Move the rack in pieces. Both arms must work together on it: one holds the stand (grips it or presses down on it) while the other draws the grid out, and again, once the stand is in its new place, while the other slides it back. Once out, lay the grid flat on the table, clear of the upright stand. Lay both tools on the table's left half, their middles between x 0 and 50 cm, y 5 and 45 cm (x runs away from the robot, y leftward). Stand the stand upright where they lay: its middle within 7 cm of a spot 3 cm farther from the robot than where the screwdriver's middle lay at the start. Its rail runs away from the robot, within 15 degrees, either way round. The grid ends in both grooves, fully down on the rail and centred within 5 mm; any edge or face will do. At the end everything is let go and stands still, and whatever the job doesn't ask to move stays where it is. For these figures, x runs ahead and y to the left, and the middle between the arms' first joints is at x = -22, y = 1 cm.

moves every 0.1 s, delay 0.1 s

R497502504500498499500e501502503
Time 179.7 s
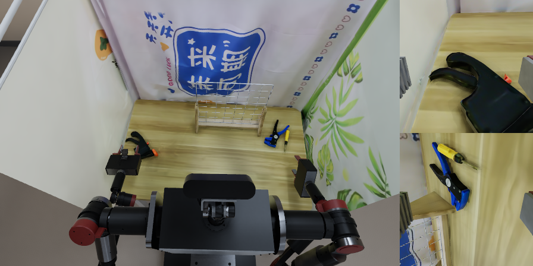C563 R610781353500562579497579438070e571765243 L408781376500538592600503499070e406768237

R490505515499494495500e503507513 L499498500
R481512527498488491500e507513525 L499498500
R473516538497481486500e511517537
R468517545496477481500e514518547
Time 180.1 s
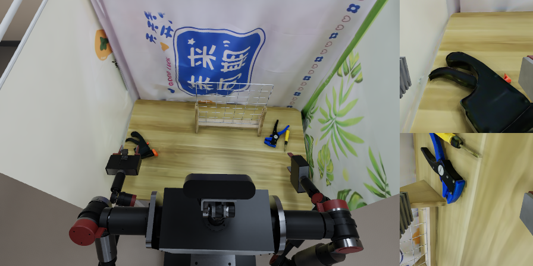C563 R605786358496564577510577436070e572767247 L408781376500538592600503499070e406768237

R469514550495475475500e515516554
R475510551495474470500e516512559
R486504550496474466500e517507559
R498497547496477464500e517502558
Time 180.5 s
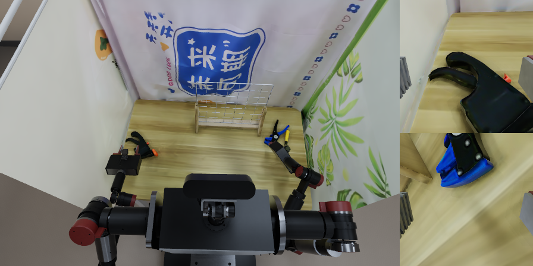C563 R591795380494575565566552446070e580774272 L408781376500538592600503498070e406768237

R508490543496482465500e516498554
R515485537498487469500e514495545
R516484528499492476500e511494533
R512487517500496486500e506496521
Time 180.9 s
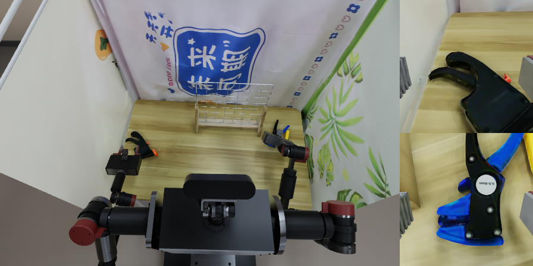C563 R594793395515579560594508466070e587774291 L408781376500538592600503498070e406768237

R505491509501499495500e502498509
R501494504
R500495503
R501495503
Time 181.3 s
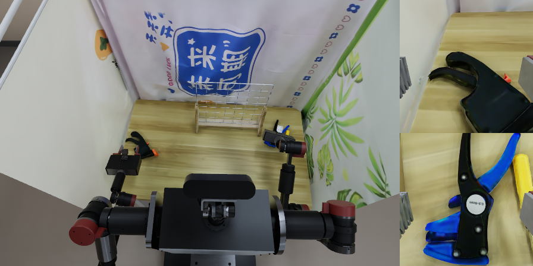C563 R596792398520578559595500468070e588773296 L408781376500538592600503498070e406768237

R501495503
R501495503
R501497502
R500498501
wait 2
R501501502500499500467
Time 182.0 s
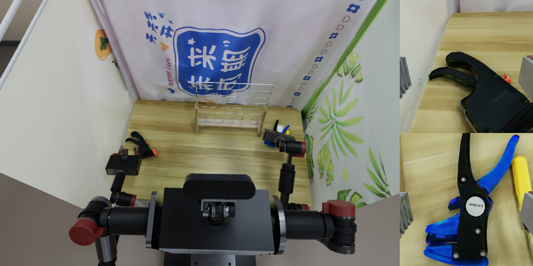C563 R596792398520578559595500468070e588773296 L408781376500538592600503498070e406768237

R502503504500499500467
R502505508500498500477
R502507510500497500490
R503507510500497500500
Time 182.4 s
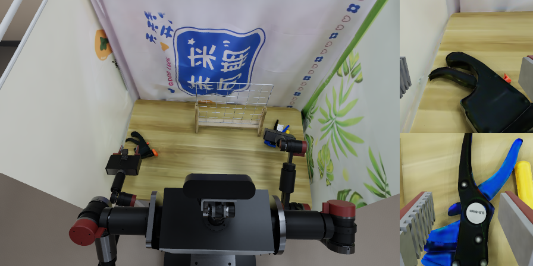C563 R597792400519578560595500469041e589773297 L408781376500538592600503498070e406768237

R503507511500497500500
R503507511500497500500
R503507510500496500500
R503507511500496500500
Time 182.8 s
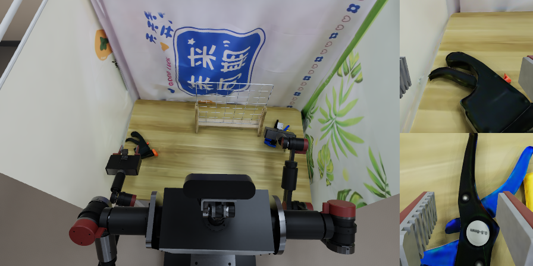C563 R598796405516578561597500475039e592773298 L408781376500538592600503498070e406768237

R503507511500497500500
R503507511500497500500
R503507511500497500500
R503507510500497500500
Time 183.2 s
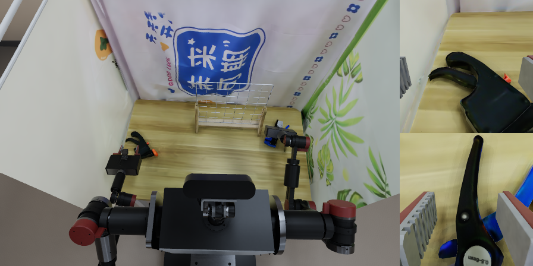C563 R600799409513578562598500479038e595772300 L408781376500538592600503498070e406768237

R503507510500497500500
R502508508
R502509506501499500500
R501510505
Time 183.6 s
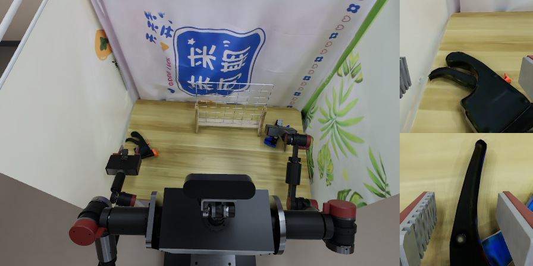C563 R601802413511578562599500483038e597772302 L408781376500538592600503498070e406768237

R500511504
R500508502
R500505501
R500502501500500500461
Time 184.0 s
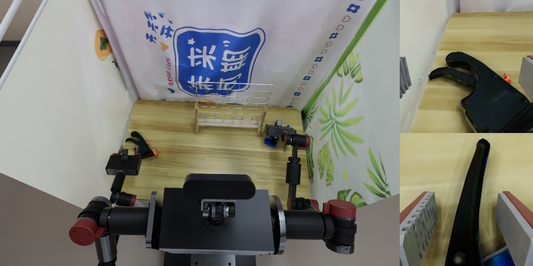C563 R601806416510577563599500484038e598772302 L408781376500538592600503498070e406768237

R500501500500500500461
R500500500500500500472
R500500500500500500484
R500500500500500500485
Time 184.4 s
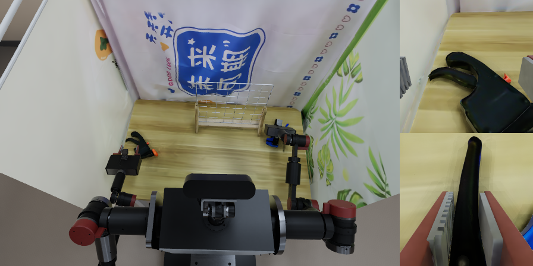C563 R601806416510577563599500484016e598772302 L408781376500538592600503498070e406768237

R500500500500500500485
hold
R499496501
R499492501
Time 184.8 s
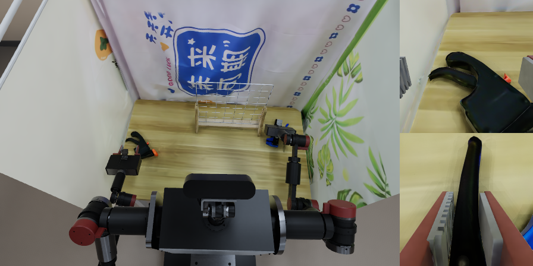C563 R601806416510577563599500484016e598772302 L408781376500538592600503498070e406768237

R498490500
R498488500
R499489496
R500492491
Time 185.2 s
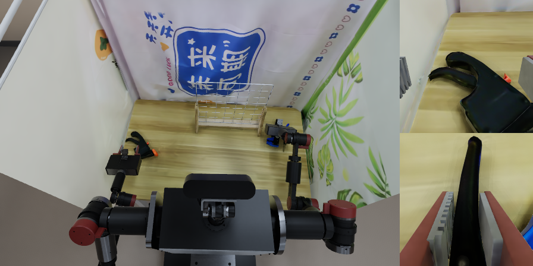C563 R601803415511578562599500483016e598772303 L408781376500538592600503498070e406768237

R500494489
R500494488
R500494488
R500495489
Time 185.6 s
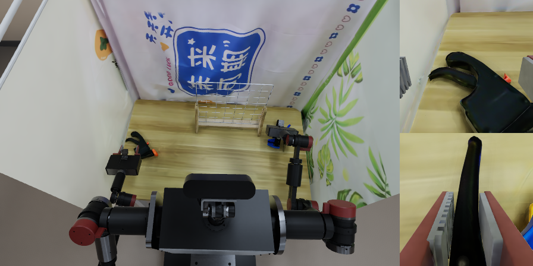C563 R601799411511577563599500483016e598772301 L408781376500538592600503498070e406768237

R500497493
R500497494
R500496492
R500496492
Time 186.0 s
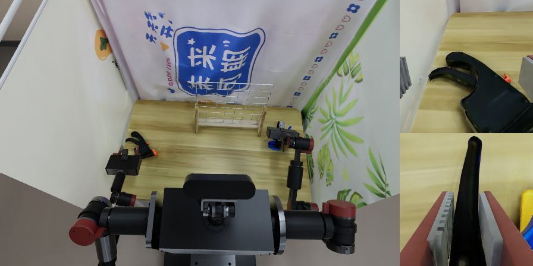C563 R601798407511577563599500483016e598773298 L408781376500538592600503498070e406768237

R500498496
R500498497
R500497495
R500497495
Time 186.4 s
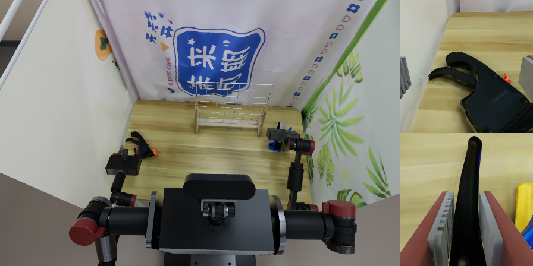C563 R601796405511577563599500483016e598774297 L408781376500538592600503498070e406768237

R500497495
R500498496
R500498497
R500498497
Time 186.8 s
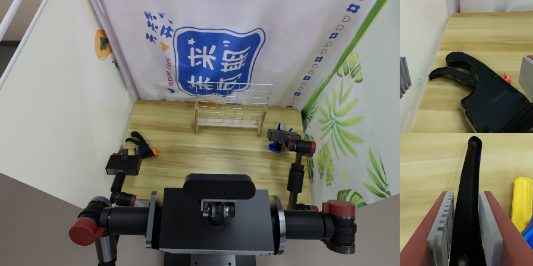C563 R601795403511577563599500483016e597774296 L408781376500538592600503498070e406768237

R500498496
R500499496
R500499498
R500498498
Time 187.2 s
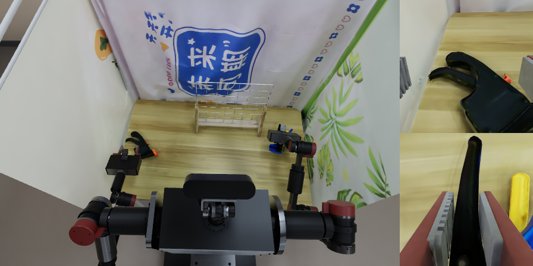C563 R601795401511577563599500483016e597774295 L408781376500538592600503498070e406768237

R500498497
R500499497
R500499498
R500499498
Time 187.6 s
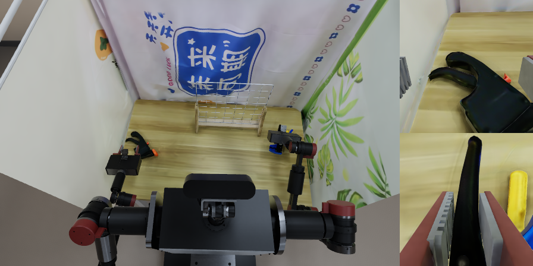C563 R601794400511577563599500483016e597775294 L408781376500538592600503498070e406768237

R501498497
R500498497
R500499498
R500499498
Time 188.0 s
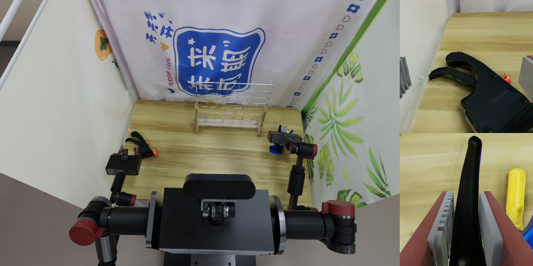C563 R601793399511577563599500483016e597775294 L408781376500538592600503498070e406768237

hold
hold
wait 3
R475500484499495499490e486502487
R431496454499487499490e459503460
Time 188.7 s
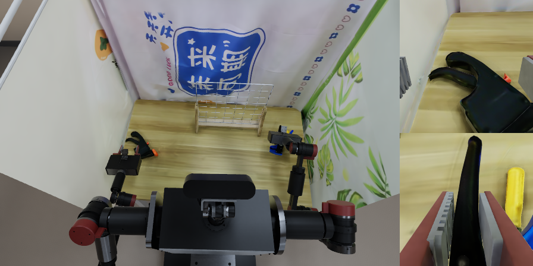C563 R599793398510577563599499485016e596775292 L408781376500538592600503498070e406768237

R426492448500487501490e454501454
R464496474500494502490e478499476
R494499495
hold
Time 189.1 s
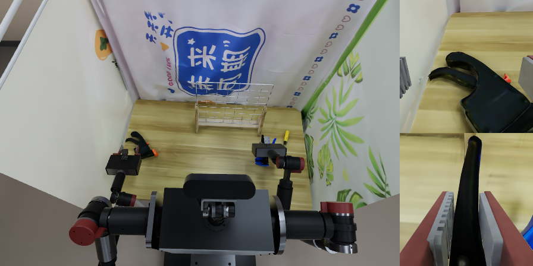C563 R577791383501578563600500499016e583775280 L408781376500538592600503498070e406768237

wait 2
R492500502500499501490e499500502
R469499508501495503490e495498507
R440496513501489505490e490496513
R413493513502484507490e486494520
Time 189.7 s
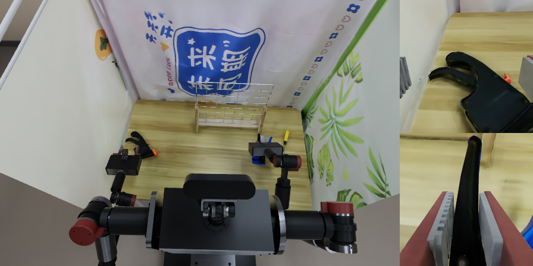C563 R568791386496577563600502504016e582775282 L408781376500538592600503498070e406768237

R393490509502482508490e483491523
R381489499501479507490e480488527
R376489488502477505490e479486528
R381494477501478503490e479483528
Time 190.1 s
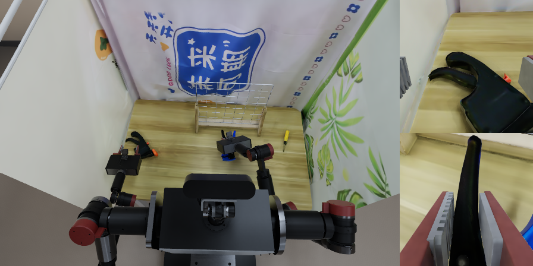C563 R527788389472574561595512529016e575771291 L408781376500538592600503498070e406768237

R392500469501479500490e478481527
R407507465501481497490e479480525
R427514466501485495490e481479523
R446518473502488494490e484480520
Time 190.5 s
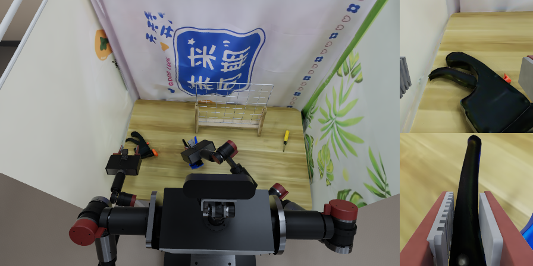C563 R476790376454574548580512559016e566763304 L408781376500538592600503498070e406768237

R462520481503491493490e486482517
R476518488503494493490e488484513
R486514494503496495490e491488509
R493508499502498497490e495493505
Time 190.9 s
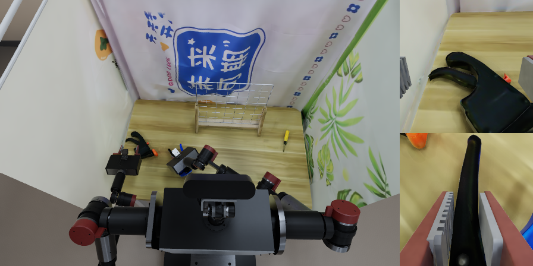C563 R462798369455577545573503568016e560756311 L408781376500538592600503498070e406768237

R498502500e498497502
hold
hold
hold
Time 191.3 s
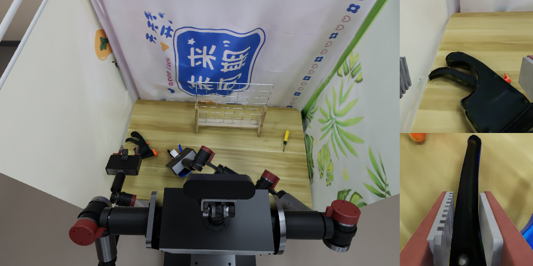C563 R461800369457578546572500569016e559754312 L408781376500538592600503498070e406768237

hold
R500502500
R500505500
R500509500
R500511500
R500511499
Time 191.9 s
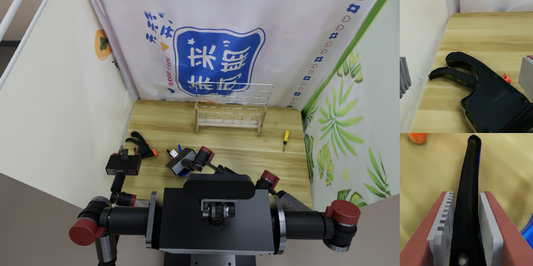C563 R460801369456577546572500569016e559754312 L408781376500538592600503498070e406768237

R500511500
R500509500
R500507500
R500503500500500500519
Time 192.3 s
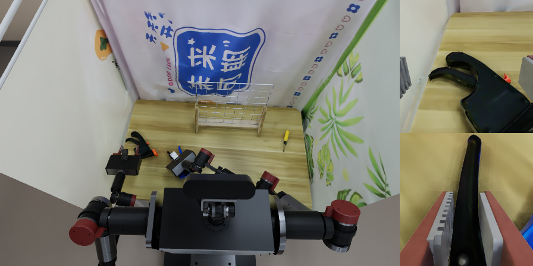C563 R460806369456577546572500569016e559755311 L408781376500538592600503498070e406768237

R500501499500500500519
R500500500500500500513
hold
hold
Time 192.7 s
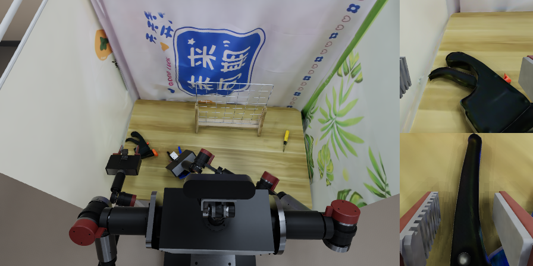C563 R460806368456577546572500569034e559755311 L408781376500538592600503498070e406768237

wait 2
R500498500
R500496500
R500492500
R500489500e498499498
R500487500e497499499
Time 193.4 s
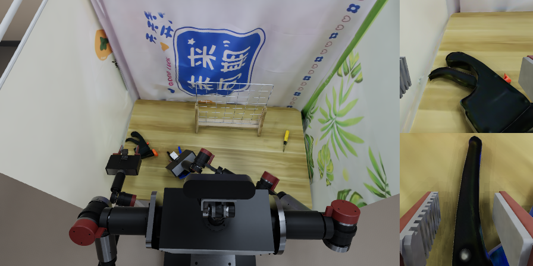C563 R460804369456577546572500569034e559755311 L408781376500538592600503498070e406768237

R500487500
R499487500
R500487500
R500490500
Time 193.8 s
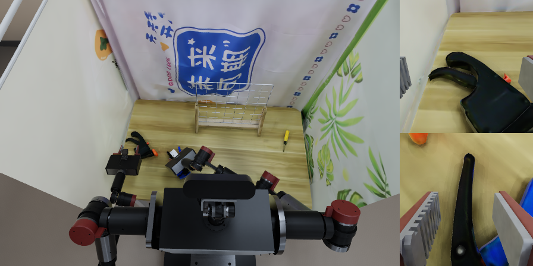C563 R460799369457577546572500569034e559754311 L408781376500538592600503498070e406768237

R500494500
R500498500
hold
hold
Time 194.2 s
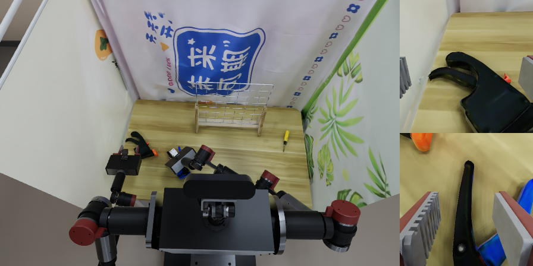C563 R460797369456577546572500569034e558754312 L408781376500538592600503498070e406768237

hold
R501498501e500500500
R505494506499502502500e503503499
R512489513498504504500e506506497
R521486521498506505500e509509495
R531484529498509507500e512512494
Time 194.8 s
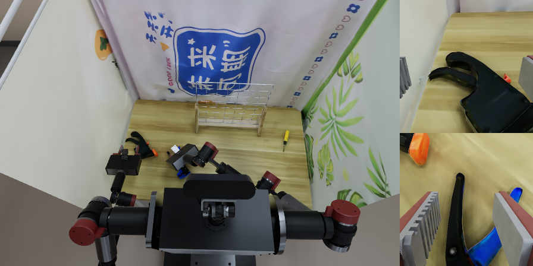C563 R462793371455576546574503567034e559755311 L408781376500538592600503498070e406768237

R544484537498512507500e514513493
R561487544498515506500e516514492
R578490549498518505500e518515490
R595496550498520504500e519515489
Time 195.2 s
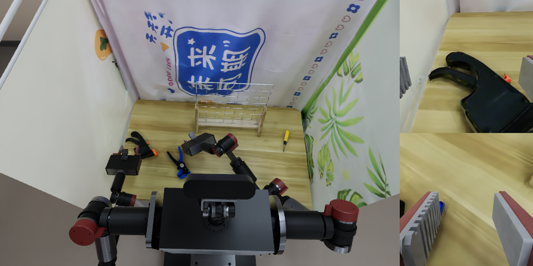C563 R486785389457572554585514550034e566761307 L408781376500538592600503498070e406768237

R610503545499522502500e521515487
R624509536499524499500e523515486
R633513524498524497500e523514486
R635514511498524496500e522512486
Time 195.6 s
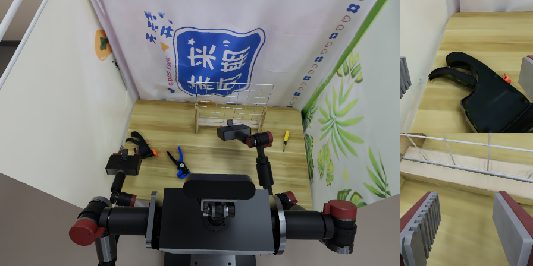C563 R536786406476573564597515519034e575768302 L408781376500538592600503498070e406768237

R632514498497524494500e522511486
R623513487497522493500e520509488
R607510480497518493500e518508487
R587507477497515494500e515506490
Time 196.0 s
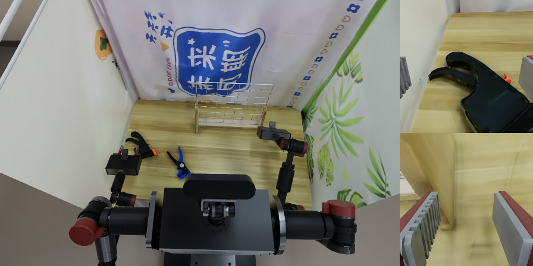C563 R591791404505576565599506485034e584772296 L408781376500538592600503498070e406768237

R563504481498512496500e511504492
R535502488499507497500e506502495
R512501495e502501497
R502501499
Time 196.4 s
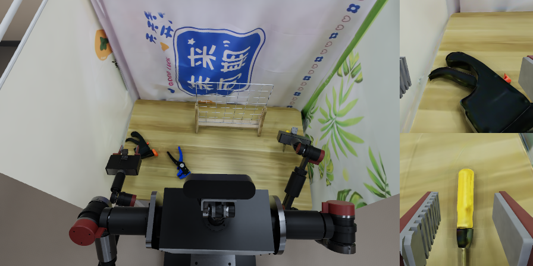C563 R614793396519577561596500470034e588774293 L408781376500538592600503498070e406768237

hold
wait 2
R500504502500500500508
R500508503500500500508
R500510504
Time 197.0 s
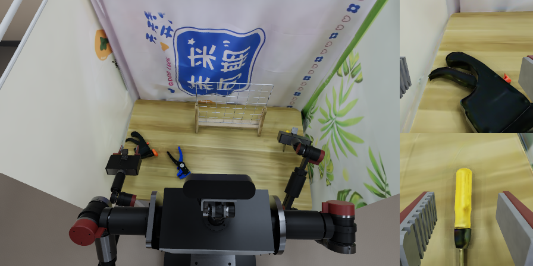C563 R615794397519577561596499470040e588774293 L408781376500538592600503498070e406768237

R500512505
R500512505500501501500
R500512505
R500512505
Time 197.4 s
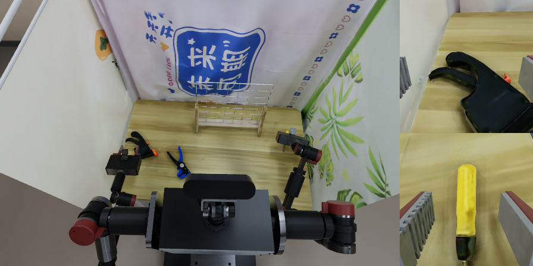C563 R614799399519577561595500470042e588774292 L408781376500538592600503498070e406768237

R501512505
R501512504
R501511503
R501509503
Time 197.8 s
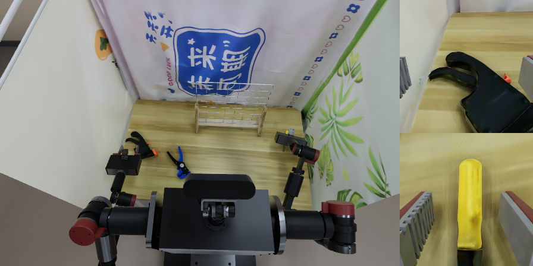C563 R614803401519577561595500470042e589774291 L408781376500538592600503498070e406768237

R501508503
R501505501500501500460
R500501500500501500460
R500500500500500500469
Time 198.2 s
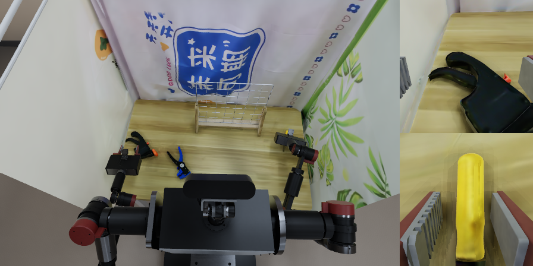C563 R615806402519577561595500469025e589774291 L408781376500538592600503498070e406768237

R500500500500500500481
R500500500500500500483
R500500500500500500483
R500500500500500500483
R500498498
R500497495
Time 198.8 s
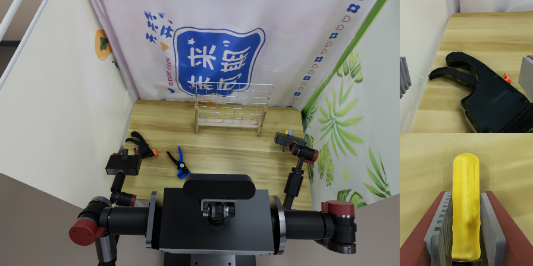C563 R615806402520577561595500469017e589774291 L408781376500538592600503498070e406768237

R500495491
R500494489
R499494489
R500493489
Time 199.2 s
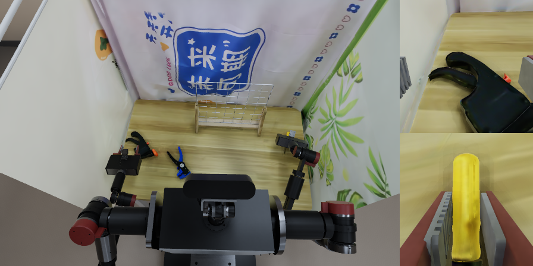C563 R616804398520577561595500469017e589775289 L408781376500538592600503498070e406768237

R500493489
R499493489
R500493488
R500493488
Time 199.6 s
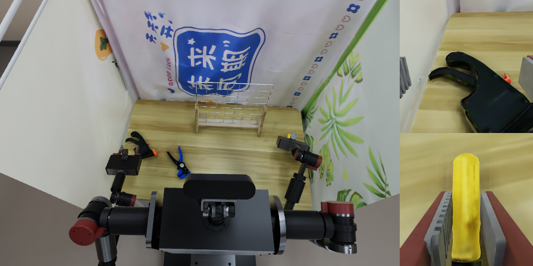C563 R615801393520577561595500469017e588775286 L408781376500538592600503498070e406768237

R500493489
R500493489
R500493489
R499494489
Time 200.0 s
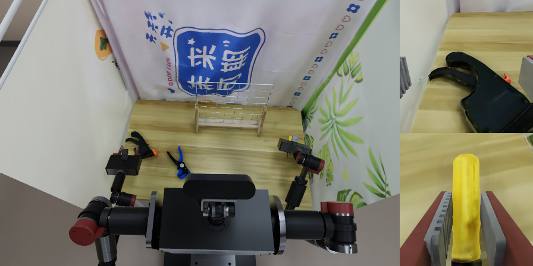C563 R615798388520577561595500469017e588776283 L408781376500538592600503498070e406768237

R499495491
R500496493
R500498497
hold
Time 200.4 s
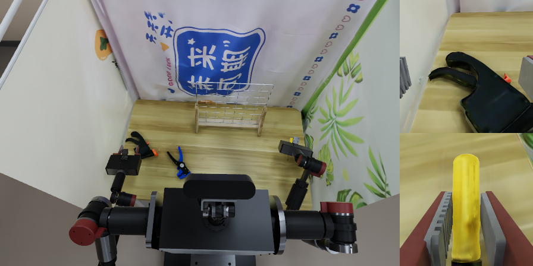C563 R615796385520577561595500469017e588776281 L408781376500538592600503498070e406768237

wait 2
R494500502e499500500
R478499507501496502490e496499502
R457497514502492504490e493498505
R435496518502489506490e490497508
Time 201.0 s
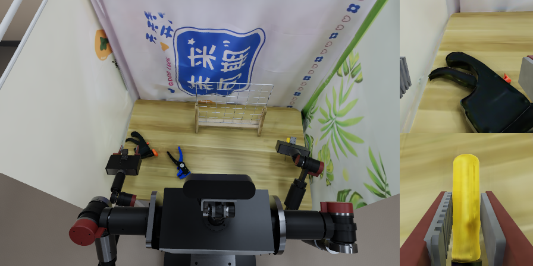C563 R608796386516577562596502473017e586776281 L408781376500538592600503498070e406768237

R416493519502485507490e488496510
R401489516503482507490e486495512
R389486510503480507490e484494512
R380485500503479507490e483493514
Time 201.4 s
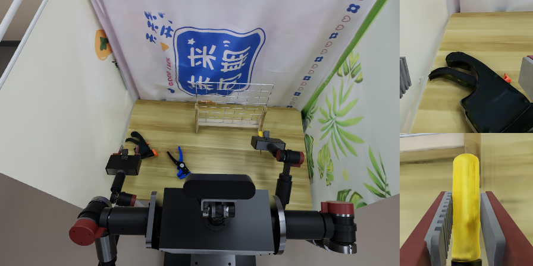C563 R570793394493575565599512497017e581774286 L408781376500538592600503498070e406768237

R377483488502478506490e483492514
R378484475502477504490e482491515
R383487464502476502490e483491514
R392492454502477500490e483490514
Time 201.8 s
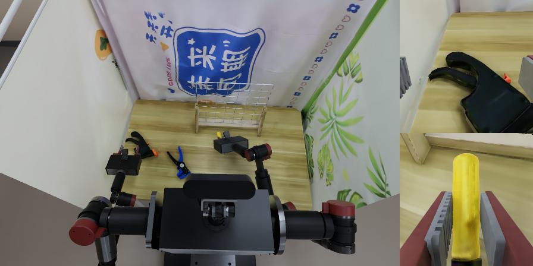C563 R516787388465572560593520531017e574771292 L408781376500538592600503498070e406768237

R403496448502479498490e483489514
R417503444502480496490e484489513
R432509445502481495490e486489512
R446514448503484494490e488490511
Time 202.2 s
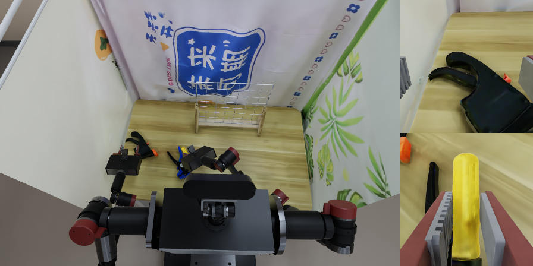C563 R476787366450572548579516559017e567766298 L408781376500538592600503498070e406768237

R460518455503487493490e489490510
R471520462503488493490e490491509
R480519470504491493490e492492508
R487516478503494494490e493493507
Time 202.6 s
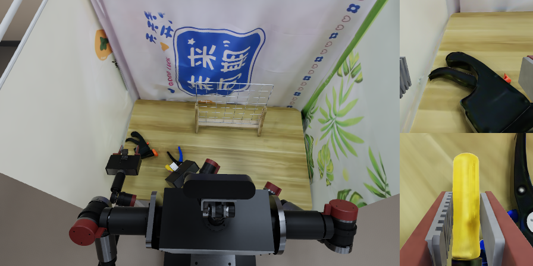C563 R459795347449576541567506574017e562762302 L408781376500538592600503498070e406768237

R492512486502495496490e495495504
R496507493502497498490e498497502
R499502497e499499501
hold
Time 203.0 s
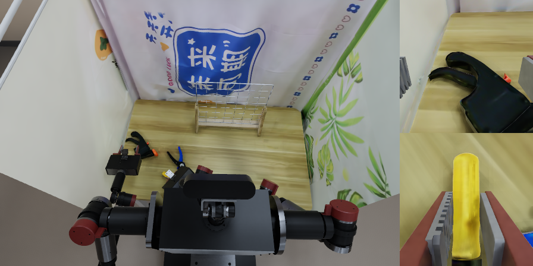C563 R456800342451577540563500578017e561760304 L408781376500538592600503498070e406768237

hold
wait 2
R500503500
R500505501
R500508500
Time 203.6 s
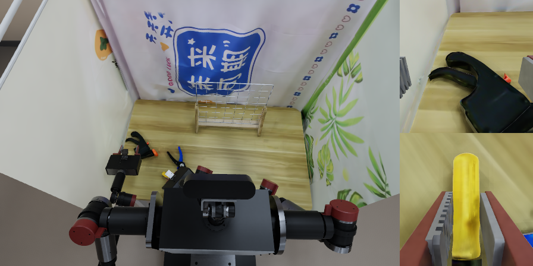C563 R456800342451577540563500578017e561761303 L408781376500538592600503498070e406768237

R500511500e498507482
R500512500e497507478
R500512499
R500509499
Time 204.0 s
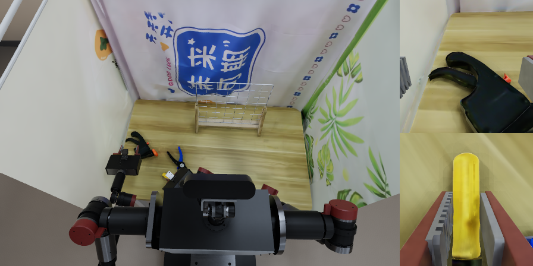C563 R456804342451577540563500578017e560763298 L408781376500538592600503498070e406768237

R500507500
R500503500500500500520e497502490
R500500500500500500520e497501491
R500501499499501500514
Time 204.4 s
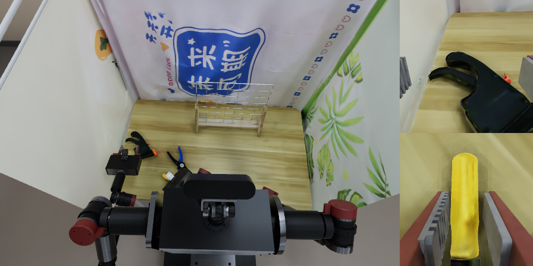C563 R455806342450577540563500578027e560763296 L408781376500538592600503498070e406768237

hold
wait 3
R500498500
R500496500
R500492500
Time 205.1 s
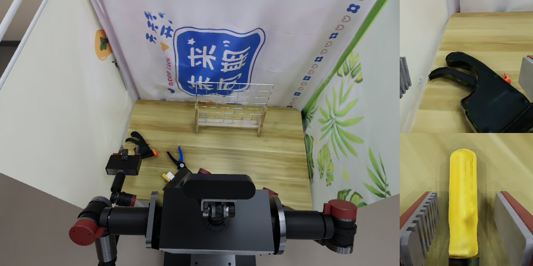C563 R456807342451577540563500577036e560763295 L408781376500538592600503498070e406768237

R500488500
R500487500e495499493
R500486500e495499493
R500492499e499498504 Le500500500
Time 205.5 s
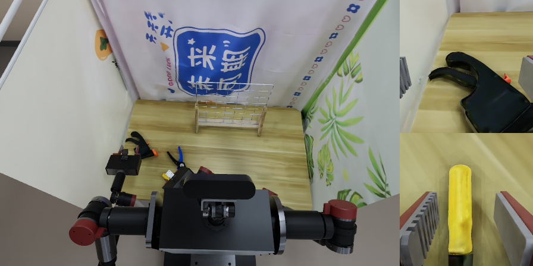C563 R456802342451577540564500577036e559763295 L408781376500538592600503498070e406768237

R499493500
R500489501
R500493500e500498505 Le500500500
R500497500
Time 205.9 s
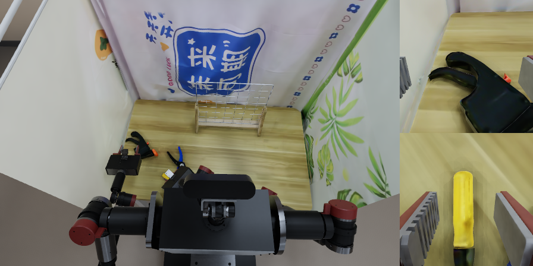C563 R456798342451577540564500577036e558762296 L408781376500538592600503498070e406768237

R500496500
R500498500
hold
hold
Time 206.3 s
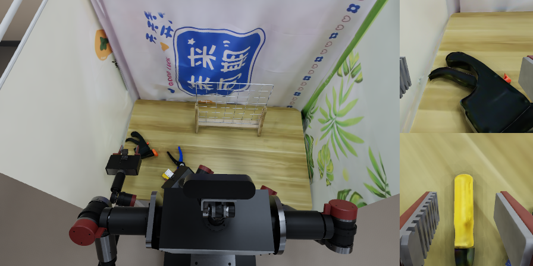C563 R456797342451578540563500577036e558762297 L408781376500538592600503498070e406768237

hold
R505500505500501500500e502501501
R518500521499506501500e509505502
R537501542497512502500e517510503
R559503561497517503500e526513504
R581504573497522503500e533516504
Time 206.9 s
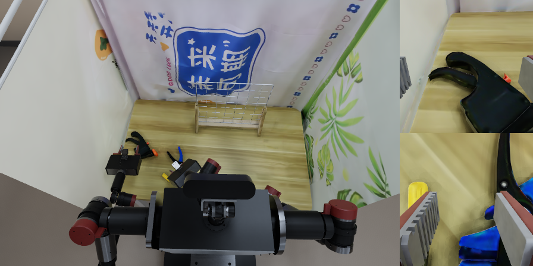C563 R467796355454577544573504569036e563764298 L408781376500538592600503498070e406768237

R603504580498526502500e538516503
R622502579500528501500e541515502
R636500571502529499500e544513500
R641497558503528497500e543511499
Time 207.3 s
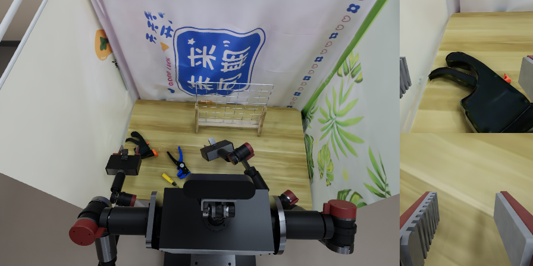C563 R507796384469576556591508540036e577770299 L408781376500538592600503498070e406768237

R636492543504526496500e540508498
R620489528504522496500e535505497
R593489515503517497500e527503497
R554493506502510498500e516502498
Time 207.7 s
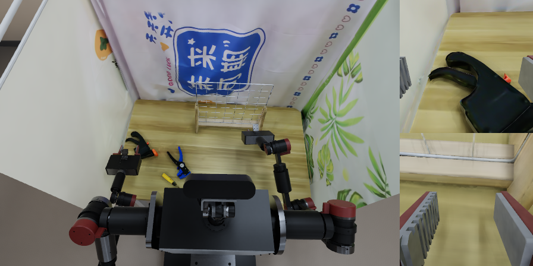C563 R565793403497574567600502503036e594774298 L408781376500538592600503498070e406768237

R520498502501503499500e506501499
R503500500
hold
hold
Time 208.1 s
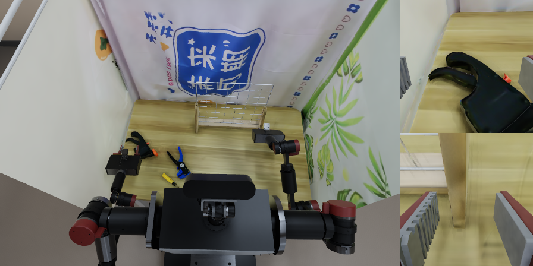C563 R580791404505573569600499494036e599774297 L408781376500538592600503498070e406768237

hold
L503502502e501501502
L510506508500502502500e502505508
L519512516500504504500e503509516
L529514523500505506500e504512524
L540515530500507508500e506514532
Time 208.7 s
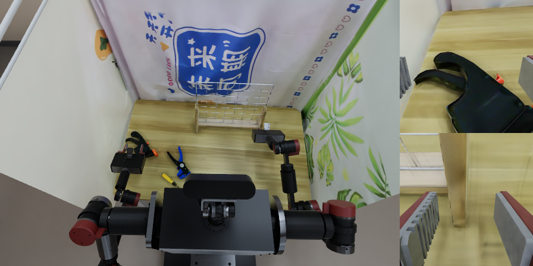C563 R580791404505573569600499494036e599774297 L414785381502538592600508494070e407770242

L551514535502510511500e507515538
L560508539504512514500e508514544
L570503540505514516500e509513550
L578495540508515518500e510510554
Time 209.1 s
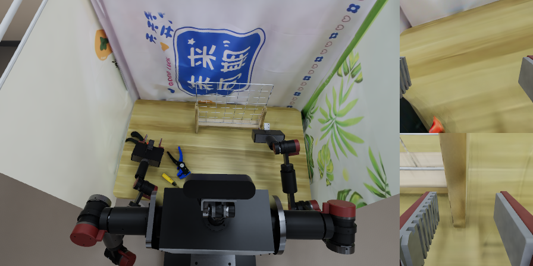C563 R580791404505573569600499494036e599774297 L435791393509537592595524481070e410776256

L584489537511517521500e510506556
L587483533513518524500e511501558
L587478527516518525500e511497558
L585475520519518526500e511492557
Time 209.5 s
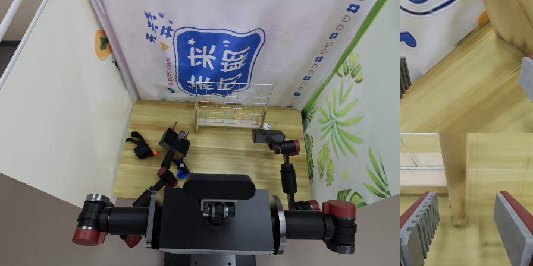C563 R580791404505573569600499494036e599774297 L476787409525526593571560464070e415778283

L579475514520517527500e511488554
L573477509521516526500e511485550
L564480504521515524500e510483545
L553484501520513523500e508483539
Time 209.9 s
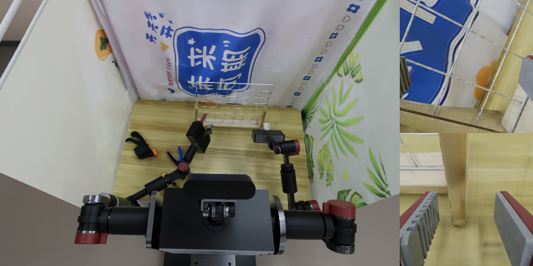C563 R580791404505573569600499494036e599774297 L510778413542510590532591475070e420773305

L542488500518511520500e508483533
L532491499515508516500e506486526
L522495499511506512500e505489518
L513496500506504507500e503493510
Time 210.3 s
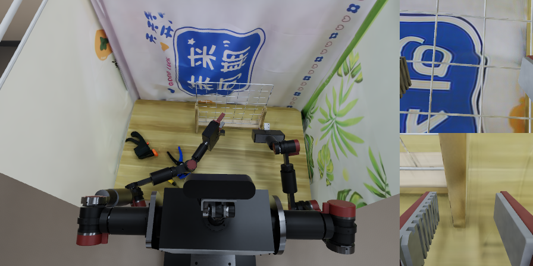C563 R580791404505573569600499494036e599774297 L527774412554501584503600496070e423767318

L504498501502501502500e502497504
hold
hold
hold
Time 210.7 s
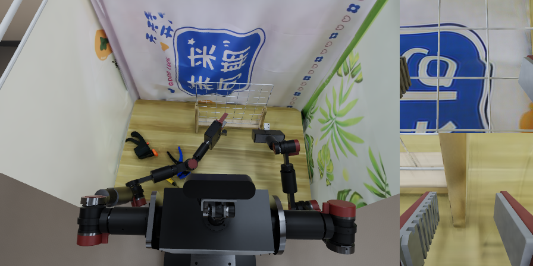C563 R580791404505573569600499494036e599774297 L529774413555500583500600500070e424766320

hold
R500502503500500500510 L502500503
R501504506500500500510 L504499506
R501506509 L505498509
R500508510 L506498512e515501495
R500506508 L507498512e517502493
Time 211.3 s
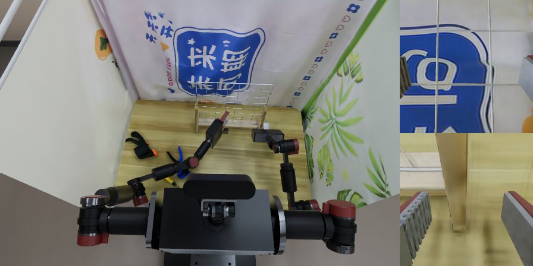C563 R580794406505573568600499494045e599774298 L531773416555500583500600500070e426764322

R500504506 L508498510
R501503508 L507498510
R501503510 L506498510
R500503511 L506499510e511496502
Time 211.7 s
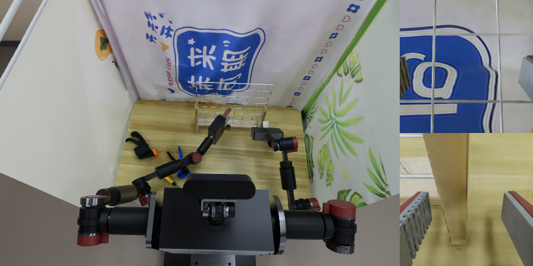C563 R580796410505573568600499494045e599773300 L534773420556500583500600500070e432763322

R500503511 L506499509e512496501
R501502509 L506500507
R500502507 L505499506
R500501504500501500460 L503498504500500500460
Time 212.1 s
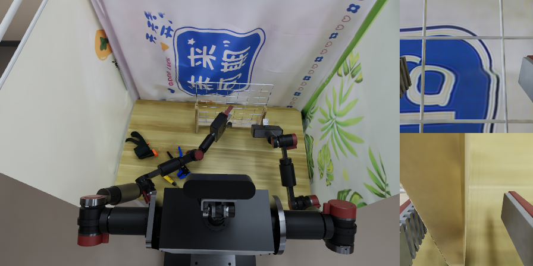C563 R580797414505573568600499494045e599772302 L536773423556501583500600500070e436761324

R500500501500501500460 L500500501500500500460
R500500500500500500465 L500500500500500500460
R500500500500500500477 L500500500500500500460
R501500500500500500487 L499500500500500500460
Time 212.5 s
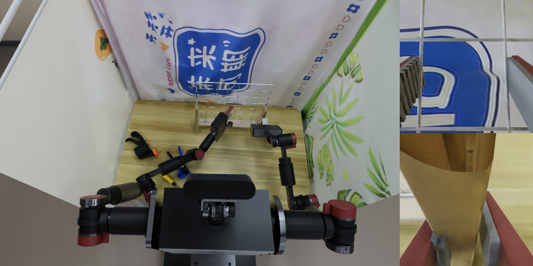C563 R580797414505573568600500493014e598772303 L537773424556501583500600499052e437760324

R500500500500500500487 L500500500500500500460
R500500500500500500487
L500499500
L500498500
L500493500
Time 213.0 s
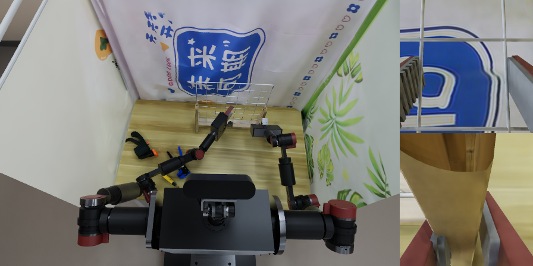C563 R580797414505573568600500493014e598772303 L537773424556501583499600500052e437760324

L500488500
L500487500e504506490
L500488500e505506489
L500487499
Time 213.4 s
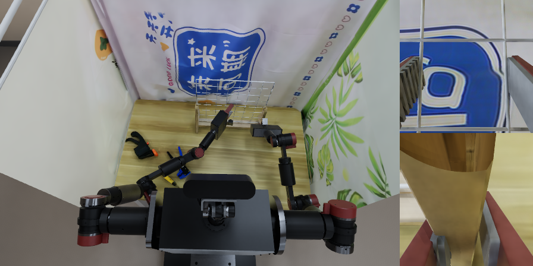C563 R580797414505573568600500493014e598772303 L537768424556501583499600500052e437761322

L500487500
L500487500
L501486499
L501487499
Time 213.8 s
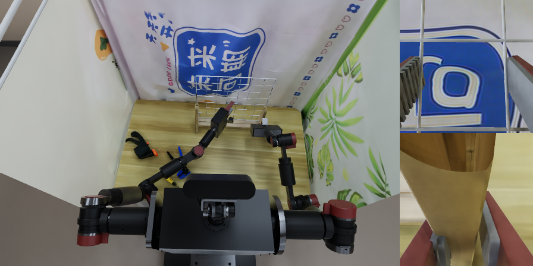C563 R580797414504573568600500494014e598772303 L537762424556501583499600499052e439763318

L500487500
L500486500
L500486500
L500487500
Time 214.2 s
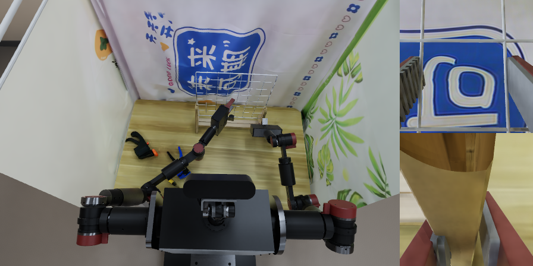C563 R580797414504573568600500494014e598772303 L537756424556501583499600499052e442763316

L501487500
L500487500
L500486500
L500486500
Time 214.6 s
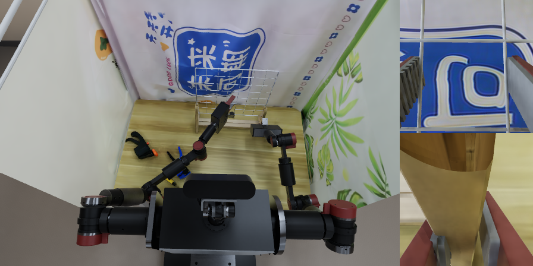C563 R580797415505573568600500493014e598772303 L537751424556501583500600499052e442763317

L500486500
L500486500
L501486500
L500486500
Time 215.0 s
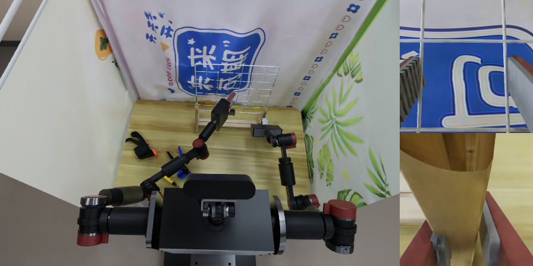C563 R580797415505573568600500493014e598772303 L537745425556501583500600499052e441761320

L500486500
L500486500
L500486500
L500487500
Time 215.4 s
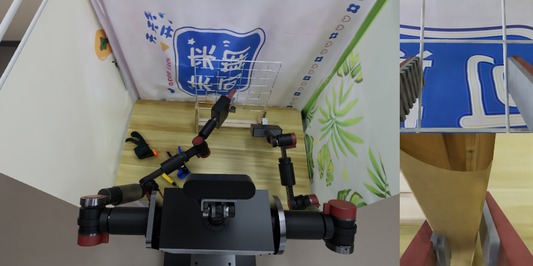C563 R580797415505573568600500493014e598772303 L537739425556501583500600499052e440760323

L500487500
L501491500
L500493500e505500497
L500491499e505500497
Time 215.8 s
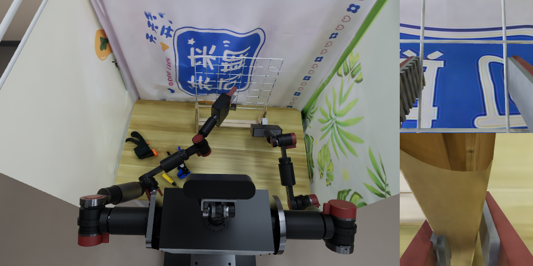C563 R580797415504573568600500493014e598772303 L537735425556501583500600499052e440758325

L501491499
L501495500
L500495500
L500493500
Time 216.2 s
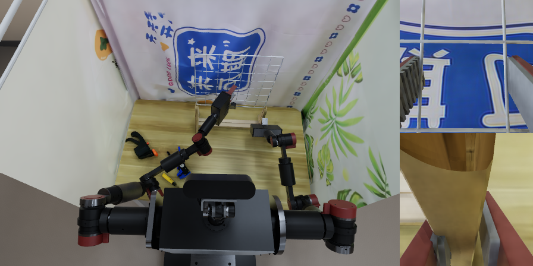C563 R579797415504573568600500494014e598772303 L536732425555501583499600499052e441758325

L500493500
L500494500e505501497
L500495500e506501495
L501496499
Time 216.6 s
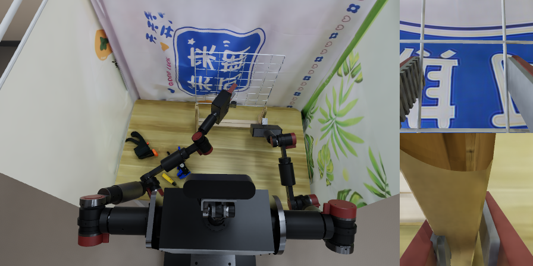C563 R579797415504573568600500494014e598772303 L537729425555501583499600499052e442757325

L501496499
L501496500
L500496500
L500496500
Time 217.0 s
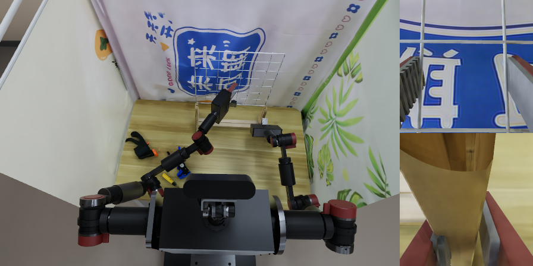C563 R579797415504573568600500494014e598772303 L536728425555501583500600499052e442757325

L500497500
L500497500
L501496500e505501496
L501497499e505502495
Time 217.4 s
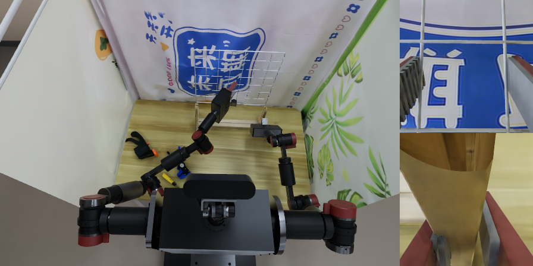C563 R579797415504573568600500494014e598772303 L537727425555501583499600499052e442756326

L500498499
L500497500
L500497500
L500497500
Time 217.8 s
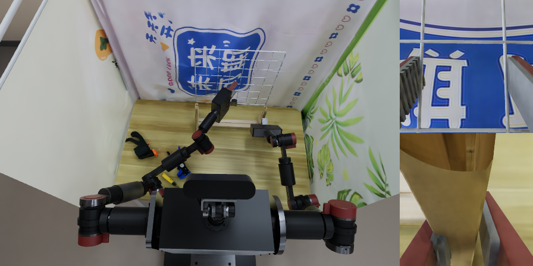C563 R579797415504573568600500494014e598772303 L537725425555501583499600499052e444756325

L500496500
L501497500
hold
hold
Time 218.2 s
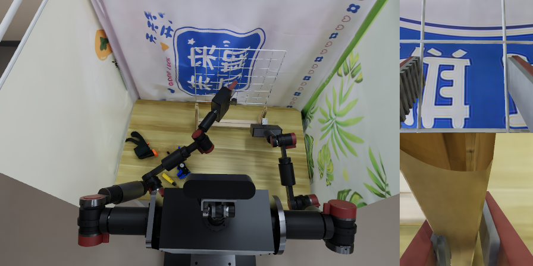C563 R579797415504573568600500494014e598772303 L536725425555501583499600499052e443756325

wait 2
R500497500 L499499498
R500494499 L497500496
R500492497 L495501493
R500490496 L494502490
R502494493500502500490 L493502489
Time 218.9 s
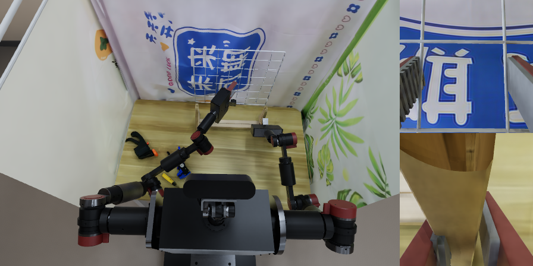C563 R580795413505574568600498494014e598772303 L535724422555501583500600499052e443757324

R503498489500504501490 L493502489e501509487
R502499487500505501490 L493501489500499500490e503510485
R502500487500505501490 L493502488
R503500487500505501490 L492502489
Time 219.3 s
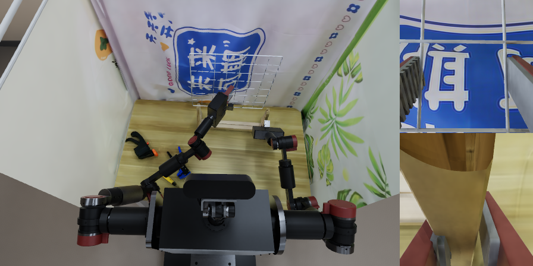C563 R582794408509574567599498489014e597773300 L532725418555501584500600499052e442761320

R503500487500506500490 L494501489500499500490
R502500487501507500490 L494504490e502508487
R503500487501507501490 L494506491499499500490
R503500487500507501490 L495509493497500500490
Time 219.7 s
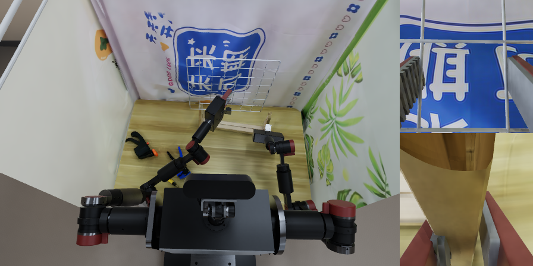C563 R583794403516573566598497480014e595774296 L529725413554501584499600499052e440764316

R502499487500508501490 L495512495496500500490
R502499487500509501490 L495512496496499500490e503505489
R502500487500509501490 L495513496496499500490e505505488
R502500487500508500490 L496513496495500500490
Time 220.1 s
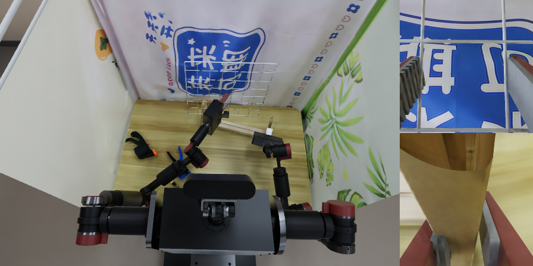C563 R585794397523574564595498468014e591775293 L527730411553506584499600494052e440766312

R502499487501508500490 L496512497496500500490
R502499487501509501490 L495511496496500500490
R503500487500509501490 L495513496496500500490e503504489
R502500487500507501490 L496513496496499500490e506504487
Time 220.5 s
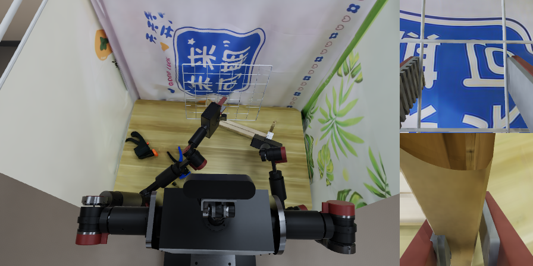C563 R586794391531573560590497457014e587775290 L524735409553511584499599488052e440768310

R501500487501506501490 L496513496495499499490
R501499487501506500490 L495512496496500500490
R501499487500506500490 L495513496496500500490
R501500487500506501490 L496513497495500500490e503503491
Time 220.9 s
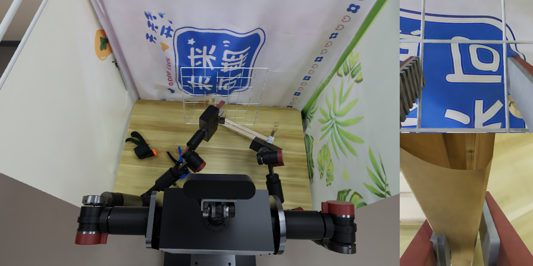C563 R586794385537573557586497449014e584775287 L522741408552517584499598481052e440769306

R501500487500506501490 L496513496495500500490e505502490
R502500487501506500490 L497512495494499500490
R502499487501506500490 L499513495493500500490
R501500486500507501490 L501512495492500500490
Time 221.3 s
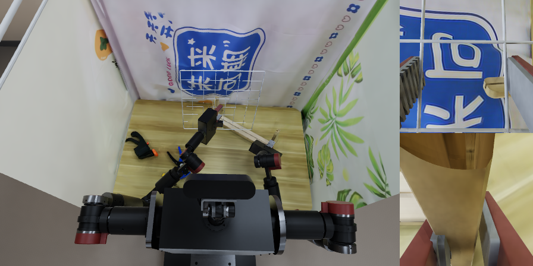C563 R587794379542573554581497442014e582775284 L521747406552524582499596472052e441770303

R501500486500507501490 L501513494492500500490
R501499487501507501490 L501513494492500500490
R501499487501507500490 L501513495491500500490
R501500487500507500490 L501512495491500500490e510497497
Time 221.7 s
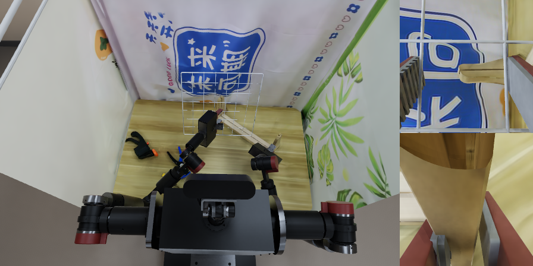C563 R588794373547573550575497434014e579774281 L521753403551535578498592460052e443769303

R502500487500507501490 L501511494492500500490e510497496
R502499487501508501490 L501512494492500499490
R502500487501509500490 L501513494491500500490
R502500487501509500490 L501513494491500500490
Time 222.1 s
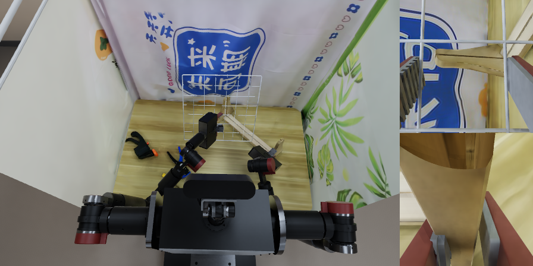C563 R588794367552573544567497426014e576774279 L521758401551545573498586448052e447768303

R502499487501509500490 L501511494492500500490
R502499487500509501490 L501512494492500500490
R502500487500509501490 L501512495492500500490e498498508
R502500486501512500490 L501512495491500500490e496497510
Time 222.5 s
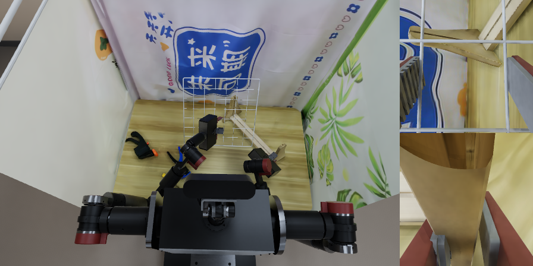C563 R589794362557573538558497419014e573773278 L521763398551553568498579439052e449766303

R502500486501514500490 L501511495492501500490
R503499488501515500490 L501512494492500500490
R503499489501515500490 L501512494492500500490
R503499492501517501490 L502512494491500500490e497497509
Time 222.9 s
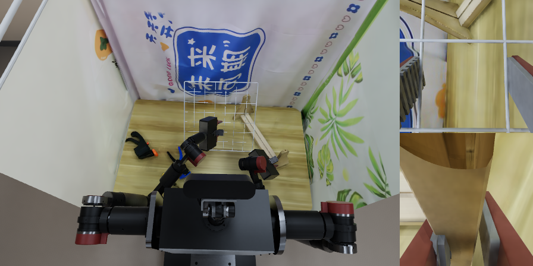C563 R590794355565572524538497408014e568770281 L521769395551563559498569428052e449765307

R504499494500518501490 L502512495491500500490e496496512
R504499498501519500490 L503511497492501500490
R503499501501519500490 L504512497491500500490
R503499503501518500490 L505512496490500500490
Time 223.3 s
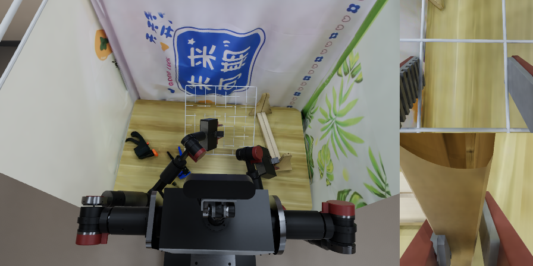C563 R592794353569572505511497401014e564767289 L522775393550571550497559419052e449763311

R503499504501517500490 L505512496490500499490e498493514
R502503503501511500490 L505511497491500499490e495493515
R501507502501505500490 L504512498491501501490
R500508501 L505512497490500500490
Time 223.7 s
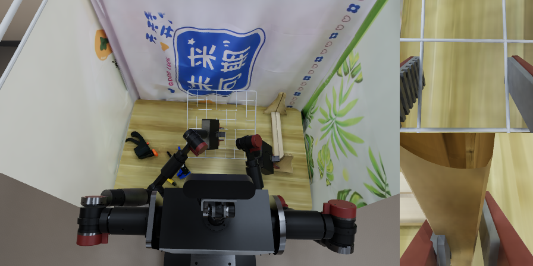C563 R593795354569572492491497400014e563763297 L524781392550577539497546411052e450760315

R500506500 L505511497490500500490
R500503500500500500535 L505511496491500500490e497492514
R500501500500500500535 L506510497491500499490e494492515
R500500500500500500527 L504512497491501500490
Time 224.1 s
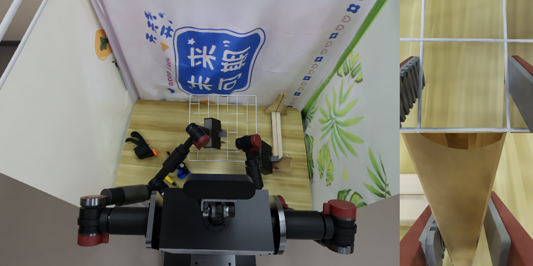C563 R592796354569572493490499400026e563763297 L527786390550582527498532405052e451756320

R500500500500500500515 L505512497491500500490
R497497501500499503500 L506511497490500500490
R493495501500497507500 L505511497490500500490e497488516
R490493501500496509500 L505510497491500500490e495488516
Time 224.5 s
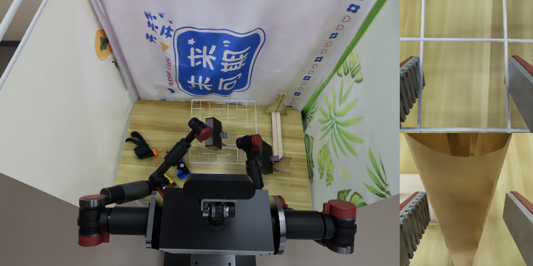C563 R592795355567574494492499400048e563763297 L528791388550586514498517401052e452751324

R489492501500496510500e502500502 L504511498491500500490
R490492501500495511500e503500503 L505511497491500500490
R490491501501495510500 L505511497492501500490
R489491501501496510500 L504511498495500499490
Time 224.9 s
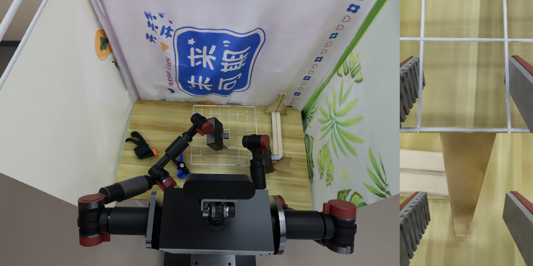C563 R587792355555584498499498400048e562763298 L530797387549587502497503400052e452746330

R489492501500495511500 L504511500497500499490e495495507
R491493502501490505520 L504513499e495496507
R493494503502485500520 L503512501
R494495503502483498510 L503512500
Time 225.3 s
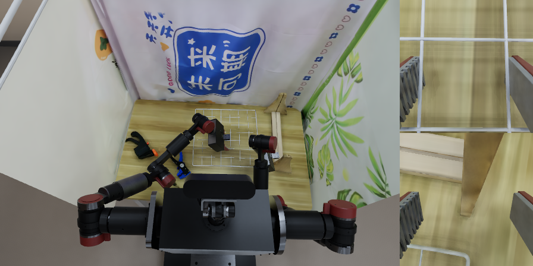C563 R584789356545589504509500400057e562762298 L532801386550587498497499400052e452744332

R495495504503483497500e510510490 L503511500
R495496504503482497500e511510490 L502510500
R495496504503482497500 L501509500
R494495503503482497500 L501506500
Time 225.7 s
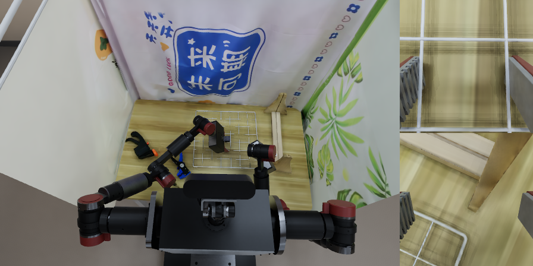C563 R580786358545587521539503408068e565766292 L532807387549587498497499400052e452743332

R494495503502482497500 L500504500e494500504
R494495504502482497500 L501502499501500500519e493500504
R495495504503482497500 L499501500501500500519
R495496503503482497500 L500500500500500500515
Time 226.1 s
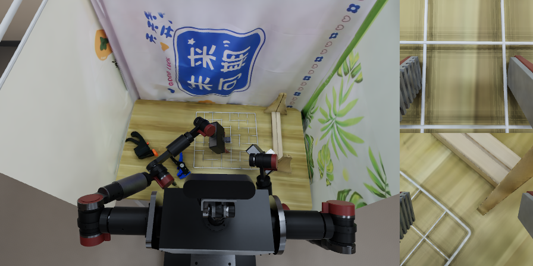C563 R578784360540584537563504423068e569770287 L533808387550587499497500400061e450743333

R494496503503482497500
R494495504503482497500 L499499499
R494495504503482497500 L498496500
R495496503502485498500 L498494500
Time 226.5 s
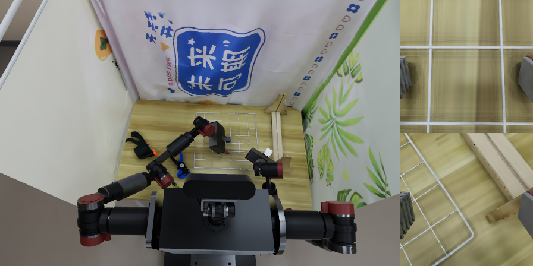C563 R575782361531580551583503444068e575773283 L533807387550587499497500400070e450744333

R496497502502488498500 L497493500
R497497502502489498500 L497493500e493499505
R498499501501493499500 L498496500e494498505
R498499501501495499500 L498497500
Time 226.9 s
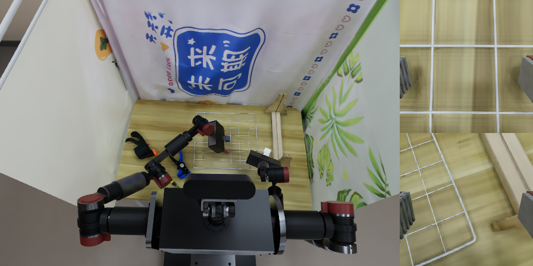C563 R573780363523578558592502460068e581775281 L532805386550587499497500400070e448744334

R498498501501493499500 L499495499
R498498501501493499500 L498495500
R498498501501493499500 L498496500
R498499501501494499500 L498496500
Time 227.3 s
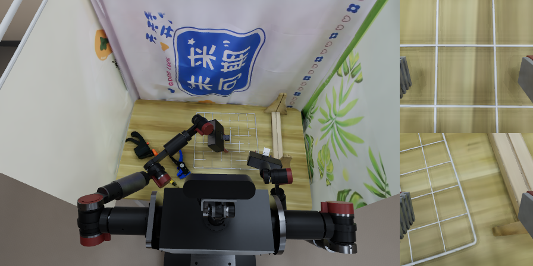C563 R572780363519577561595502468068e583776281 L531803387550587499497500400070e448744335

R499499501501496499500 L499497500
R499499501500497499500 L499498500
R499499501500497499500 L499498500
R499499500501497499500 L499497500
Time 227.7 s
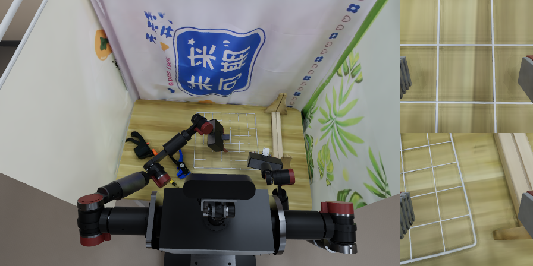C563 R572779363515576563597500476068e586776280 L531801387550587499497500400070e447744335

R499500500501497500500 L499497500e496497504
R499499501500497500500 L499498500e496498504
R499499501500497499500 L499497500
R499499501500497499500 L499497499
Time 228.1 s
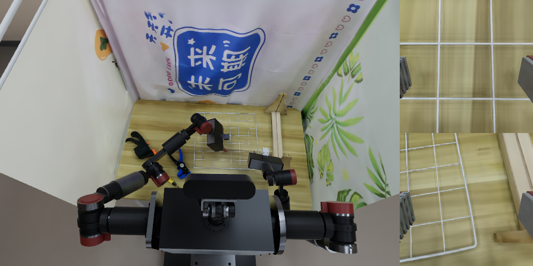C563 R571779364513576564598500480068e587777280 L530800387550587499497500400070e446744336

R499500500500497500500 L499497500
R499500500501497500500 L499498500
L499498500
L499498500
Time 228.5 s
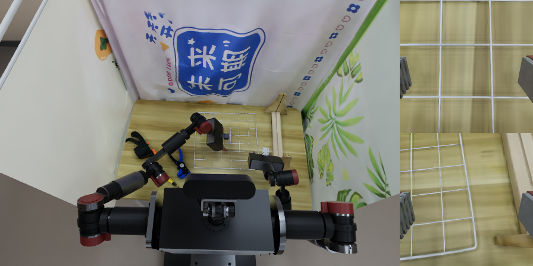C563 R571778364511575565599500484068e589777280 L530799387550587499497500400070e445744336

L499498500
hold
hold
hold
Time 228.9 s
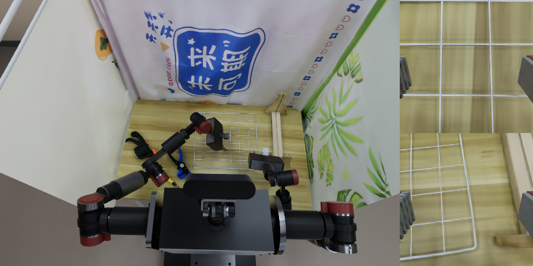C563 R571778364511575565599500484068e589777280 L530798387550587499497500400070e445744336

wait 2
R500500502e499500501
R500501507501500500500e499500499
R500503514503500499500e499500496
R499505519504499499500e500500493
R499506523505499499500e500500491
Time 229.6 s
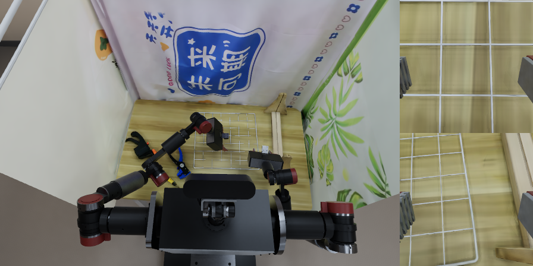C563 R571779367511573567599499485068e589777279 L530798387550587499497500400070e445744336

R499508526506499499500e500500489
R499511528507498499500e500500488
R499513528508498499500e500500486
R499514527508498499500e500500487
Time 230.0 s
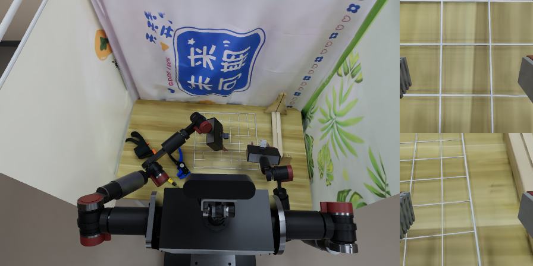C563 R571783380510565575599499487068e589777274 L530798387550587499497500400070e445744336

R499516525507497499500e499500487
R498517522508497500500e499499487
R498518519508498500500e500499486
R497518515507497499500e499499488
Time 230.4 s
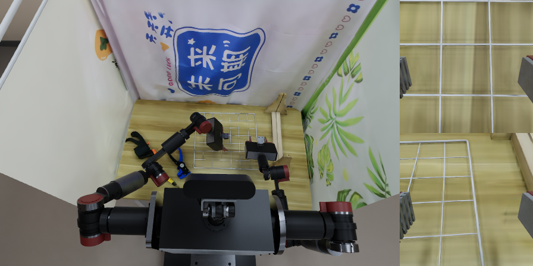C563 R570790391508555583600499492068e588777268 L530798387550587499497500400070e445744336

R497517512506497500500e499499489
R498516508506498500500e499499490
R498514506505498500500e500499490
R498512503504498500500e500499493
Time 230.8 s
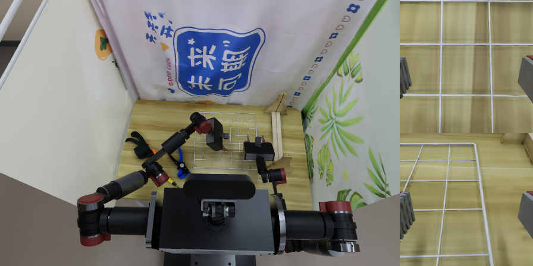C563 R569797396505546588600499495068e588777264 L530798387550587499497500400070e445744336

R499508502503498500500e500499494
R499505501e500499497
R500502500e500500499
hold
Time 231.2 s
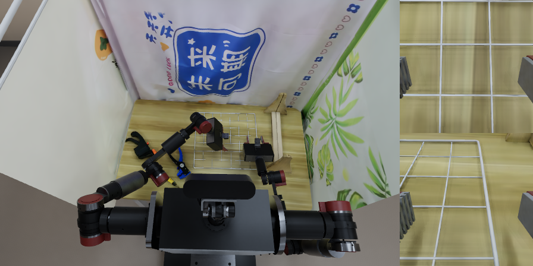C563 R569800397503543590600499497068e588776262 L530798387550587499497500400070e445744336

hold
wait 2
R500502502501500500500 L498498500
R500505504502500500500 L497497500
R500508505503500500500 L494494499
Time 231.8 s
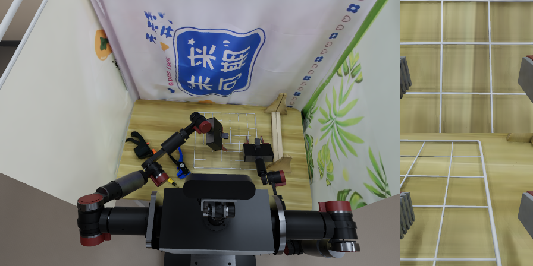C563 R569801397503543590600499498068e588776262 L529798387550587499497500400070e445744336

R500510507503500500500 L491491499
R500510506502500500500 L490491500
R500510504502500500500 L490491499
R500510502 L490491499
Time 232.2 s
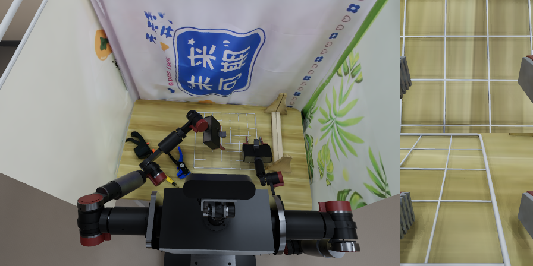C563 R569806399503539592600499497068e587776262 L526794387550587499497501400070e442745337

R500510501 L491492499
R500508500 L490492500
R500505500 L490491500
R500503500500500500460 L491490499
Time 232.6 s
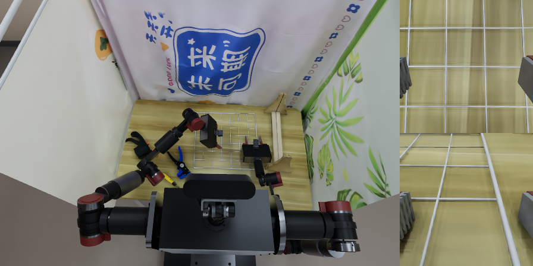C563 R569808401502537593600500498068e587776263 L521790387550587499497500400070e439746337

R500502500500500500460 L490491499
R500498500500500498460 L490491499
R500492499500500497460 L490491500
R500490499499500496460 L490491500
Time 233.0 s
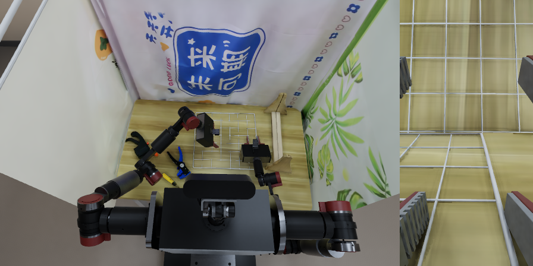C563 R568808401503537593600500497049e586776263 L518786386550587499497500400070e437746337

R500488500499500494460 L491491499
R500486500500500494490 L491491499
R500487500500499494490 L490491499
R499487500500499494490 L489492498500499498500
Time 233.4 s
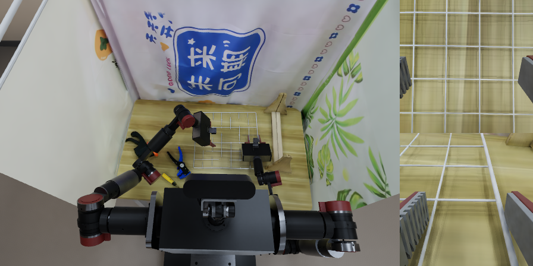C563 R569803400506538592600493497049e584776262 L513782386550587499497500400070e434747338

R499487500500500494490 L490493498500498496500
R500487500500500493490 L489494497500498495500
R500487500500499493490 L489494496500499494500
R500486500500499494490 L489495496500498495500
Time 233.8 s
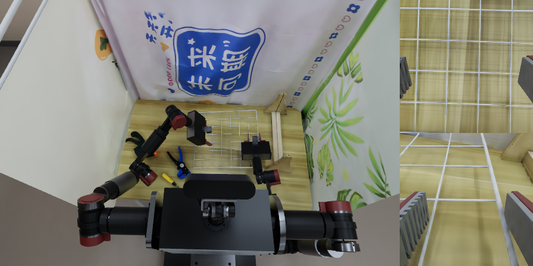C563 R568797400509538592599486497049e582775263 L509778385556583500499501400070e430750336

R500486500500500494490 L489495496501498495500
R499487500500500494490 L488495496501498494500
R499487500500499494490 L488495496500498494500
R500486501500499494490 L489495496500499495500
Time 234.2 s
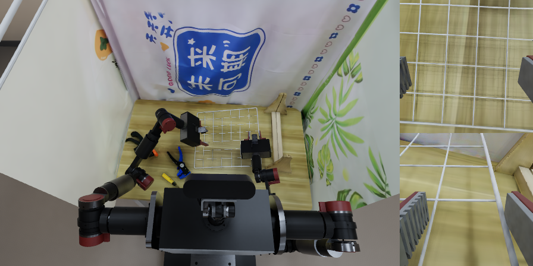C563 R568791400511537592598478497049e580775264 L504775384563578503503501400070e425755333

R500486501500499493490 L489494496500499495500
R500487500500500493490 L489494496500498495500
R500487500499500494490 L489494496501498495500
R499486500499499494490 L489494496501498494500
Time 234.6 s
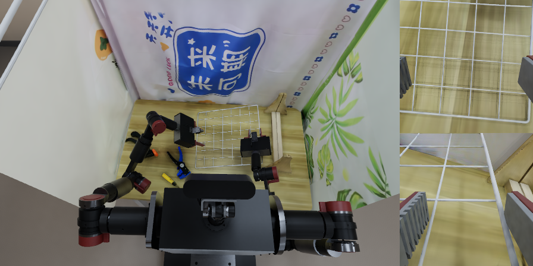C563 R568785400514536592596471497049e578774265 L499772382569573504505501400070e420759329

R500486500500499494490 L489495496500498494500
R500487500500500494490 L488495497500498495500
R500487500500500493490 L489494497500498495500
R500486500500499493490 L489494496500498494500
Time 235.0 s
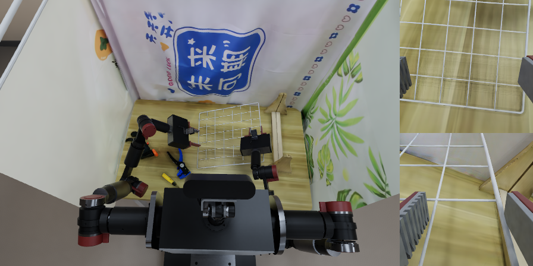C563 R568779400517536592593463497049e577774267 L494770381574567507508501400070e417763324

R499486500500499493490 L489494496501499494500
R500487500500500493490 L489495496501498495500
R500486500500500493490 L489494496500498495500
R499486500499499493490 L489494496500498494500
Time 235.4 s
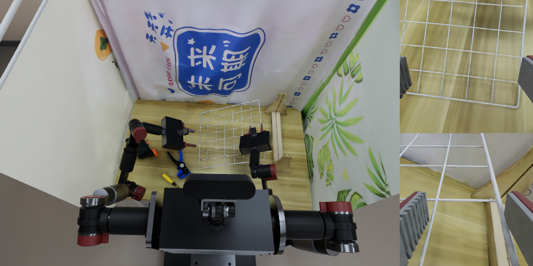C563 R567773400519534592590456497049e574773269 L489767379580560509511501401070e413766320

R500486501499499493490 L489494496501498494500
R500486501500500494490 L489494496500499495500
R500487500500500494490 L489495497500499495500
R500486500500500493490 L492496498501499496500
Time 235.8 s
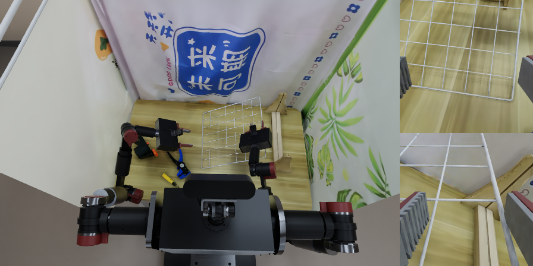C563 R567767400522533592586448498049e573773271 L484764378584553511513500401070e411768316

R499486500500500492490 L495497498500499498500
R499486500500499493490 L498499499
R500486500500499493490
R500487500500500492490
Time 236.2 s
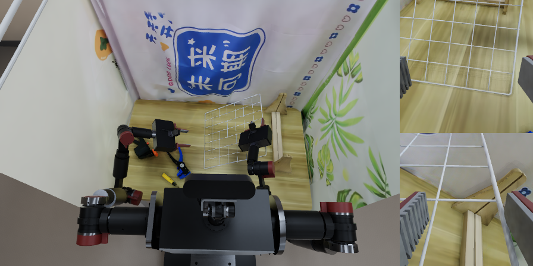C563 R567761400525531592581441498049e571772273 L482763377586550512514500401070e410769314

R500486500499500492490
R500486500499499493490
R499486500500499493490
R499486500500500492490
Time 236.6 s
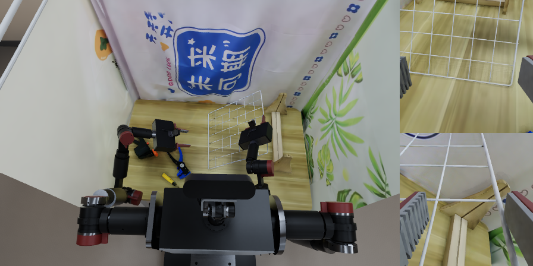C563 R567755400527529592574433499049e569771276 L482763377586550512514500401070e410769314

R500486500500500492490
R500487500500500492490
R499487500500500492490
R499485500500500491490
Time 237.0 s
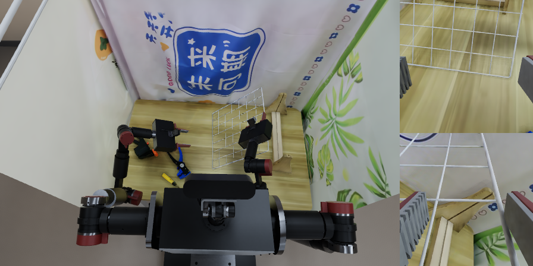C563 R567750400530526592568426499049e568771278 L482763377586550512514500401070e410769314

R500486500499500491490
R499486500499500491490
R499486500500500491490
R500486500500499490490
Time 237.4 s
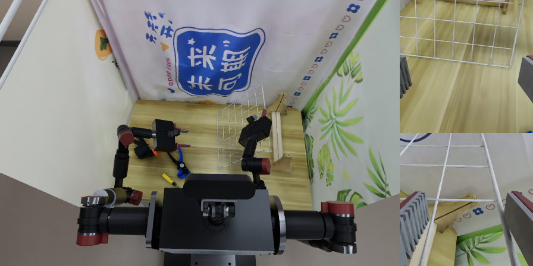C563 R566743400533522592557418499049e566770281 L482763377586550512514500401070e410769314

R500486500500499490490
R499487500500500488490
R499486500500500488490
R499486500499500486490
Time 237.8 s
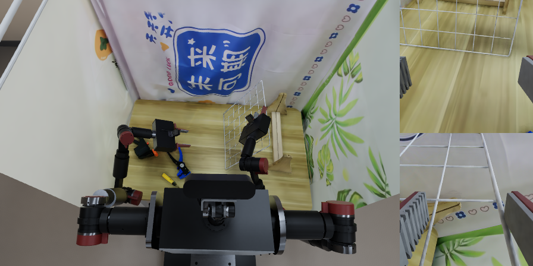C563 R566738400535517592545411499049e566769283 L482763377586550512514500401070e410769314

R499487501500500485490
R499492501500500491490
R500493500499500489490
R499490500499500483490
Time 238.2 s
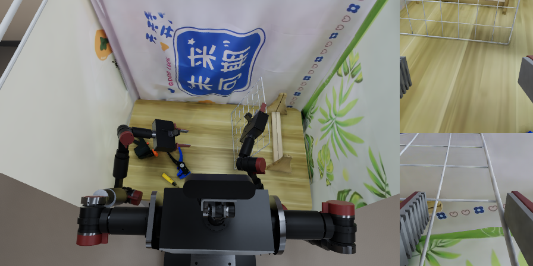C563 R565732401538510592527404500049e567769286 L482763377586550512514500401070e410769314

R500494500500500489490
R499498500500500489490
R499498500500500483490
R499499500500500482490
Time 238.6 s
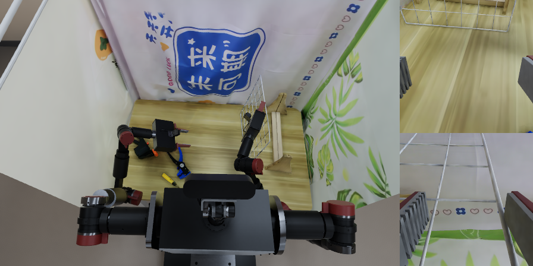C563 R565730401539503592507400500049e569770287 L482763377586550512514500401070e410769314

R499501500500500485490
R500501500499500492514
R501500500500500498512
R500500500500500500508
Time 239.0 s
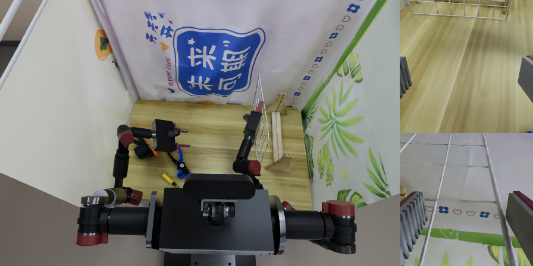C563 R565730401539496592489401501056e573772287 L482763377586550512514500401070e410769314

hold
hold
hold
R500500500500500500460
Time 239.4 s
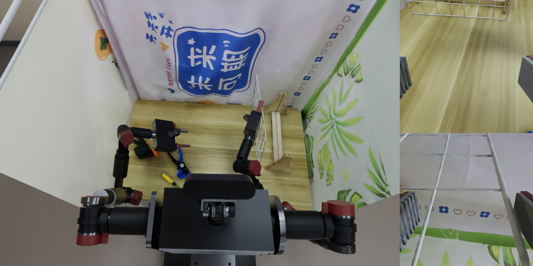C563 R565730401539496592489401501060e573772287 L482763377586550512514500401070e410769314

R500500500500500500460
R499500500500500500460
R500500500500500500460
R500500500500500500460
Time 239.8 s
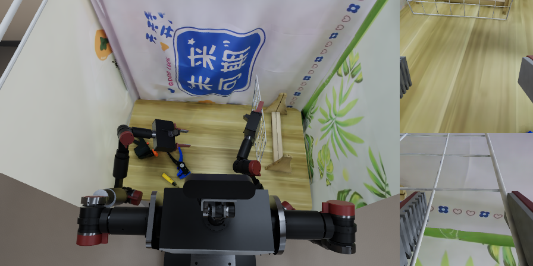C563 R565730401539496592489401501049e573772287 L482763377586550512514500401070e410769314

R500500500500500500460
R500497500
R500493500
R500495500
R500496500
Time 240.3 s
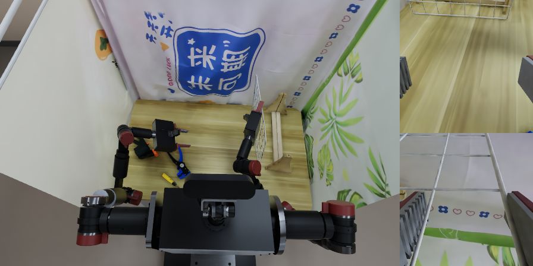C563 R565729401539497592489401501049e573772287 L482763377586550512514500401070e410769314

R500494500
R500494500
R500495500
R500495500
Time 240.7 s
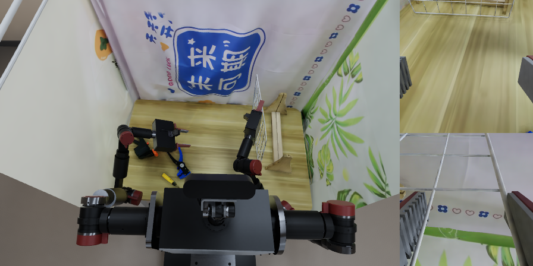C563 R565728401539498592489401502049e572771288 L482763377586550512514500401070e410769314

R500495500
R500496500
R500496500
R500496500
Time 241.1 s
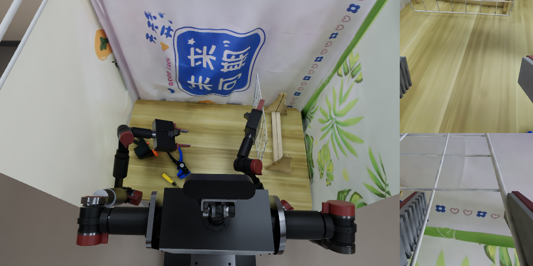C563 R565726401539498592489401502049e571771289 L482763377586550512514500401070e410769314

R500496500
R499496500
R499497500
R500497500
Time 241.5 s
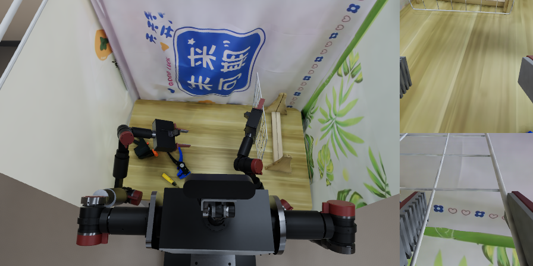C563 R565725401539498592489401502049e570770289 L482763377586550512514500401070e410769314

R501498500
R500497500
R499496500
R500497500
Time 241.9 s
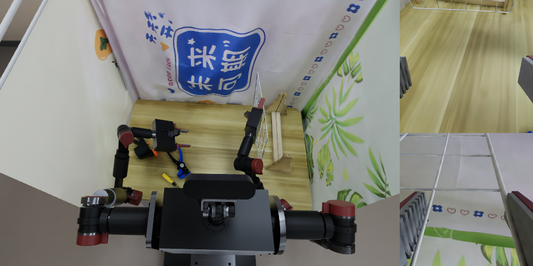C563 R565724401539498592489401502049e570770290 L482763377586550512514500401070e410769314

R500497500
R500496500
R500497500
hold
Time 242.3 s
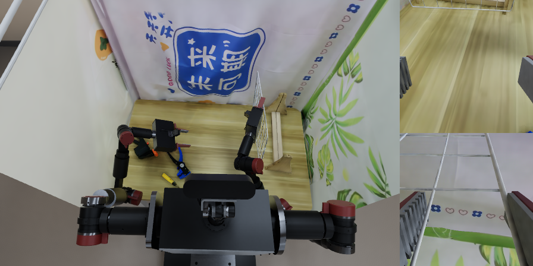C563 R565723401539498592489401502049e569769291 L482763377586550512514500401070e410769314

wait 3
R504495502500501500490e501499506
R516482506500504501490e503495521
R529465508501506502490e506489539
R537451509502506503490e510483552
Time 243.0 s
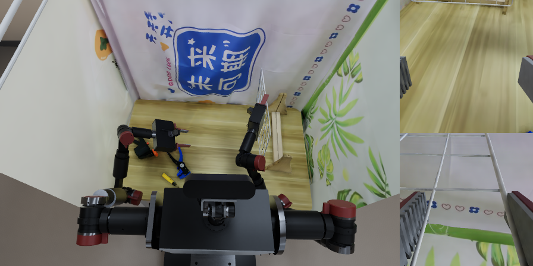C563 R570717402543499590490401503049e570767298 L482763377586550512514500401070e410769314

R540443507502506504490e511474559
R536438502501504504490e511465560
R529438497501501504490e511460556
R522444493502499503490e510461546
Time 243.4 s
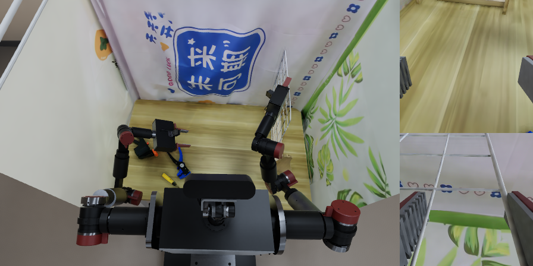C563 R586692404549500587495400503049e574756321 L482763377586550512514500401070e410769314

R514457492502498502490e508467533
R508474495e505479519
R502489498e502492507
hold
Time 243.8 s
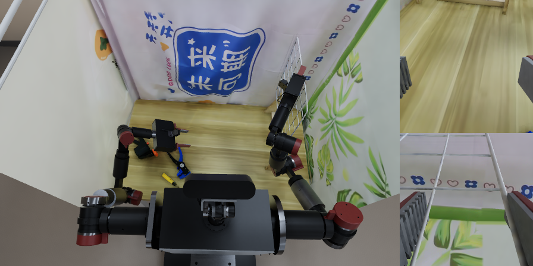C563 R591677402548500588498400501049e578744334 L482763377586550512514500401070e410769314

hold
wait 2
R511499500e500503497
R533498499e498506494
R539499498e498506493
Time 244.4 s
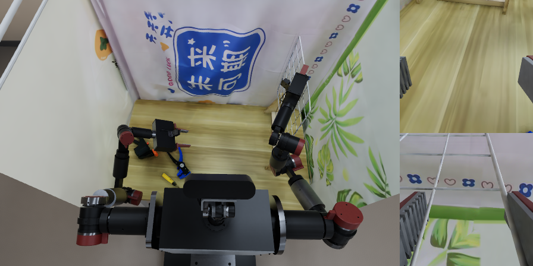C563 R595676402547499588497400500049e577744334 L482763377586550512514500401070e410769314

R519501499e499502497
R503500500
hold
hold
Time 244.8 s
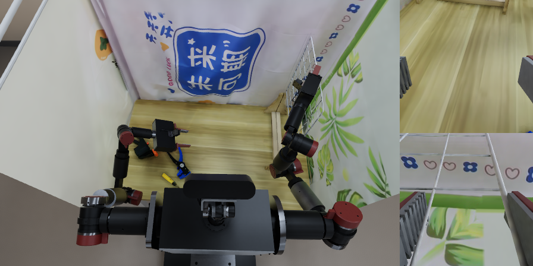C563 R603676401548500588498400501049e578746332 L482763377586550512514500401070e410769314

hold
L505499500500501499500e501500500
L519495500500503496500e505499503
L537490499500506493500e509497507
L554486496500509490500e514495511
L567482493499510487500e518493514
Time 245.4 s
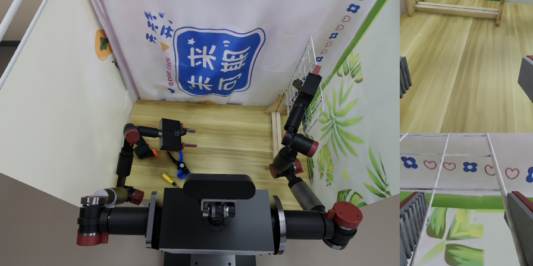C563 R603676401548500588498400501049e578746332 L494761376590544506508498400070e413768316

L576480489498510487500e520491516
L581480484498511487500e523488518
L584483480497510488500e526486519
L584487478496508490500e528484519
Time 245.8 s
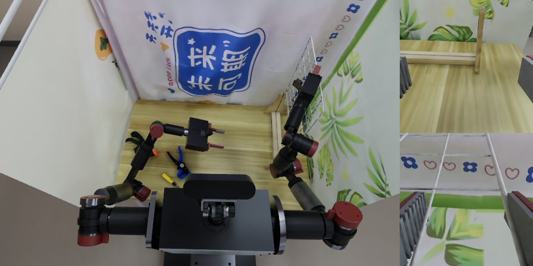C563 R603676401548500588498400501049e578746332 L528753370596525490491495401070e422763323

L580494476497506492500e528482518
L575501476498504495500e528481516
L568509478e529479515
L560516481500500501500e527479513
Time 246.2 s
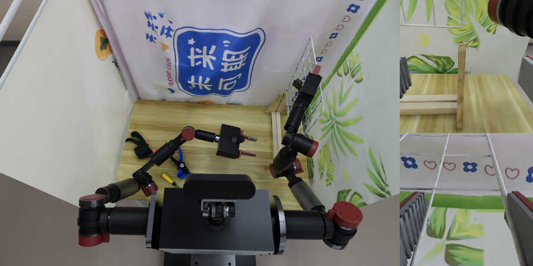C563 R603676401548500588498400501049e578746332 L562752359597515482483492402070e434756330

L549521487502498502500e525479511
L540522493504496503500e522481508
L531522498504496504500e519483506
L522519501505496503500e516486504
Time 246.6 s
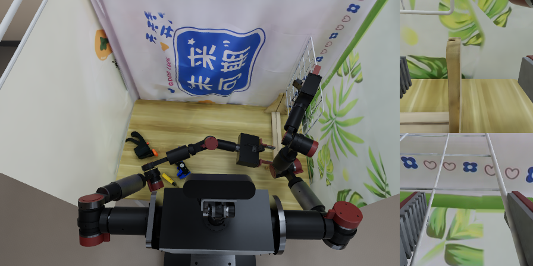C563 R603676401548500588498400501049e578746332 L582762354597519486487495401070e444747334

L514514502504497502500e511490503
L507508502502498502500e506494502
L503502501e502498501
hold
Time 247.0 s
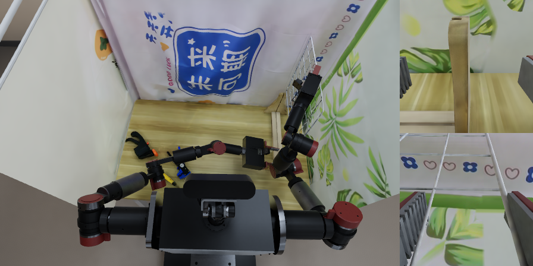C563 R603676401548500588498400501049e578746332 L587767354597523491491499400070e449743335

hold
hold
hold
R500501499 L503500501500500500476
L506500501500500500476
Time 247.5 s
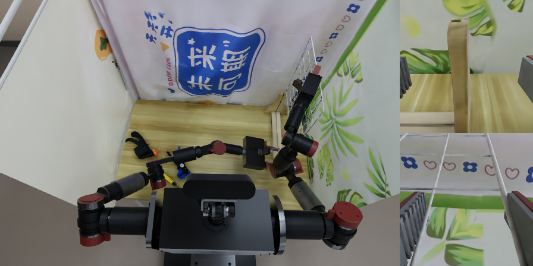C563 R603676401548500588498400501049e577746332 L587767354597523491491500400065e449743335

R499501499500500501490 L507499499500500500486
Re488501493 L506499500e511507487
R500501499e487502492 L506500500e513509484
R500502499 L506501498
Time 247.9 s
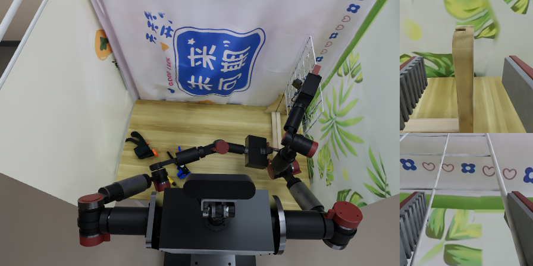C563 R602676401547499588498400500049e575746331 L590767355597523491491501400048e453743332

L505500499
R500501499 L504500500
Re492502494 L503500500e508503491
R500502499e490503492 L503500500e509503490
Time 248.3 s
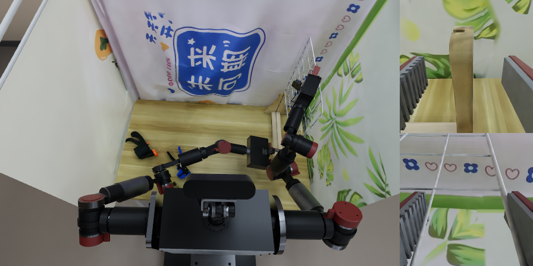C563 R602676401548500588498400500049e574747330 L592767355597523491491501400048e456744329

R499503499 L504500500
R500503500 L504499500
R500503500 L503500499
R500503500 L503500499
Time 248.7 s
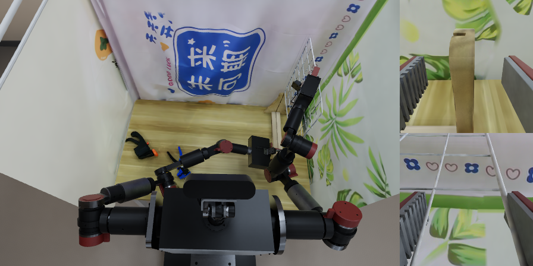C563 R602677400547500588498400501049e572747328 L594767355597523491491500400048e459744327

R501503500 L503500500
R501502500e491503492 L502499500
R500502499e489503491 L501499500500500499460
R499504499 L500500500500500500460
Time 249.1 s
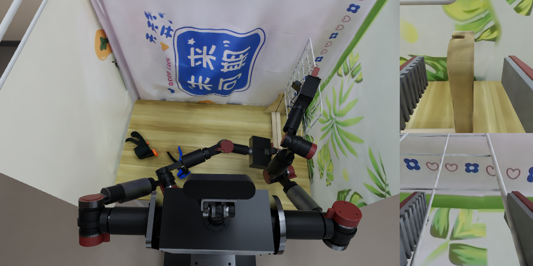C563 R602678400547499588498400500049e571748327 L594767355597523491491501400043e460743327

R500504500 L500500500500500500463
R501504500 L500501500500500500475
R501502500 L500501500500500500487
L500500500500500500488
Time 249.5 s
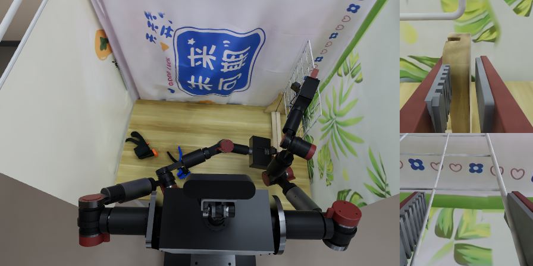C563 R602680400547500588499400501049e570749325 L595767354597523491491500400014e460743327

L500500500500500500488
hold
hold
hold
hold
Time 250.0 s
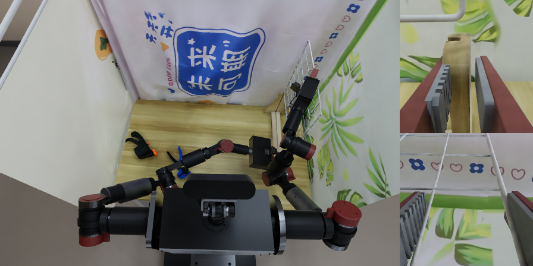C563 R602680401547500588498400501049e570750325 L595767354597523491491500400014e460743327

hold
R500502500
R499503500
R499504501
R499504502
R500503501
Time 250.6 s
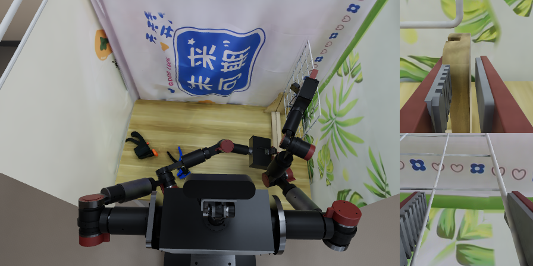C563 R602680401547500588499400500049e570750324 L595767354597523491491500400014e460743327

R500503500
R500503500
R500503500
R501503500e497502495
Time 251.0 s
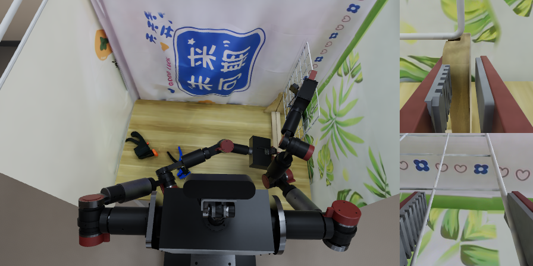C563 R602682401547500588499400501049e570752323 L595767354597523491491500400014e460743327

R502502500e497502495
R502502500
R502501500
R502501500
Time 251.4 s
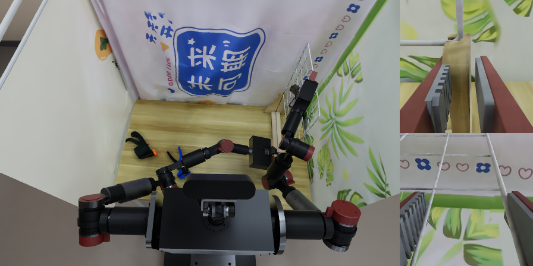C563 R603684401548500588499400501049e570753322 L595767354597523491491500400014e460743327

R502501500
R501502500
R500503500
R500503499
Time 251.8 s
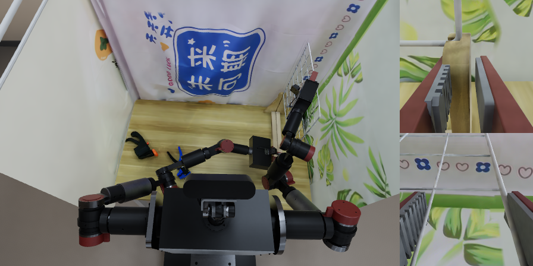C563 R603684401547500588499400500049e570753321 L595767354597523491491500400014e460743327

R499502500
R499502500
hold
hold
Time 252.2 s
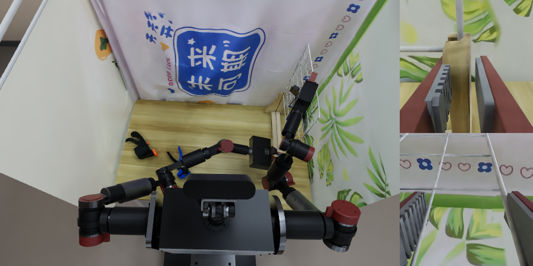C563 R603685401547500588499400500049e570754320 L595767354597523491491500400014e460743327

hold
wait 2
R500503500
R500506501
R500510502
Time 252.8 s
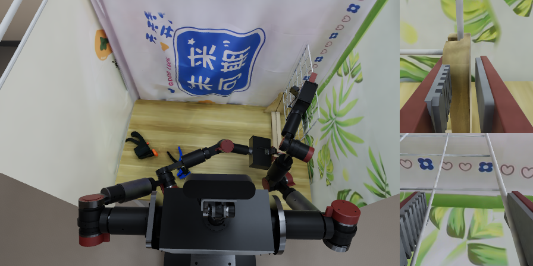C563 R603686401548500588499400500049e571755320 L595767354597523491491500400014e460743327

R500512502
R500514501
R500514501
R500514501
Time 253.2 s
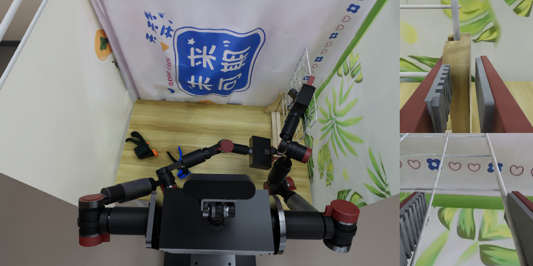C563 R603691401548500588499400500049e573758316 L595767354597523491491500400014e460743327

R500514500
R500514500
R500513500
R500513500
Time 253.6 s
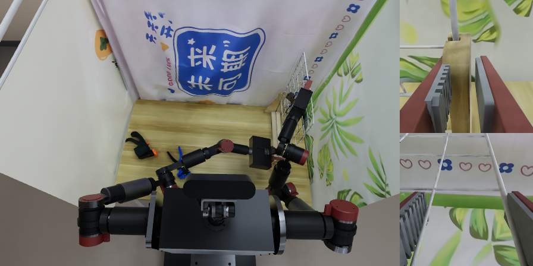C563 R603697401548500588499400500049e575763311 L595767354597523491491500400014e460743327

R500514500
R500514500
R500514500
R500514500
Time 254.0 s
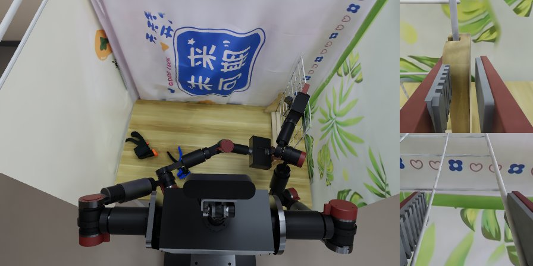C563 R603703401547500588499400500049e577766306 L595767354597523491491500400014e460743327

R500514500
R500514500
R501514500
R501514500
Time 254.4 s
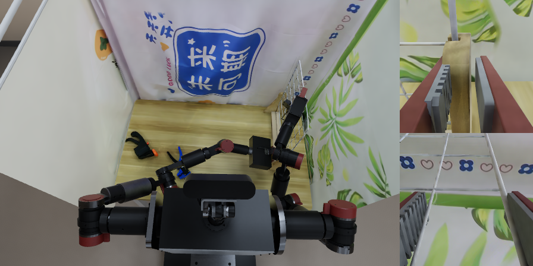C563 R603709401547500588499400500049e579769301 L595767354597523491491500400014e460743327

R500514500
R500514500
R500514499
R500514499
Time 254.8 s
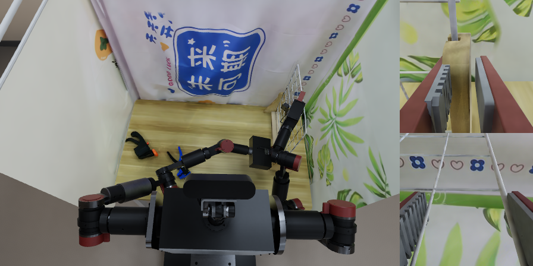C563 R603715401547500588499400501049e582772296 L595767354597523491491500400014e460743327

R500514500
R500513500
R501513500
R501512500
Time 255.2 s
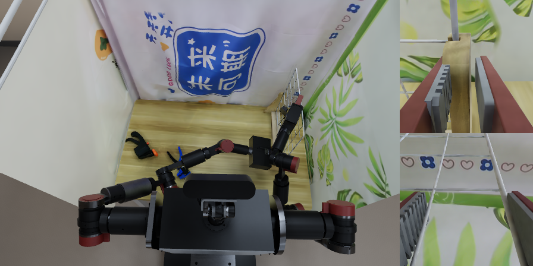C563 R603720401548500588499400500049e584774292 L595767354597523491491500400014e460743327

R500510500
R500506500
R500504500
R500502500500501500517
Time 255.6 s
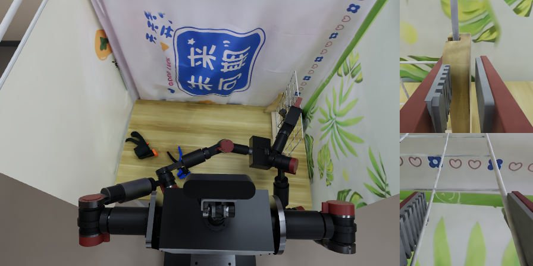C563 R603724401548500588499400500049e585775289 L595767354597523491491500400014e460743327

R500501500500501500517
R500500500500500500513
hold
hold
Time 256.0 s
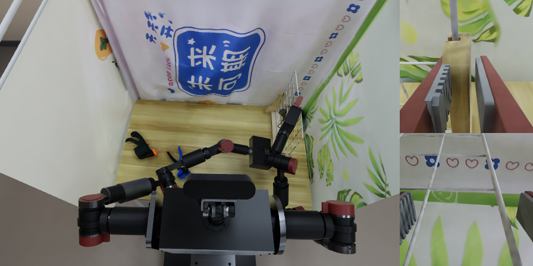C563 R603723401548498588498400499065e585775289 L595767354597523491491500400014e460743327

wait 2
L500500500500500500533
L500500500500500500533
L500500500499500500525
L500500500500500500513
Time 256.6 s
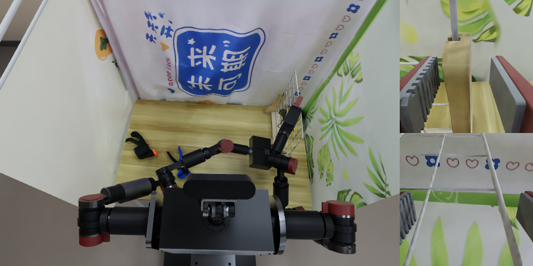C563 R603723401548499588498400499065e585775289 L594767355597523491491501400038e460743327

hold
hold
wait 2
R498500499 L496499501
R496500499 L492499501
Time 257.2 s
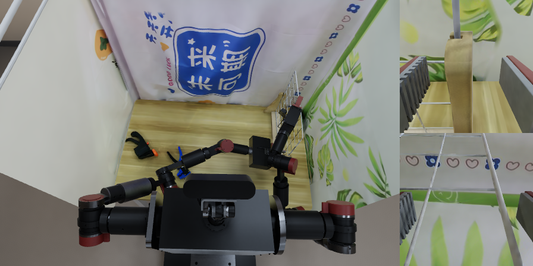C563 R603723401548499588498400500065e585775289 L594767355597523491491500400045e460744327

R492501499 L489501501e491511497
R488501498 L487500501e490513496
R492500499 L492500500
R494499499 L495498500
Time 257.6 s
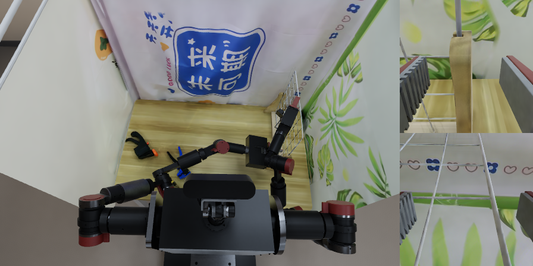C563 R600723400548498588498400499065e583774288 L590766355597522491491501400045e456747326

R491498498 L494493500
R493498498 L495495501
R496494498 L496494501
R495490497 L495490500e499504496
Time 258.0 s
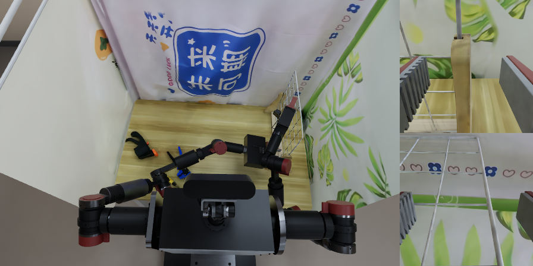C563 R597723400548499588498400500065e580774288 L588764355597522491491500400045e454749327

R495489497 L495488500e500505495
R495488497 L495488501
R495488496 L496489501
R495488496 L496492501
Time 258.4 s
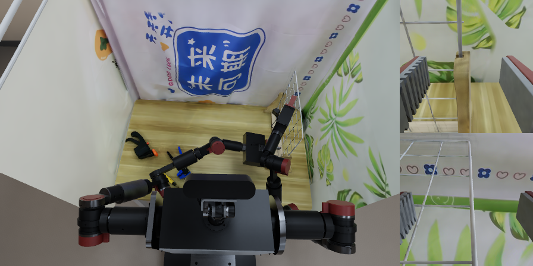C563 R595719399548500588498400501065e577772290 L586758355597522491491500400045e453750326

R497492498 L498496500
R499496499 Le504502495
R499497499 Le505503494
R499498499
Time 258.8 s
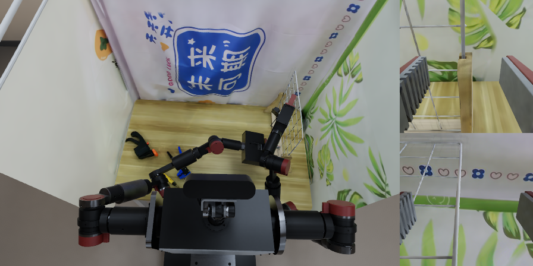C563 R593716398548499588498400500065e575771291 L585757356597523491491501400045e452750326

hold
hold
hold
hold
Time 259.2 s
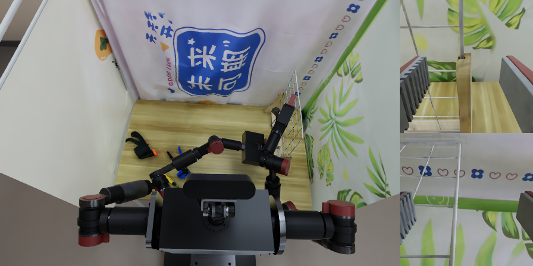C563 R593715398548499588498400500065e575771291 L585757356597523491491500400045e453751326

hold
hold
hold
hold
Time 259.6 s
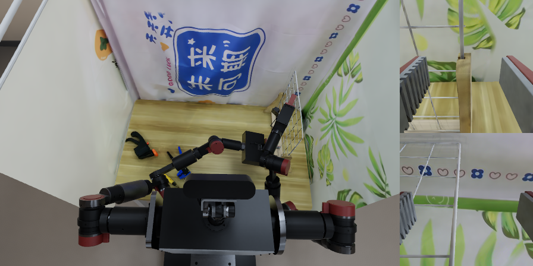C563 R593715398548499588498400500065e575771291 L585757356597523491491500400045e453751326

hold
hold
hold
hold
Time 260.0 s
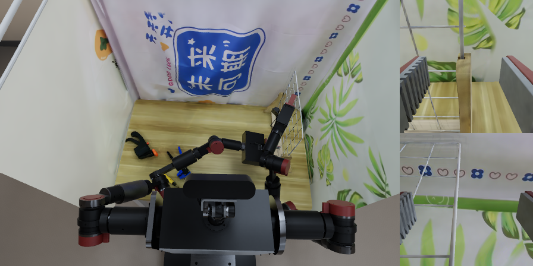C563 R593715398548499588498400500065e575771291 L585757356597523491491501400045e453751326

done
